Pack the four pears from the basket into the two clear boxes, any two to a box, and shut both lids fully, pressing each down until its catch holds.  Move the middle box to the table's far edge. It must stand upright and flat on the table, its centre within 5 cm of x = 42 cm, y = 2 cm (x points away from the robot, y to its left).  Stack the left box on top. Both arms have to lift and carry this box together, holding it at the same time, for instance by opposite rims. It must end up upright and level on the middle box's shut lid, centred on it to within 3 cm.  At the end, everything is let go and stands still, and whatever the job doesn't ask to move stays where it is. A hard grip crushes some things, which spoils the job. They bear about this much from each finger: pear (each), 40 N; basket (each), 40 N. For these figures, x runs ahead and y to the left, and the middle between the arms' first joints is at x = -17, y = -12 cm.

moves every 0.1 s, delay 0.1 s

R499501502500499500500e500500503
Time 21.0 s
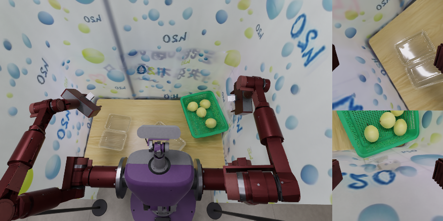C562 R595706372498595531502469595092e573617263 L405709375501584554577534446092e401620245

R499504508499495498500e500499510
R496508515498490496500e500498521
R493513521497486494500e500497530
R489519527496481493500e501498539
R486524532495477493500e501500547
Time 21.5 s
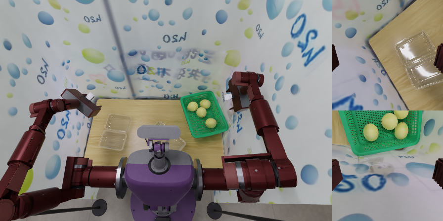C562 R592711381499597526478475594092e573616274 L405709375501584554577534446092e401620245

R484530535495474494500e501503553
R482536537495472494500e502506557
R479542538494470494500e502511561
R477547537494468495500e502516564
R475552535494468496500e501521563
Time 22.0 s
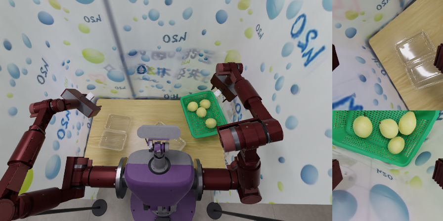C562 R580732402498599514424489564092e575622305 L405709375501584554577534446092e401620245

R474556532494468498500e501526562
R474558528495469499500e501530559
R475559524496471500500e502532554
R476558520496472501500e502534550
R478556516496475501500e501535545
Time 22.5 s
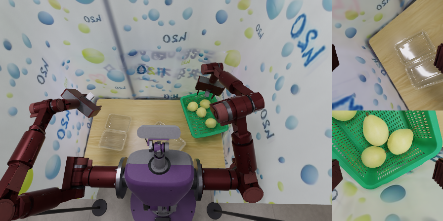C562 R567759414493600504402493517092e576635331 L405709375501584554577534446092e401620245

R480551513497478502500e501534538
R483545509498481502500e501530531
R486537506498486502500e501525524
R490527503499490502500e500519517
R495517502500494501500e500511509
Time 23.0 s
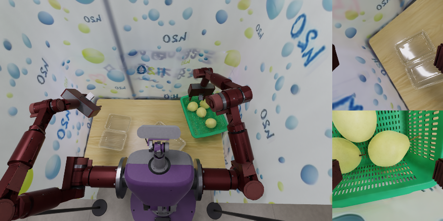C562 R558780419489599497402489485092e577648346 L405709375501584554577534446092e401620245

R498507501e500505504
R500502501
hold
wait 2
L500501500500501501500e501499501
L501505501499503503500e502498505
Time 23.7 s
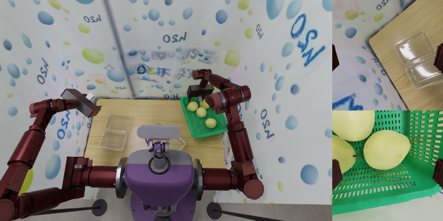C562 R558781419489599497402489483092e577650348 L405709375501584554577534446092e401620247

L502509502497507506500e503496511
L503515503496511510500e505494517
L503520504495514512500e507493521
L504524504494517514500e509492526
L505528503492520515500e510492530
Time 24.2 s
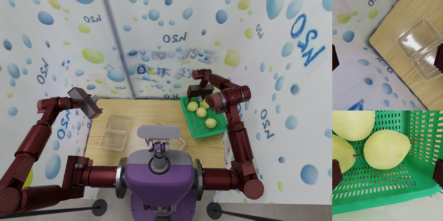C562 R558781419489599498402489483092e577650348 L407719376495588547552542426092e404617257

L507531502491523517500e511493534
L508534502490525517500e511493537
L510537501489528517500e512495540
L511540499488531517500e513497542
L512542497487533517500e514499544
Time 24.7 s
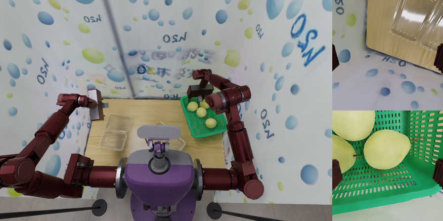C562 R558781419489599498402489483092e577650348 L412737377487593534492534406092e411615276

L513543496487533516500e514501545
L515545493486535515500e514504546
L516545490485536513500e514506546
L517545488485536511500e514508545
L518544486486535510500e514511543
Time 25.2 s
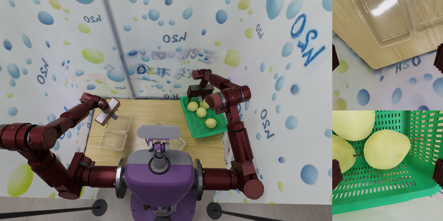C562 R558781419489599498402489483092e577650348 L419758373481596522435505425092e418617296

L518542484486534509500e513512541
L518540482486534507500e512514539
L518538481486532505500e512515536
L517535481487529504500e511515533
L516531481489527502500e510515529
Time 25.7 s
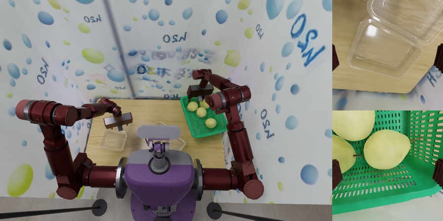C562 R558781419489599498402489483092e577650348 L429778364479597511404482478092e424623315

L515527481490524501500e508513524
L513522483492520501500e507512521
L511518486494516501500e506510516
L508513490495511500500e505508512
L504507494497506500500e503505507
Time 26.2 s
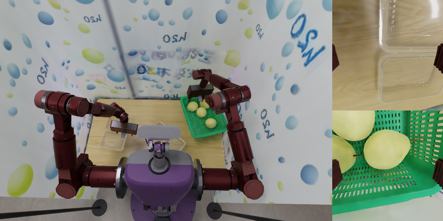C562 R558781419489599498402489483092e577650348 L435789356480598504403480514092e428629325

L502503498e501502503
hold
hold
hold
hold
R499514500 L497515500500501500460
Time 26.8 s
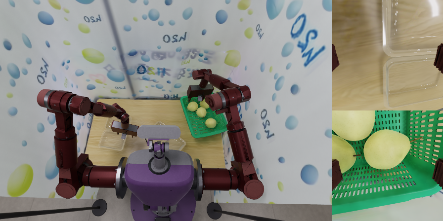C562 R558782420489599498402488483092e577653349 L435791356480598504403480516082e429632329

R498527500 L494529501500501500460
R497537498 L493531500499500500471
R496542498e508523517 L494528500499500500486
R497534498e511520515 L495524500500500500494
R498525499 L495522500
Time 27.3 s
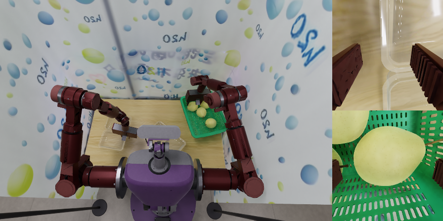C562 R556798419489599497402489483092e578659354 L433804356481598504403480516045e433638336

R498519500 L497512499e499510512
R498517500 L499504499e495504506
R498510499e506507505
R499503499e507503503
hold
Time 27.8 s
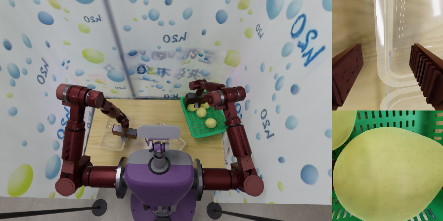C562 R555805419489599498402489483092e580664357 L432807356480598504403480517044e434642340

hold
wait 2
R500500500500500500495 L500500500500500500495
R500500500500500500495 L500500500500500500495
R500500500500500500491 L500500500500500500491
R500500500500500500495 L500500500500500500491
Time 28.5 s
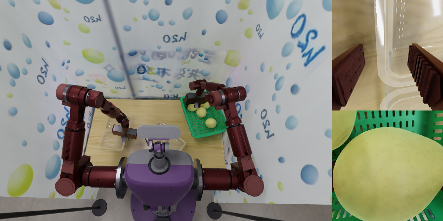C562 R555805419489599498402489483089e580664357 L432807356480598504403480517035e433642340

R500500500500500500495 L500500500500500500491
R501500500500500500495 L500500500500500500491
R500500500500500500506 L500500499499500500491
L500500500500500500491
L500500501500500500491
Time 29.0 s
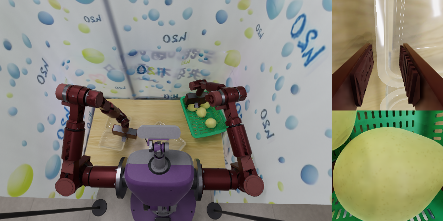C562 R555805419489599498402489483089e580664357 L432807356480598504403480516019e433642340

L500500500500500500491
L500500499500500500492
L500499500500500500493
L500500500500500500495
L500500500500500500495
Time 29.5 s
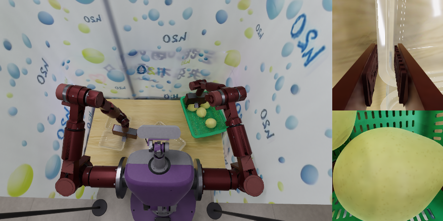C562 R555805419489599498402489483089e580663356 L432807356480598504403480516014e433642340

R500484500 L500500500500500500506
R500468500
R499447501 L496500512500498500500
R498434500e513465477 L492501525500496500500
R477441496e503471478 L489501531500495500500
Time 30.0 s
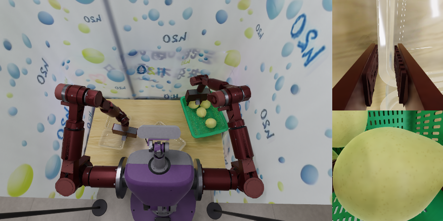C562 R554782418489599498402489484089e578654350 L430807363480598503403480513014e429643343

R457453491 L489501531500494500500
R439472486 L489501531500494500500
R433488483 L489500531500494500500e477509514
R430494481e472504494 L488500531500494500500e477510513
R431494482e476507497 L489501531500495500500
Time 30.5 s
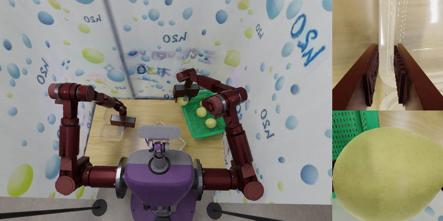C562 R525772411489599498402489484089e570649344 L424807378480598501402480503013e420647349

R436502484 L489501531500495500500
R441512484 L489501531500494500500
R463533489 L488500530499494500500
R485548496 L488500531499494500500
R497554499 L489501529500495500500
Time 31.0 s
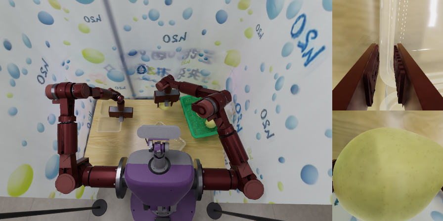C562 R502786406489599498402489484089e561660348 L418807397479598499403479492013e412653355

R499555499 L490501526500495500500
R500543499 L494501514
R500532499 L499501503
R500524500e509520513
R500519499e512518513 L500500500500500500506
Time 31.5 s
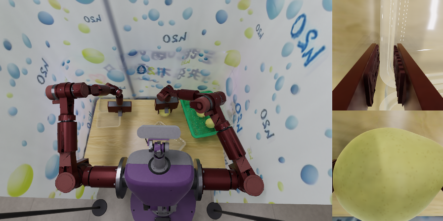C562 R501805406489599498402489483089e562672355 L416807402479598498403479488013e410656358

R500510500
R500503500
hold
hold
hold
R500500500500500500514 L500500500500500500540
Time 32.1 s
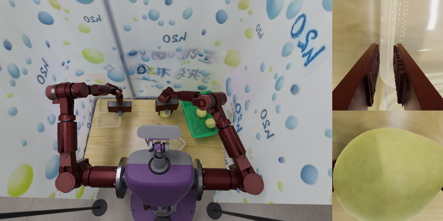C562 R501806406489599497402489483089e564675358 L416807402479598498403479488013e410656358

L500500500500500500540
L500500500500500500540
L500500500500500500540
L500500500500500500526
L500500500500501500506
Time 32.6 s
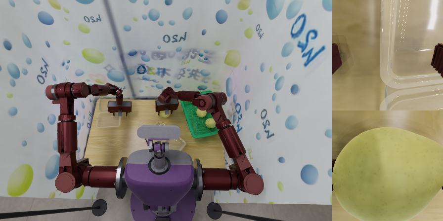C562 R501806406489599497402489483091e564675357 L416807402479598498403479488092e410656357

hold
hold
hold
R501489501 L504483501
R502478501 L507466501
R505464501e519482498 L526461502501504498500
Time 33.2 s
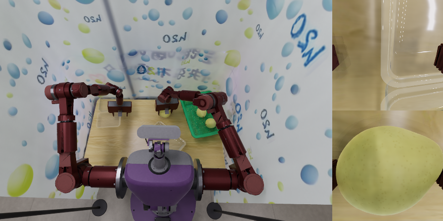C562 R502800406489599498402489483091e567670356 L419799402480598498403480490092e411652355

R507456501e525479497 L545464503502509496500
R516458505502506499500 L561476503503514495500
R523465506504512498500 L568488503504516495500
R532476507508519496500 L571492502504517494500
R539484508510525494500 L571492501503517494500
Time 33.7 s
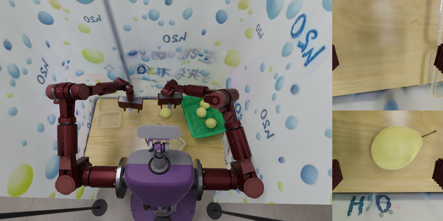C562 R512783408493600505400493501092e572658351 L449789402489599506401489512092e418646349

R543487509510526493500e501473480 L571493502503517494500
R543488508510526493500e501479482 L571493501504517494500
R543488508510525493500 L570493501504517494500
R543487509511525493500 L571493501503517495500
R536490507509521494500 L556495501502513496500
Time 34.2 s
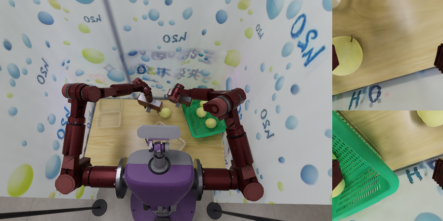C562 R535777412513597523413500549092e570646341 L487785403503599514409497542092e429649349

R530492505507517495500e501496497 L542496500502510496500
R520495503504512496500e512500505 L527498501501507498500
R513497503502507498500 L518498500501504499500
R505499501501504499500 L508499500
L503500500e496503504
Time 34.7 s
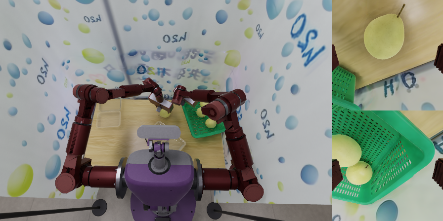C562 R544775414524594526424501566092e569643338 L501783402509598515414499552092e434652350

Re505500502 Le495503504
Re506500502
hold
hold
hold
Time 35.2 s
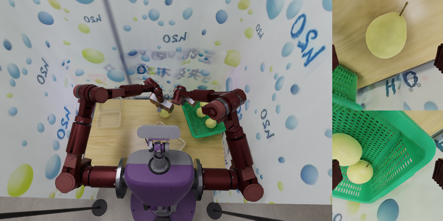C562 R545775414524594526425501566092e568643338 L501784402509598515415499552092e433653351

R507504500e501499500
R525513501498499500500e498499499
R545520503497499500500e494499497
R559519507e491499497
R562512512501501500500e490499497
R555504514503501500500e491500497
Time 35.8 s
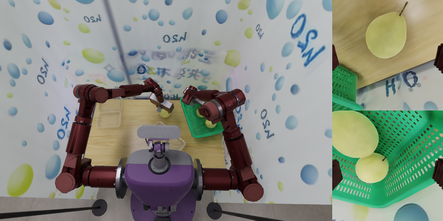C562 R570782417523594525424502565092e566643337 L501784402509598515415499552092e433653351

R537500509e493500498
R514500503e497500499
R502501500
hold
hold
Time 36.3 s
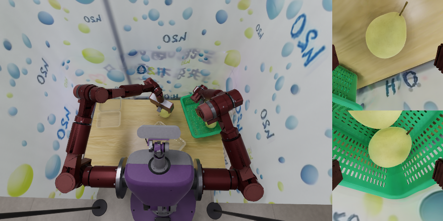C562 R577783419523594526424501565092e564646339 L501784403509598515415499552092e435655352

hold
R502513503 L502513502
R503526506 L504526505
R506535507 L504537505
R508540509e509526527 L505542506
R507533508e514521524 L504535504
R506524505 L503526503e500522512
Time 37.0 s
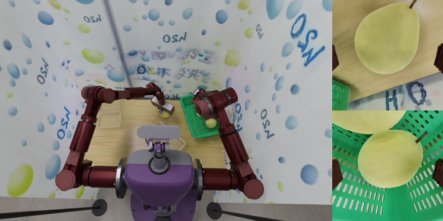C562 R581799422524594525424502565092e565653346 L503801405509598515415500552092e438664357

R504518505 L502520502e498518511
R504518504 L501518502
R503510502e513506509 L500510501
R501503500e513501505 L500503500
hold
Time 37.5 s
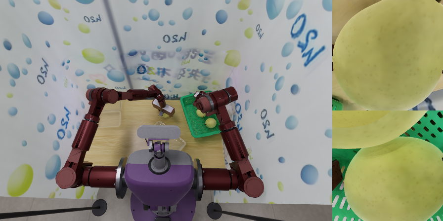C562 R582805424524594525425501566092e568659351 L504807406509598515415500552092e438671360

hold
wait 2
R500500500500501500495 L500500500500500500495
R500500500501501500495 L500500500500500500495
R500500500501500500491 L500500500500500500491
R499500499500500500491 L500500500500500500491
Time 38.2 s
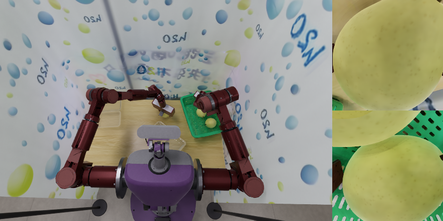C562 R581805424523594526425500566084e569659351 L504807406509598515415500552085e438671360

R500500500500500500491 L500500500500500500491
R500500500500500500491 L500500500500500500491
R500500500500500500491 L500500500500500500491
R500500500500500500495 L500500500500500500491
R500500500500500500495 L500500500500500500495
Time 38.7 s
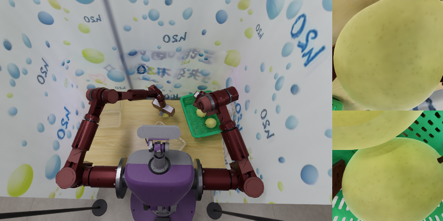C562 R581805424523594526425501566080e569658351 L504807406509598515415500552076e438670360

R500500500500500500495 L500500500500500500495
R500485500500500500506 L500484500500500500495
R500469500 L499468500500500500506
R500449501 L484460498500496500500
R499436501e537462477 L470459497501492500500
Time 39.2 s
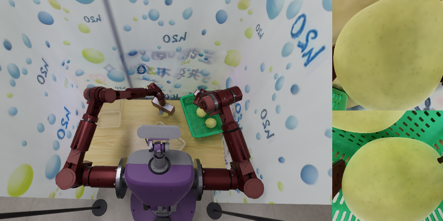C562 R581794424523594525424501565080e571652347 L501797405508599515414500550076e435663357

R479441497e527469477 L458474496501479500500
R460451492 L452489495502467500500e491472482
R442472487 L442497492502465501500
R435488486 L436498492501467501500
R432496484e479507499 L434498492501467501500
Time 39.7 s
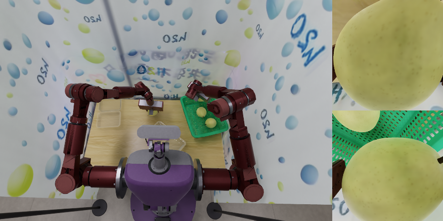C562 R556773418524594526425501566080e571642337 L470791402497598519400498492076e428647348

R433496484e484510503 L435498492502466501500
R433495485 L435498491501466501500
R432496484 L435498491501466501500
R432496483 L434499491501466501500
R433496483e496530524 L435499490501466501500
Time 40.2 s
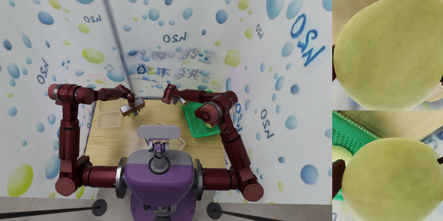C562 R524770412524594526425501566080e561650340 L438791398485598515421497438076e423640342

R441508486e499541532 L435499490501466501500
R449520488 L435499490501466501500
R471537492 L434500490501466501500
R488549496e501548526 L434500490501466501500
R498553499e503547524 L445501491502464501500
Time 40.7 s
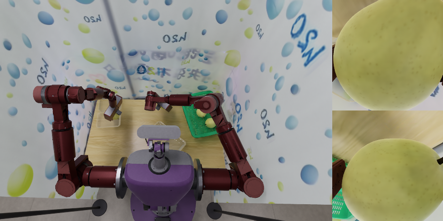C562 R503784407524593527424501565080e559670352 L403790393476597504475498403076e415639342

R501553500 L456502492502463501500
R500543498 L465516494500479500500
R500530500e504532511 L469529496500495500500
R500522500e507529511 L483530496
R501519499 L494525498
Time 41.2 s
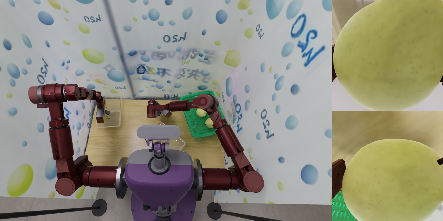C562 R503805406524594526424501565080e560688360 L385800390475597498507500400076e409645348

R501510500 L499520499
R500503500e508516506 L500518499
Re508514506 L500510499
L500503500
hold
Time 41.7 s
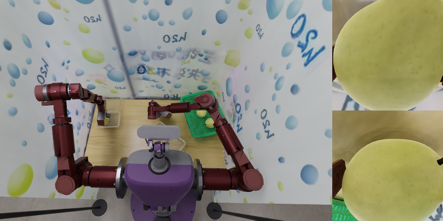C562 R503807406524594526424501565080e562694362 L385806390475597498507500400076e408649352

hold
hold
hold
hold
hold
R500500500500500500514 L500500500500500500514
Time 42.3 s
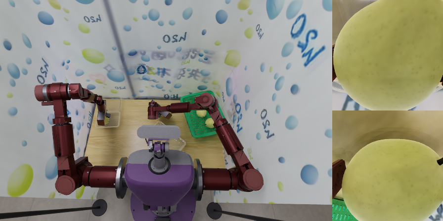C562 R503806406524594526424501565080e562694362 L385806390475597498507500400076e408649352

R500500500500500500512 L500500500500500500510
R500500500500500500505
hold
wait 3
R498494498 L504484501
R497489497 L508467501
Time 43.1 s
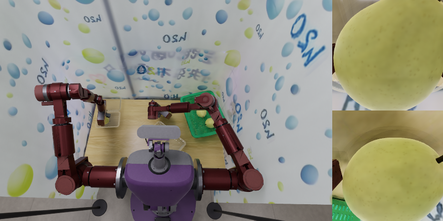C562 R502805407524593527424501565092e563694362 L386802390475597497507499400087e409645348

R496484496e506501502 L520452504500502500500
R495480494e507502503 L530444504500503499500
R494475493 L548460508502513496500
R493472492 L563479511502524492500
R494470493 L569487510501526492500
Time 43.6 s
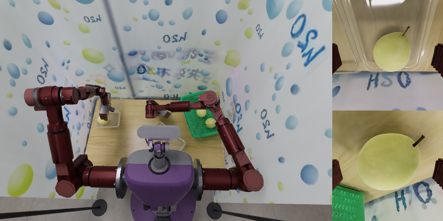C562 R499792403524593527424501565092e565691362 L410783393483598503484501401087e413635337

R494469494499499500500e505493500 L569489509501524492500
R496475496498491500500e512498503 L564491509502522493500
R498482498496484500500 L558492508502520493500
R500485499495482500500 L541494505501514495500
R499485500495482500500 L525496503500508497500
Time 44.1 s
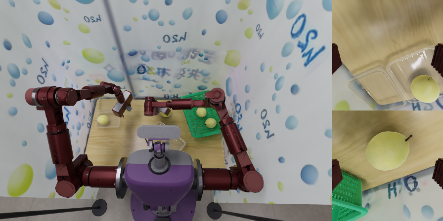C562 R498782401519595526413505549092e569687362 L437779397496599509453507412087e413633336

R499485500496482500500 L511499502500503499500
R499485500496483500500 L503500501
R500485500495483499500e514501503
R500485500495482500500e513502503
R500487500496484500500
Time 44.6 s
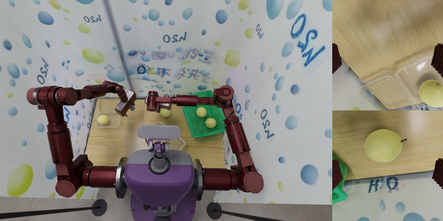C562 R497774401511597522402508516092e575684363 L440778397498600509451507413087e413633336

R501488500496486500500
R500490500497489500500
R500492501498491500500
R500494500498493500500
R500496500498495500500
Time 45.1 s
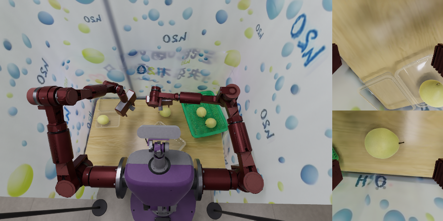C562 R497769401507598519401508494092e579683363 L440778397498600509451507413087e413633336

hold
hold
hold
hold
R502501499e500498500
R506504496498497497500e500496499
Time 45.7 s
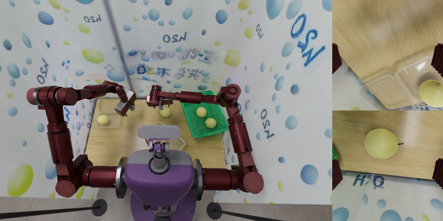C562 R497769400507598517401509492092e579682363 L440778397498600509451507413087e413633336

R512507493496493495500e498492497
R518509491493491493500e499488496
R523510489491489492500e497485495
R527510488490488492500e498482493
R531508488488487492500e497480492
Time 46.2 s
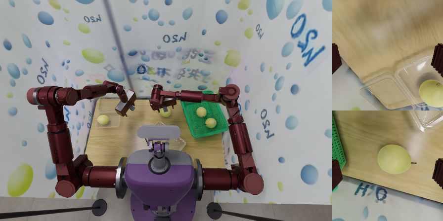C562 R509774394518598504407518470092e578675360 L440778397498600509451507413087e413633336

R532504488487487493500e497478490
R532501489487488494500e497477489
R532498491487489496500e496476488
R530494492488490498500e497476487
R526490494489491500500e497477487
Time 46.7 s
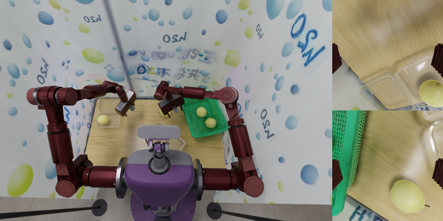C562 R524774389526596487417515447092e577665356 L440778397498600509451507413087e413633336

R523488496489492502500e496478486
R519486499491493503500e495480486
R515486500493494504500e496482487
R511487501495495504500e496485489
R507488501496496504500e497488491
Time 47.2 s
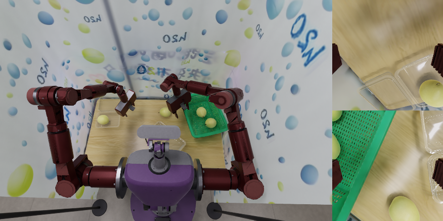C562 R534767387522594474425500434092e575655349 L440778397498600509451507413087e413633336

R505490501497497503500e497491493
R503494501e498495496
R501498501e500498498
hold
hold
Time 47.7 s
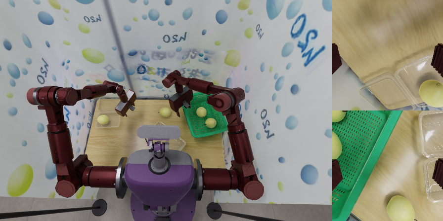C562 R534765388521594473426497433092e574652347 L440778397498600509451507413087e413633336

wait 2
R501503499500499501500e500499499
R504510498499498503500e499497498
R510518497497497505500e496496496
R515524497497496507500e494494494
R521527500500496509500e493492492
R528526506502497509500e492490491
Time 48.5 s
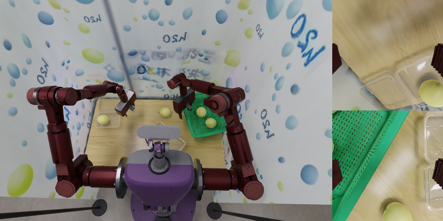C562 R542776387510596472433486427092e571649344 L440778397498600509451507413087e413633336

R534522514505498508500e490491491
R538518522509500507500e489491490
R543511528512501506500e489491489
R545503531514501504500e490492490
R542498530514501501500e491493491
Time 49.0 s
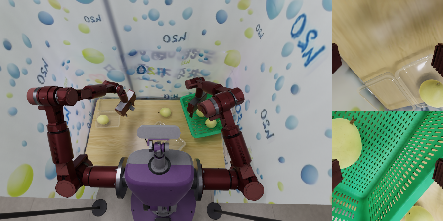C562 R563783399500600492435493424092e567645340 L440778397498600509451507413087e413633336

R534495525511501499500e493495493
R521495515506501499500e496498496
R508498506e498499498
hold
hold
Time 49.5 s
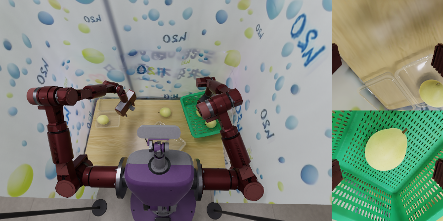C562 R571781405501600500434500425092e564644338 L440778397498600509451507413087e414634337

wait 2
L511501501500502500500
L522502503500504499500
L541504505500506498500
L555505507500507498500
L565506508500509497500
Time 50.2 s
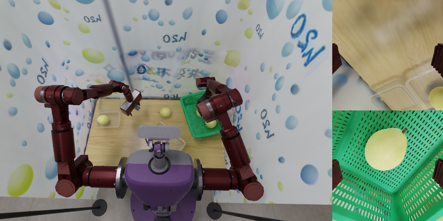C562 R571781405501600500434500424092e564644338 L459780400501599510443509419087e422638340

L568507508501510497500
L569507507501510497500
L569507508500510497500
L558507507500508497500
L549506505500507498500
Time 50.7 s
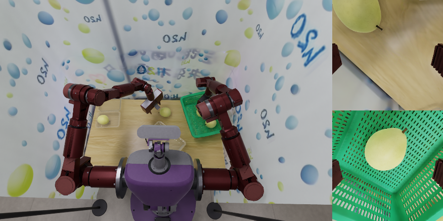C562 R571781405501600500434500424092e564644338 L493783404508599510431513429087e435647345

L532504503500505499500
L519502501e502510508
L508501500e497505506
L503501500
hold
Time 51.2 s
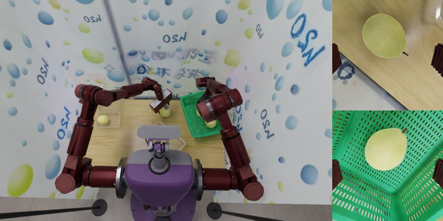C562 R571781405501600500434500424092e564644338 L500783404509599510428514431087e439653348

hold
hold
R501513500 L501513503500501500506
R501527501 L503526506500501500506
R501537501e513517521 L504536506
R501542500e517520523 L505541506
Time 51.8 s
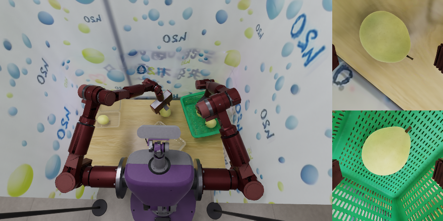C562 R571791405501600500434501424092e565648342 L501792406509599510428514432092e440658351

R501534500 L504535503e501528517
R500525499 L503526501e497522514
R500520499 L502520502
R500518499e514509511 L502518502
R500510500e514504507 L501510501
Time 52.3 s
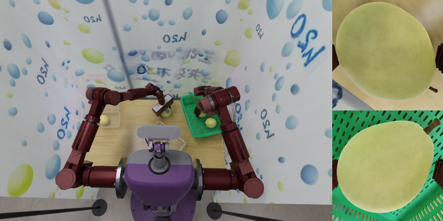C562 R571804406501600500434501425092e569655349 L503806408509599510428514432092e442668357

R500502501 L500503499
hold
hold
R500500500500500500495 L500500501500499500495
R500500500500500500495 L500500500500499500495
R500500500500500500491 L500500500500500500491
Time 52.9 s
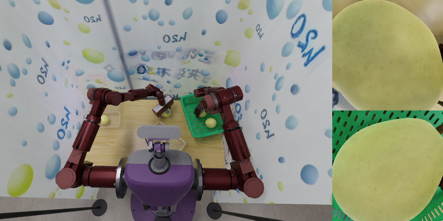C562 R571805405501600500435500424086e572656351 L503807407509599510428513432087e442670358

R500500500500500500491 L500500500500500500491
R500500500500500500491 L500500500500500500491
R500500500500500500491 L500500500500500500491
R500500500500500500491 L500500500500500500491
R500500500500500500495 L500500500500500500495
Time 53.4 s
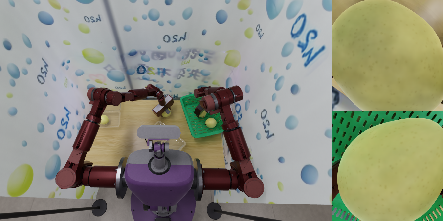C562 R572805406501600500435501424079e572655350 L503807408510599510428514432081e442669357

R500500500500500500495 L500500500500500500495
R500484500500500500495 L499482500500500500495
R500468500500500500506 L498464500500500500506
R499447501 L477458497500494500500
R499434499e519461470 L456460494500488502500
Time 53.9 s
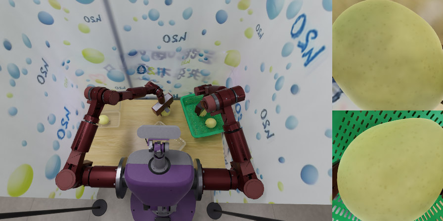C562 R571789405501600499435500424079e573647342 L496794406508599509432512427081e437660354

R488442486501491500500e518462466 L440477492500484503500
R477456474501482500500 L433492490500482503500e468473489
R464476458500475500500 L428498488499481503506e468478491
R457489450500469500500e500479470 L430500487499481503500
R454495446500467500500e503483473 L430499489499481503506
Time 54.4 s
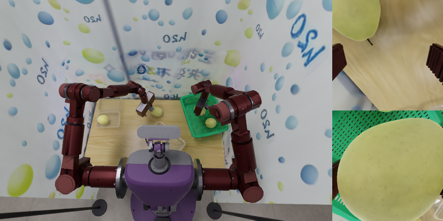C562 R554774385501600499471499404079e575633329 L460791400498600509460508409076e425647349

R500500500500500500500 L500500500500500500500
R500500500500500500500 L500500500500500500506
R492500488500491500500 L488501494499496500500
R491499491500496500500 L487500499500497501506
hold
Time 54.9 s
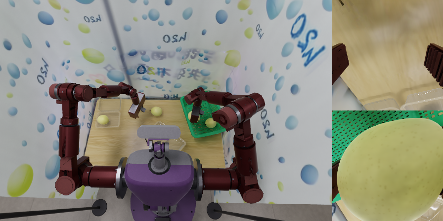C562 R552774381501600499478499402079e576631325 L456791400498600509463507407071e421644347

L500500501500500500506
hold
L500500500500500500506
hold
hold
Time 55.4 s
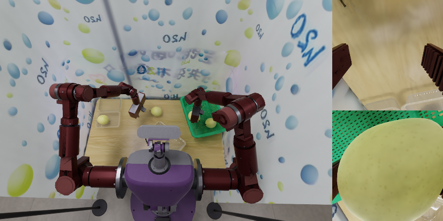C562 R552774382501600499478499402079e576631325 L456791400497600509463507407067e423645347

hold
L512498503499496501526
L525495507499493503526
L543491512499488505508
L555489515498484506500
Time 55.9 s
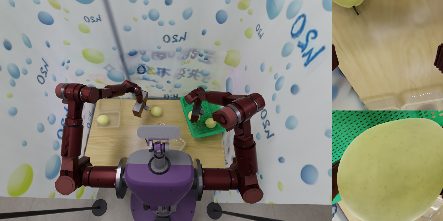C562 R552774382501600499478499403079e576631325 L466788403492599507474505403093e431648347

L557490515497484507500
L553491514497485507500
L538494510498490504500e522531511
L524497505499494502500e506522512
L510499502499497501500
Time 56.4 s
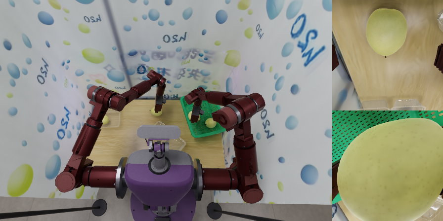C562 R552774382501600499478499403079e576631325 L489783409482598501498500400093e450661348

L503501500
hold
hold
hold
L498513500
L496526500
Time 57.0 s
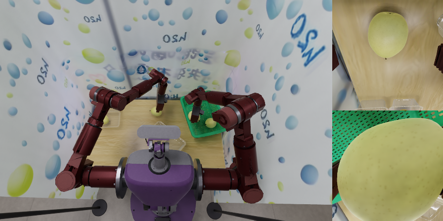C562 R552774382501600499478499403079e576631325 L490787409483598500498500400093e450665351

L494537498
L494542498
L494534499e491519515
L495525499e489516514
L496520500
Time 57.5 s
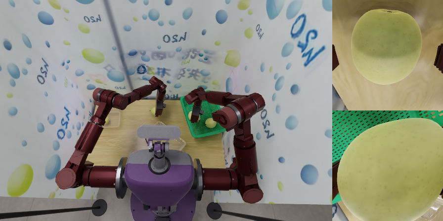C562 R552774382501600499478499403079e576631325 L487802409482598500498500400093e450672355

L497518500
L499510500
L500503499
hold
hold
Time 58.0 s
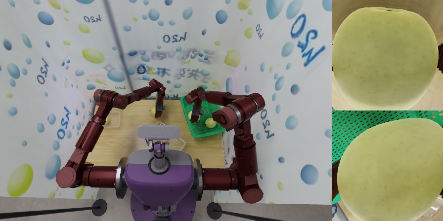C562 R552774382501600499478499403079e576631325 L486807408483598500498500400091e449676357

L500500500501500500495
L500500500501500500495
L500500500500500500491
L500500500500500500491
L500500500500500500491
L500500500500500500491
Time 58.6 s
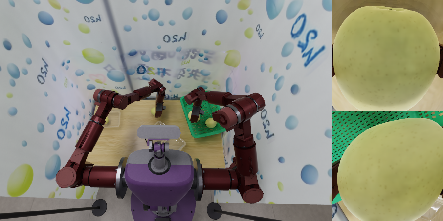C562 R552774382501600499478499403079e576631325 L486807409482598500498500400078e449675357

L500500500500500500491
L500500500500500500491
L500500500500500500491
L500500500500500500495
L500500500500500500495
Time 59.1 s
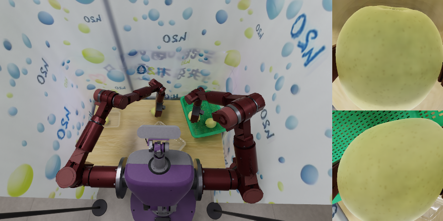C562 R552774382501600499478499403079e576631325 L486807409482598501498500400075e448674356

R495499495500496500500 L499482500500500500495
R490497490500493500500 L498464500500500500506
R485496485501490500500e508495494 L477458496500502502500
R482496482501488500500e510495494 L456460491501503503500
R470496466501478501500 L440476488501504504500e461459492
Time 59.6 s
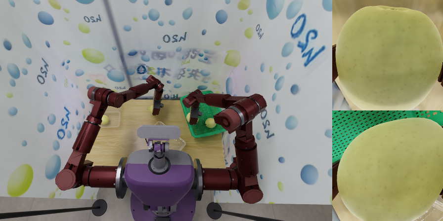C562 R545772374501600501496501400079e575629321 L473791406479598501495500400075e440661353

R459496451500470500500 L433491487501505504500e459469495
R455496446500468500500 L430499484500504504500
R454496446500468500500e496496488 L430499484501504504500
R455496445500468500500e496498493 L430498485501505504500
R454496445500467500500 L430498485501505504500
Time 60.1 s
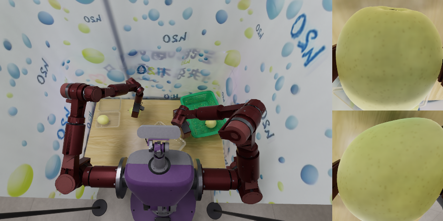C562 R523771349500600501548501412079e572627315 L440791398473596504486500401075e425648349

R461505453500470500500 L431499485501504505500
R467513460500473500500 L431499484500504505500
R480532475500485499500e473516513 L443512488500503504500
R490548487500496500500e466523519 L454525491501502502500e494508507
R498554495 L473530494
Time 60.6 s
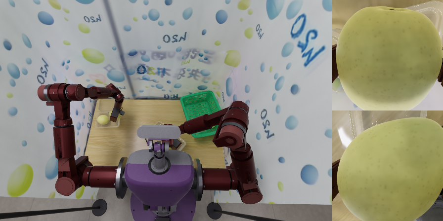C562 R508783332500600501576501435079e563633320 L408795393467594508480501402075e414643347

R500554499 L486528497
R500544498e503545559 L494523499
R500533497e505538545 L495519499
R500500500500500500500 L500500500
R500500500 L500500500
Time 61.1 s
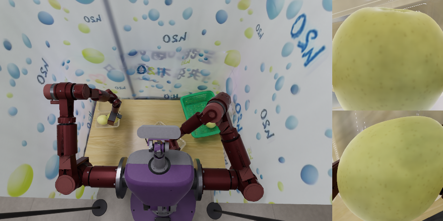C562 R509800332501600502576501435079e559649338 L404804392466594507480500402075e415649351

R499505501 L499503500
R501505499 L498503500
hold
hold
hold
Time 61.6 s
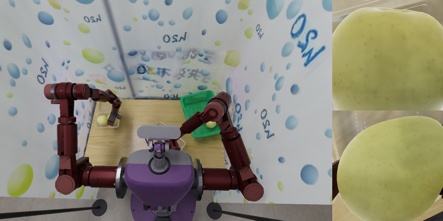C562 R509801332500600502576501435079e560651340 L404805392466594507479500402075e415648351

R500503500 L501496503500507500500
R500506499 L503492507500515500500
R499507498e508515517 L503494508500519500500
R500508498e512520523 L503497507501520500500
R500508498499499501500 L502500504501520500500
R499508498 L501501503500520500500
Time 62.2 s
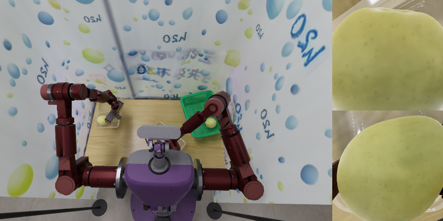C562 R508805331500600501576501435079e562656345 L406803395471594520445501416075e414646349

R500504499e505511510 L500501501500511500500
Re507509509
hold
hold
hold
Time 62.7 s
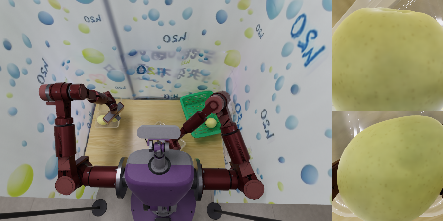C562 R509806331500600501576501435079e563658348 L406803396473594522440501420075e413645349

hold
hold
R500500500500500500514 L500500500500500500514
R500500500500500500510 L500500500500500500510
hold
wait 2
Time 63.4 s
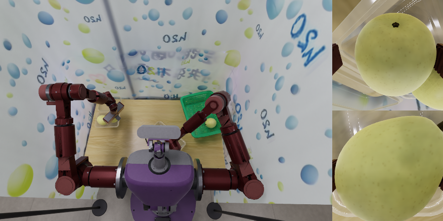C562 R509806331500600501576501435089e565657347 L406803396473594521441501420085e412643346

hold
R500486500 L505484497
R500471500 L510467493
R500454501e534486501 L508452490499503501500
R500443501500501500500e540483499 L503444486497506503500
R499450501500506500500 L490456488491517509500
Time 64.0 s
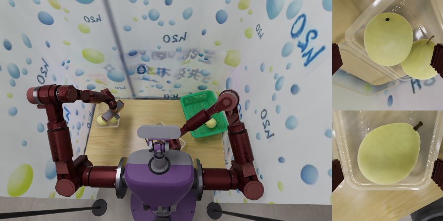C562 R508788331500600501576501435089e573652346 L408785391471593520436497423085e408636339

R500460501500510500500 L479472490485528515500
R500479500500506500500 L472479489483531517500
R499494500 L470480489483531517500e497495492
L470482489485529516500e501494491
L472483490486527515500
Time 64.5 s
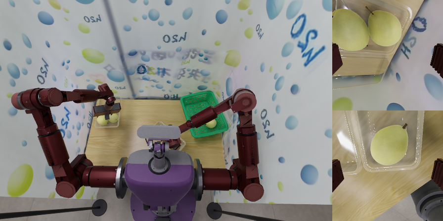C562 R508777332499600502570502429089e580647344 L394773385453587515413457475085e401630332

L480487493490519511500
Re503505505 L487492496494511507500
Re503505505 L495497498497505503500
hold
hold
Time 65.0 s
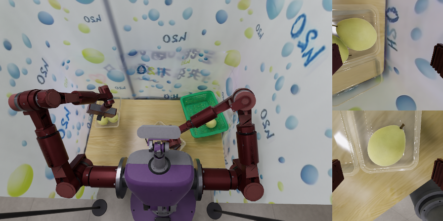C562 R508778331500600501570501429089e581648345 L388769383446582516416445497085e401629330

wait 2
R503501502e501501501
R510503506499500497500e501498499
R520506510497500494500e500496496
R528508514496500493500e500493494
R535507517495500492500e501491492
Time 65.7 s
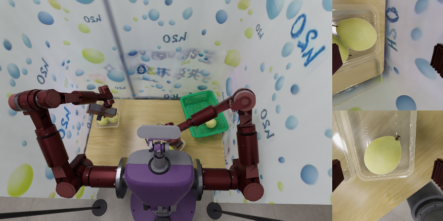C562 R518780336508600496571492430089e581646343 L388769383446582516416445497085e401629330

R539505519493501491500e500490491
R539502520492501492500e499489489
R538499520493502494500e499487488
R536496521493503496500e500487487
R532493521493503499500e500487487
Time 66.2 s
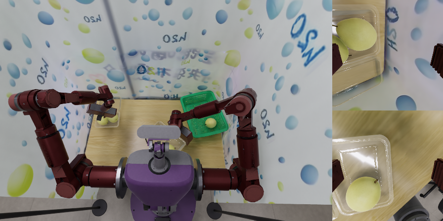C562 R538780346518597482568474431089e581640337 L388769383446582516416445497085e401629330

R527490521494503501500e500488487
R522488520496502502500e499489488
R517489519497502502500e498491489
R513490516498502503500e498493491
R509492512498502503500e499495493
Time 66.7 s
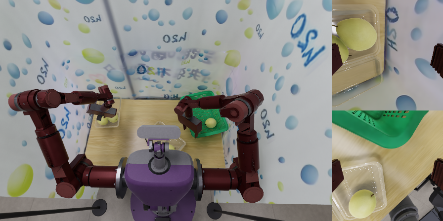C562 R547775355513596475567473431089e580635332 L388769383446582516416445497085e401629330

R505495508e500497496
R502498502e500499499
hold
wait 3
R502502501e500500500
R508505505500500502500e499499499
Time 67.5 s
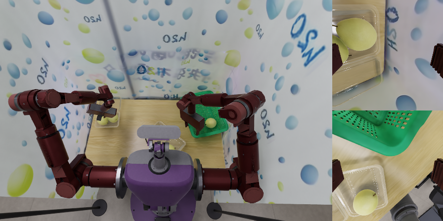C562 R549774357512596474567473431089e580634330 L388769383446582516416445497085e401629330

R516509510501501504500e499498498
R524512515502503505500e499498498
R532514521504503506500e498498498
R538513527506504506500e497498498
R544509532509504504500e496498498
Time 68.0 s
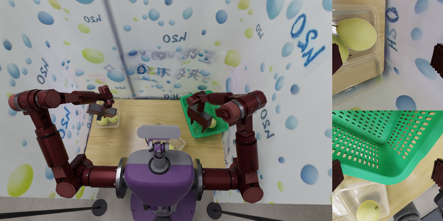C562 R565780368501598482567486427089e579633329 L388769383446582516416445497085e401629330

R547505534511504502500e495498497
R548501533511503501500e495498498
R544498530511502500500e496499498
R536497524509502499500e497499499
R522497514505501499500e498500500
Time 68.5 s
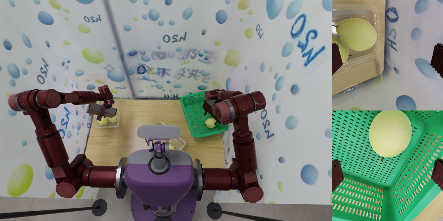C562 R586780382500600500564500423089e577632328 L388769383446582516416445497085e401629330

R508499505e499500500
hold
hold
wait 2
R500512499500492500500
R500524498500484500500
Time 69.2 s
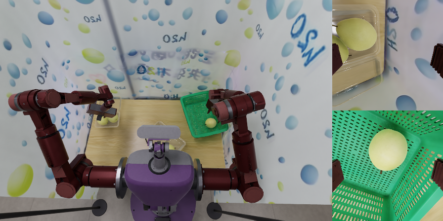C562 R588782384500600501568501426089e578634331 L388769383446582516416445497085e401629330

R500535498500483500500
R500542498500484500500e514522529
R499537498499492500500e512521526
R499529499
R500523499
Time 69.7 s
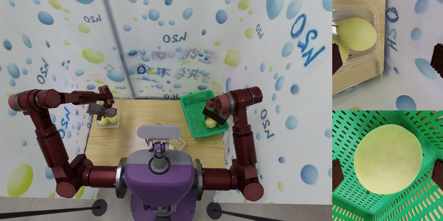C562 R587801382500600500581501442089e582642341 L388769383446582516416445497085e401629330

R500520499
R500511500
R500503500
hold
hold
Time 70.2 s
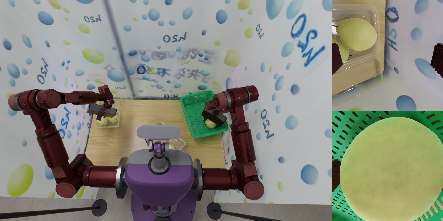C562 R587805382499600500581500441089e582646345 L388769383446582516416445497085e401629330

hold
R500500500500500500495
R500500500500500500495
R500500499500500500491
R500500500500500500491
R500500500500500500491
R500500500500500500491
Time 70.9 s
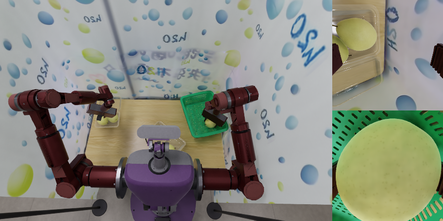C562 R587805382500600500581500441079e582646344 L388769383446582516416445497085e401629330

R500500500500500500495
R500500500500500500495
R500484500500500500495
R501468500500500500506
R500448501
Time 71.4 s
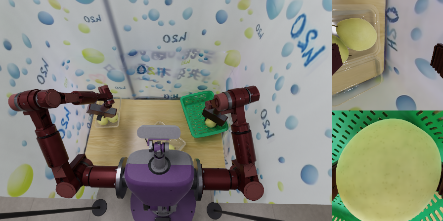C562 R588796382500600500581500442079e581639337 L388769383446582516416445497085e401629330

R498435501
R479442492501505500500
R460453482501510500500e487473454
R446473474500512500500e477483462
R440488472501512500500
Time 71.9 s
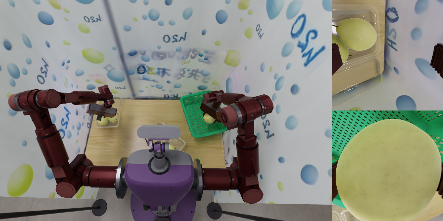C562 R570773374500600501571501429079e574627318 L388769383446582516416445497085e401629330

R437495469500513500500
R437495470500514500500e466499470
R437495470500514499500e479498475
R438495469501513499500
R440499470501514500500
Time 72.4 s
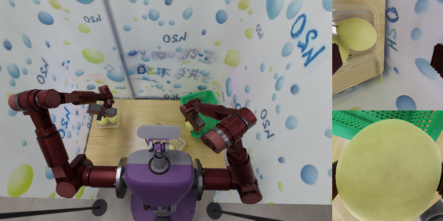C562 R535771358500600501547501412079e562627309 L388769383446582516416445497085e401629330

R441503472500515500500e499503504
R459523479500508500500e501511527
R475541486
R488550490
R494553494e502533556
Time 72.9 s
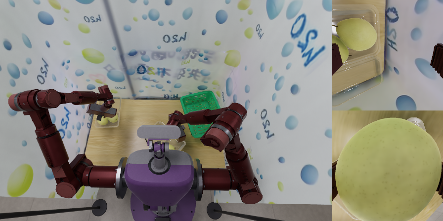C562 R519788351501600502537502407079e560634319 L388769383446582516416445497085e401629330

R498543495e504530546
R498531495
R498523498
R499519498e503517521
R499510499
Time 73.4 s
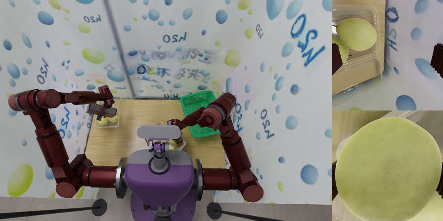C562 R518802349501600501538501408079e560644334 L388769383446582516416445497085e401629330

R500503500
hold
hold
hold
R500500500500500500514
R500500500500500500510
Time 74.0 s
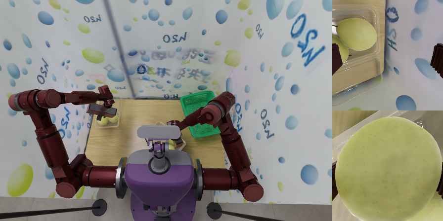C562 R518803349501600501538500408088e561646336 L388769383446582516416445497085e401629330

hold
hold
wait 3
R500487500 L506503506501501500500
R500474500 L511506512
R499461501 L521512521503502501500
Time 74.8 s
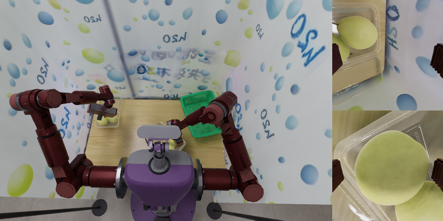C562 R519797350501600501539501408089e565644336 L390770386446582518416445498085e405631333

R500453501e543483497 L530517528505503501500
R500462501e538489501 L537520533505504501500
R499474501 L539522537506504501500
R500488500 L541523537506505502500
R500497500 L541523537505505502500
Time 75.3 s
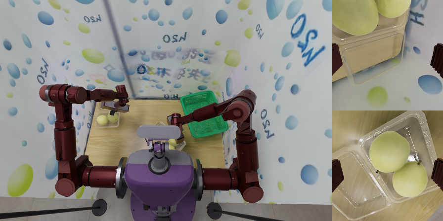C562 R519781350501600502538501408089e578638334 L409779403446578530417444497085e422641343

Re508505507 L541523537505505501500
Re509506509 L539523536506504501500
L531519528505503501500
L524514521503503501500
L515509513e501516512
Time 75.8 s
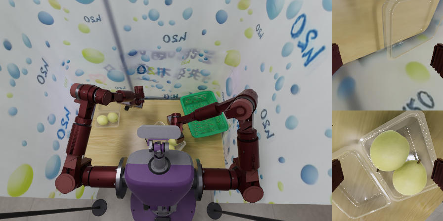C562 R519781350501600501538501408089e580639336 L428789420447574541418443498085e437655351

Re509506509 L510507509501501501500e494512512
Re509506508 L504504504
L501502500
hold
hold
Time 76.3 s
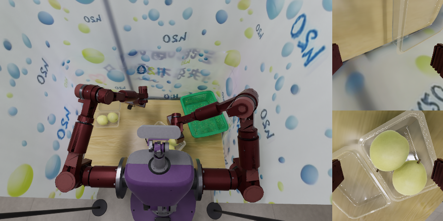C562 R519781350501600501538501408089e582640337 L430791422446574541419442498085e437658353

hold
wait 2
R501500500e501500500
R504503500498502499500e500501501
R508506500496505499500e498502502
R512509500494507498500e497503503
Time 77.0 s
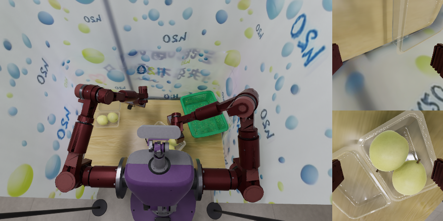C562 R521782350502600497534497406089e581641338 L430791422446574541419442498085e437658353

R514511500492508497500e495505504
R515512500490509497500e494506505
R515513500490510498500e493506506
R513512501489512499500e493507506
R510511503489513500500e492508506
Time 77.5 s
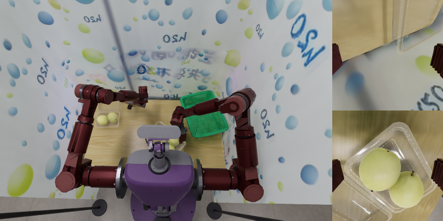C562 R528788350502598478516478404089e578644341 L430791422446574541419442498085e437658353

R507510505490514501500e491508506
R503509508490514502500e490508506
R499508512491514504500e489509507
R495506516493515505500e490509506
R491504520494514506500e490509506
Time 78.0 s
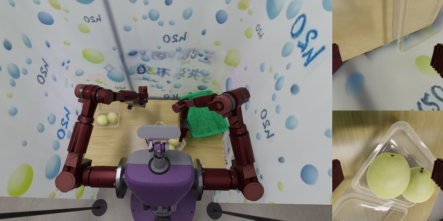C562 R528792355490593465495464407089e574648344 L430791422446574541419442498085e437658353

R488502525496513508500e489509506
R485501530498513509500e489508505
R484499533500512509500e490508504
R483497534502510509500e491508504
R483495535503509509500e491507503
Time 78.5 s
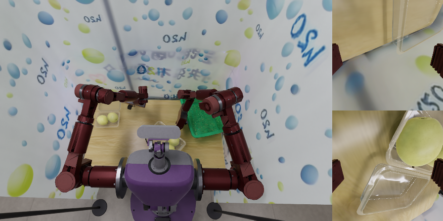C562 R519791374465588469481460410089e568652346 L430791422446574541419442498085e437658353

R484494535503508508500e491507503
R486494532503506507500e492507503
R487494528504504506500e493506502
R489495523504504505500e495504501
R493496517503503504500e496503501
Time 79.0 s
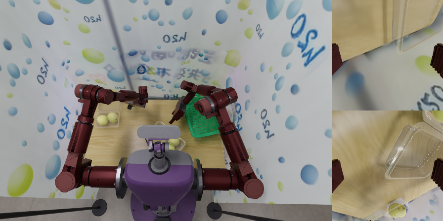C562 R513788388452585478477464410089e565655347 L430791422446574541419442498085e437658353

R496497510501501503500e498502501
R498499504e499501501
hold
hold
hold
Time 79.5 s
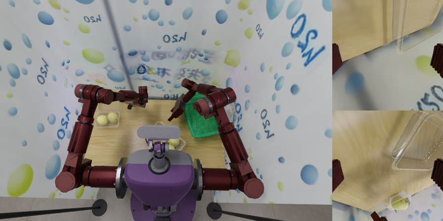C562 R512787390450584479478464409089e564656348 L430791422446574541419442498085e437659354

hold
R497506498500500500460 L496505503500500500460
R494512496500501500460 L493510506500500500460
R492515496500501500460 L491512507500500500460
R492515496500500499460e512508510 L490513507500500500460e487511512
R492515495500500499462e516509511 L490513506500500500466e485512512
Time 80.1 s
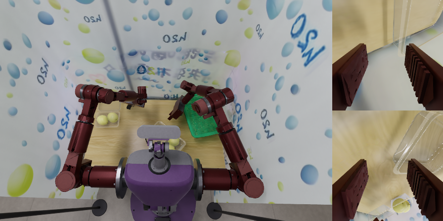C562 R508794388451585479477464410012e564659350 L426796425446573542419442497010e435663357

R492514497500500501478 L490513506500500500483
R489517494 L488515508
R487520492 L485518509
R486521492e505515510 L484519509
R486521492e508516511 L484518509e487516511
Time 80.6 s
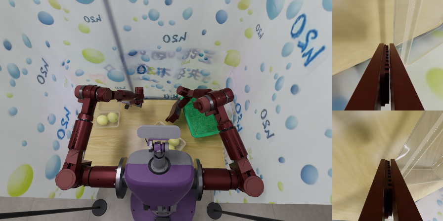C562 R502804385450584479477464410000e566665354 L419804430447573542419442498000e430669362

R489517495 L486516507e487514510
R491515496 L488514506
R494493495498502498500 L493496503498499499500
R497473494496505496500e504479490 L496479501497498498500
R503460493495507494500e509469485 L499464496497497497500
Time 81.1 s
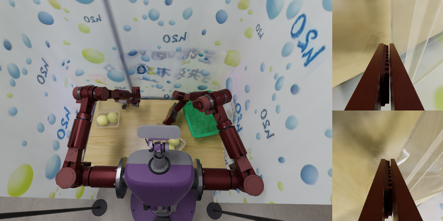C562 R499801382453585478470461413000e567663352 L415802431447576539417444498000e422668362

R509456490494507493500 L500458490496497496500
R517460486493508493500 L501459481495497496500
R523465482493509493500e513467479 L501462474495496496500
R529473476493508492500e519471482 L501470466495496496500
R532479474493508493500 L501477461496497496500
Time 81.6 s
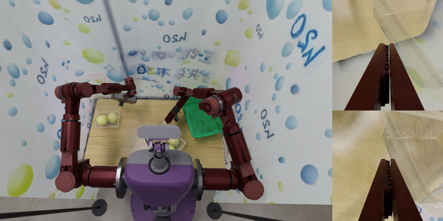C562 R510783372461588472452455425000e571648343 L415784417451582528414449498000e413653355

R534491472494508494500 L502488457496498496500e493475481
R536499472495507494500 L502496456496497497500e497480483
R534510473497504496500e527493500 L502508457497498498500
R532518474e533500508 L502516459
R525519480 L502522464
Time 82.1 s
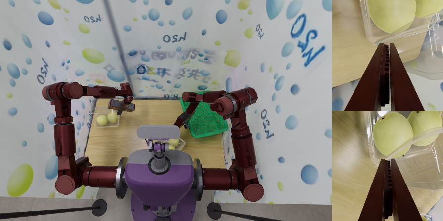C562 R526785359465589470442454432000e579641339 L416786397454586522412453497000e410644349

R518517486 L502526470
R503490500 L502497493
R491463513 L503465513
R481465505504501497500e492477472 L494459519498498501500
R477476488508501494500e480475463 L484467513495496503500
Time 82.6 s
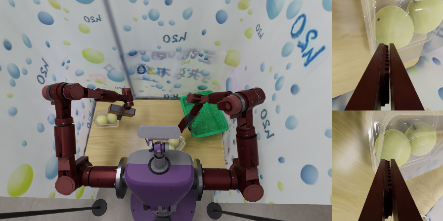C562 R526779358466590472441456433000e580637333 L416780394452585521412452498000e411643348

R475491471512499491500 L469486502491494507500e492503503
R475502463515499489500 L458503491488493510500e498513512
R486514463509499493500 L463515485493495506500
R496522468502499498500e490502497 L474523482
R502523476e503507515 L485524482
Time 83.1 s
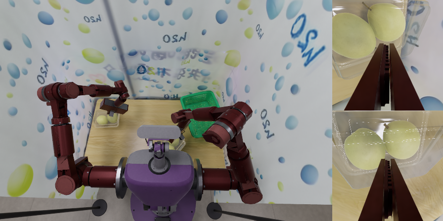C562 R517782341478597486437475427000e563630315 L399782391443582506418443497000e407645350

R504523481 L492523485
R505518489 L497517490
R504513494 L499512493
R503510497 L500509496
R502509498e505505512 L500508497
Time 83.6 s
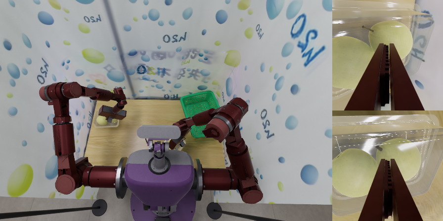C562 R518791336478596486437475427000e563633321 L397791386443582506418443497000e408648352

R502508499e506505512 L500508498
R501507498 L500508498
R501504499 L500505498
L500502499
hold
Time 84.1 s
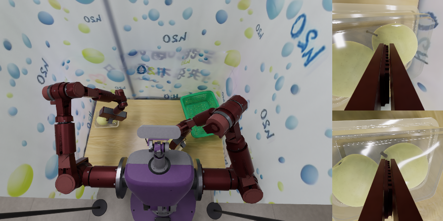C562 R519793336478596486437475427000e565633323 L397792385442581506418442497000e408648352

hold
R500486500e514491494 L500486500
R500471500e523482484 L500471500
R500466501 L499467500e494478480
R499467501 L500468501e496479480
R499481501 L500482500
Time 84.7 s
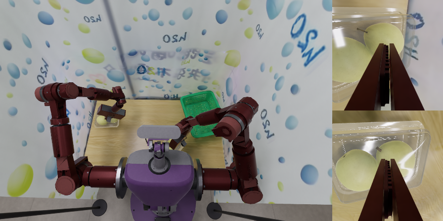C562 R519780335478597486437475426000e571628318 L397780385442582506418442497000e407643347

R500495501 L500495500
hold
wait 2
R509490494499499498540 L498500497500506504540
R519481489498499496540 L496500493499512509540
R527502485496498493540 L493499486499520516540
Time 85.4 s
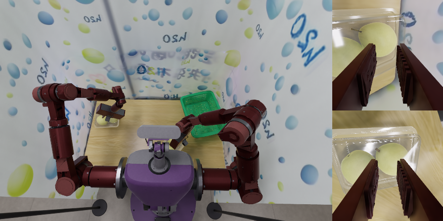C562 R524776332482597483437476426046e572627316 L396780382436576513424435508047e418642343

R533528481494497491540 L491499482499527520540
R525535484495497493540e486517528 L491498480498531523529
R514533491498499497519e489518528 L491498480498532524508
R505518495 L492499482497529521500e562531496
R502505498 L493500483497526519500e546537505
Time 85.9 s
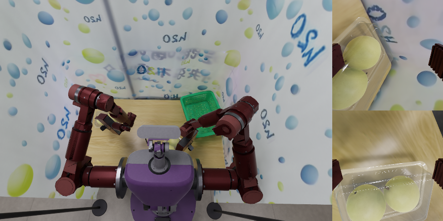C562 R533789326490597477437476426092e571630321 L391778373427551546464415537082e445648339

L495501488498518513500
L498501492499511508500
Re506501505 L499500498500505504500e497510511
Re506501505 Le493503508
hold
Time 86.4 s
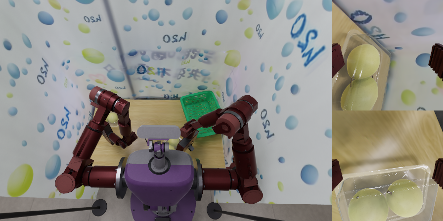C562 R533789327490597478437477426092e571631322 L389778370431542559483411543082e455658342

hold
hold
hold
L499501501e495502505
L496507502499502502500e487512518
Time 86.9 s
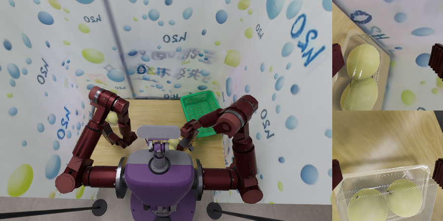C562 R533789327490597478437477426092e571631322 L389778370431542559483411543082e452661346

L492514503499504504500e476527533
L489521502498505504500e467540542
L487527500498505504500e461550544
L486529498500505504500e460558540
L486527495500505503500e463558532
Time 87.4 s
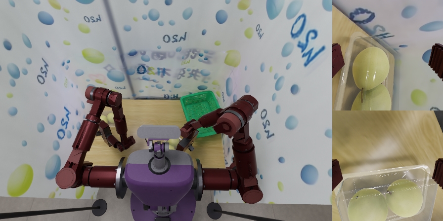C562 R533789327491597478437477426092e571631322 L383790372434537566496411545082e438679362

L488523493500504502500e469548522
L493515494500502502500e481531512
L497506497e493513504
hold
hold
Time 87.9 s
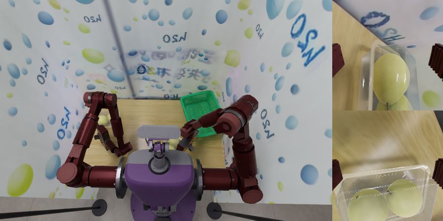C562 R533789327491597478437477426092e570632323 L381795370435535567499411545082e429694369

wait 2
R498512497
R496524495
R495534492
R494540491499499500500
R494533494e482527524
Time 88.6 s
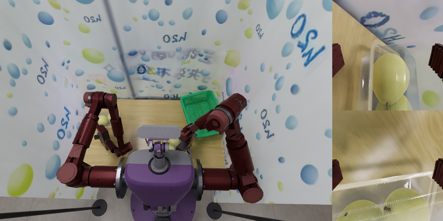C562 R530804323490597477438476426092e563639330 L381795370435535567499411545082e429694369

R494524497
R490513502
R488504507
R482501514
R476500518
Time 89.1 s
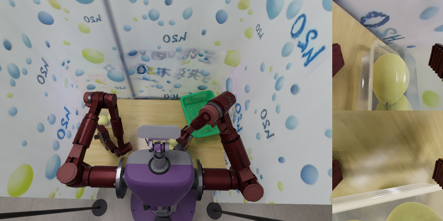C562 R524808328491597477437476426092e560648338 L381795370435535567499411545082e429694369

R471500521
R470500523500501500500
R468500523500502500500
R468500522500503500500
R468500522500504500500
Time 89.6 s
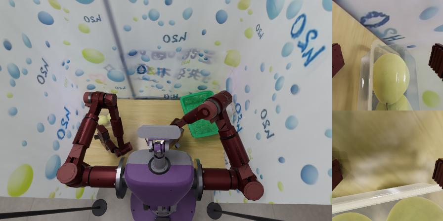C562 R508808340490597477434476428092e560655344 L381795370435535567499411545082e429694369

R468500522500506500500
R468500523500507501500
R468500523500507501500
R468500523500508500500e503524516
R468501523500509500500e503525516
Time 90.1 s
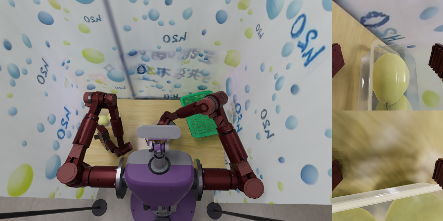C562 R492808353487597479425477438092e560665351 L381795370435535567499411545082e429694369

R469501524500511501500
R470500525500513500500
R471500526500514500500e501527513
R471501526500514501500e502529513
R473501528500514500500
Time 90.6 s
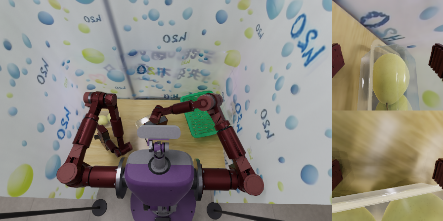C562 R476808367482597483412476459092e559678357 L381795370435535567499411545082e429694369

R474500529500515500500
R476500531500516500500
R478501531500516500500e500534509
R480501533500516500500e500535508
R481501533499516501500
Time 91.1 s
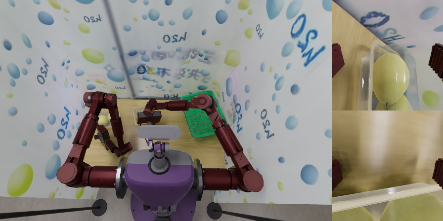C562 R465808382478597488404476484092e558692360 L381795370435535567499411545082e429694369

R485501536500516500500
R488501536500515500500e496540502
R490502528499512500500
R492502522499510500500
R496501512500505500500
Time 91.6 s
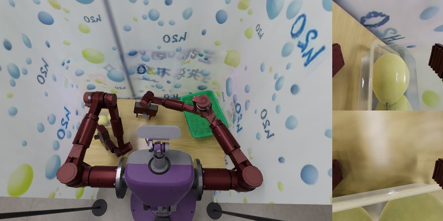C562 R460808401476597495403477509092e556708361 L381795370435535567499411545082e429694369

R499501502
hold
hold
hold
hold
R498491485500500500490 L500500499
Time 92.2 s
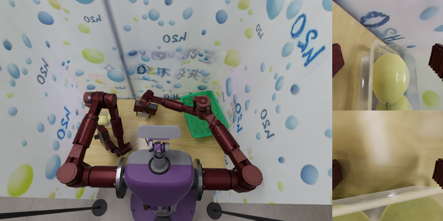C562 R460808401475597494403476510092e560710362 L381795370435535567499411545082e429694369

R497482470500500500490
R497475474503499514500
R498472484505499528500
R504478495505499527500
R503485500504499522500
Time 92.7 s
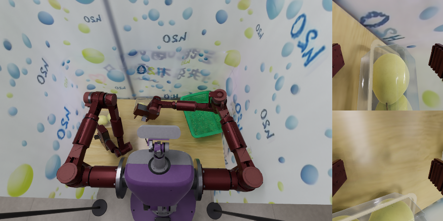C562 R457795390445583500417445506083e579706367 L381795370435535567499411545082e429694369

R501493501502499512500
R502499501501500503500
hold
hold
hold
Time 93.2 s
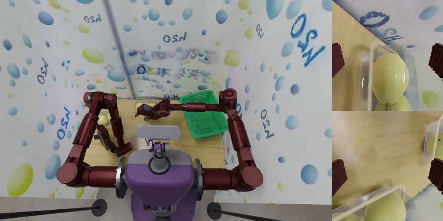C562 R458795390440580501420440505083e589707368 L381795370435535567499411545082e429694369

hold
R497501499499499501500e498501500
R489503495498498503500e492502500
R478505491497497505500e485504499
R469506489497496508500e478506498
R462505490497496510500e474507497
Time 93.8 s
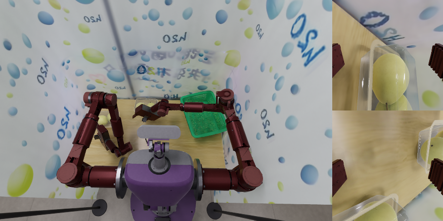C562 R449796388434575496425434503083e583709368 L381795370435535567499411545082e429694369

R458504493498497511500e470508495
R455501498500499513500e468508494
R455499504502501513500e469507493
R458496509503503512500e470507492
R464495512504504510500e473506492
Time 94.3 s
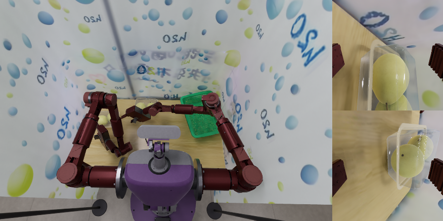C562 R425795390417556498444417499083e568712365 L381795370435535567499411545082e429694369

R471496513504504508500e477505492
R479496511504504506500e483503494
R488498507502503504500e490502496
R495500502e496501498
hold
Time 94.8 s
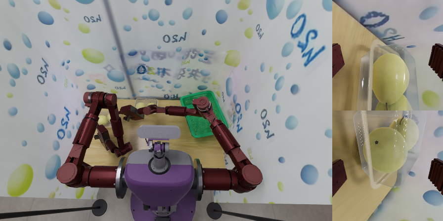C562 R417794394413550504450413497083e560715362 L381795370435535567499411545082e429693369

hold
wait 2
R494502500 L499502506
R488505499 L498503513
R487506498 L498504514
R489506498 L499504512
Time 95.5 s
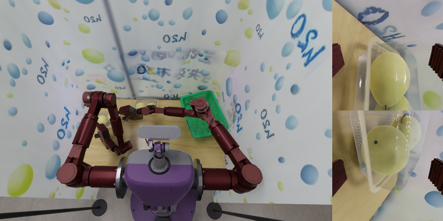C562 R414796394413550505450413498083e557719361 L380797374435535567499411545082e428693370

R490506499 L499505510
R490506499 L499505510
R495504499 L500503506e503496499
Le504497498
hold
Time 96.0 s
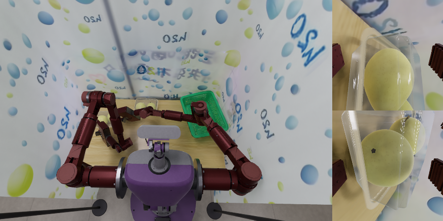C562 R410799393413550504450413498083e556727359 L380798377435536567499411546082e428692369

hold
hold
R500500500500500500494 L500499500500500500494
R500500501500500499494 L500500500500500499494
R500500500500500499489 L500500500500500500489
R500500500500500500489 L500500500500500500489
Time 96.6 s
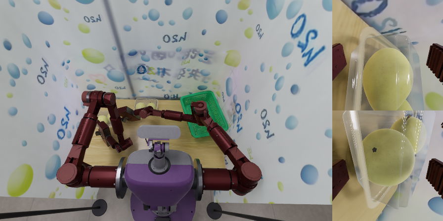C562 R411799394414550504449414498071e556727359 L380798378435536567498411545071e428692369

R500500500500500500489 L500500500500500500489
R500500500500500500489 L500500500500500500489
R500500500500500500489 L500500500500500500489
R500500500500500500489 L500500500500500500489
R500500500500500500489 L500500500500500500489
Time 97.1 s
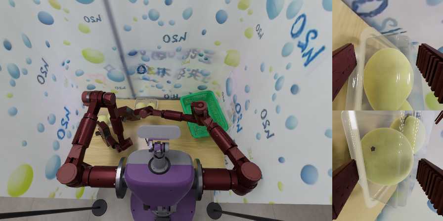C562 R411798394414550504450414498057e556727359 L380798378435536567498411546056e428692369

R500500500500500500489 L500500500500500500489
R500500500500500500494 L500500500500500500494
R500500500500500500494 L500500500500500500494
R501489500500500500494 L501489501500500500494
R503479501500500500504 L503479502500501500504
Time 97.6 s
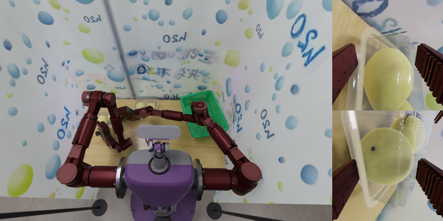C562 R411797394414550504450414500057e557723360 L381797378436536567498411546055e428688368

R509467503501501500500 L508467506
R514459504501502500500 L512459508500503500500
R523454508502503500500 L521454513501504500500
R530453511502503500500 L528452516501504500500
R542468514502507500500e522432499 L538467523500508500500
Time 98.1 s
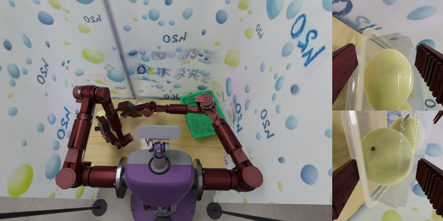C562 R420777396414550508450414503057e563699362 L389777381439536570500411546055e428669362

R550484514501511500500e503417484 L546483529500512500500
R554494515502511499500 L550494530501513499500e504493495
R554497517503510499500 L550498530501512500500e502500500
R554500516502510499500e510465488 L551501529500511500500
R554500517501511499500e520477495 L551500529500511500500
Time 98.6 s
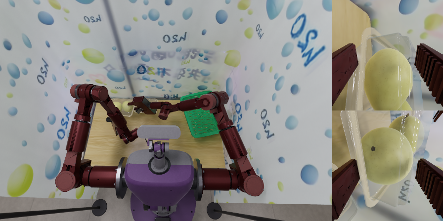C562 R451773405418550529452414514056e567667354 L417773398457537582510411545054e431660357

R554500516500511500500 L552500530500512501500
R554500517501511500500 L552500530500512501500e499506504
R549501516501510499500 L549500528500511500500e493508508
R544500515501509499500e525492501 L544500526500509500500
R531501510501506500500e525499505 L530501518500507500500
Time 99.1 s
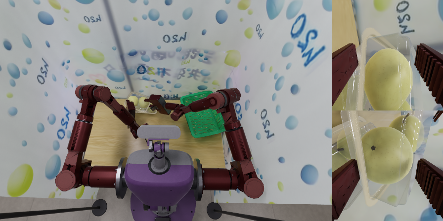C562 R475773412425550543455414522056e574660353 L440773411472536589518411542054e432662358

R518502505501504500500 L519502511500505501500e493508507
R509506502 L510506505e490514511
R505509502e512511509 L506509503
R502510501e515515511 L502511501
R500511500 L501512500
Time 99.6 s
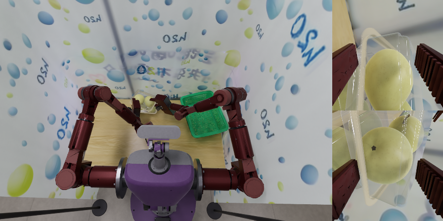C562 R481776413427550546456414523056e580661355 L446777414475536590520411541054e431666360

R499507500 L500507500e494510507
R500502500 L500502500e492505505
hold
hold
hold
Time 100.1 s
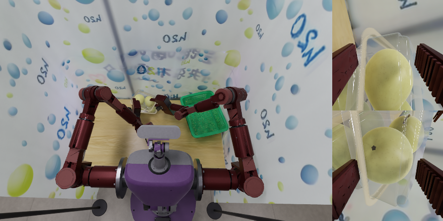C562 R481777414426549546456413522056e582664356 L446777414475535590520411540054e431669362

R500501499500500500524 L501500500500500500527
R500501499500500500524 L501500500500500500527
R500500500500500500509 L500500500500500499510
hold
hold
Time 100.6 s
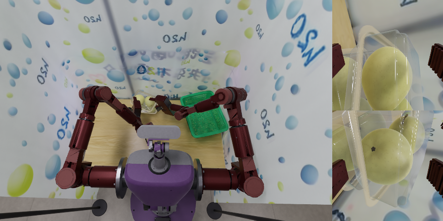C562 R481778413426550546455413522080e583663356 L447778414476535590521411541081e430668362

hold
R511492495 L495493490
R522484490 L490486479
R524480490 L489480475
R523481492e530485492 L491478474
R513490495e521494497 L498467472e489477489
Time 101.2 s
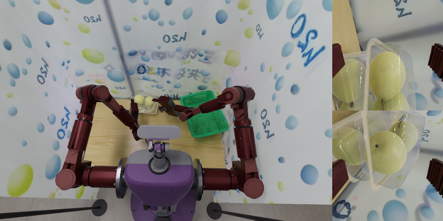C562 R490771408426550545455414522080e589658353 L443769402476536590521411541081e428661358

R504497499 L505456471e487469484
L506461478
L504471484
L502485492
L501495498
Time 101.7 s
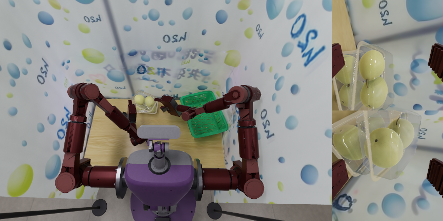C562 R490770408426550545455413522080e593657353 L445754394476536590520411540081e425651353

hold
hold
hold
hold
hold
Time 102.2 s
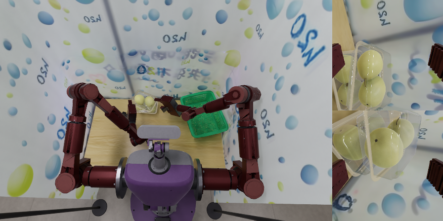C562 R490771408426550546455413522080e593657353 L445754394476536590520411540081e424650352

hold
hold
hold
hold
hold
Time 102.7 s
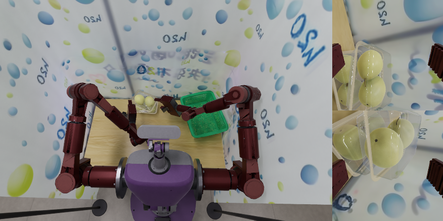C562 R490771408426550546455413522080e593657353 L445754394476536590520411540081e424650352

hold
hold
hold
hold
hold
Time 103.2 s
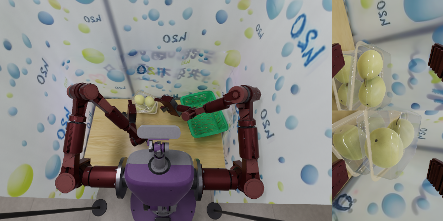C562 R490771408426550546455413522080e593657353 L445754394476536590520411540081e424650352

done
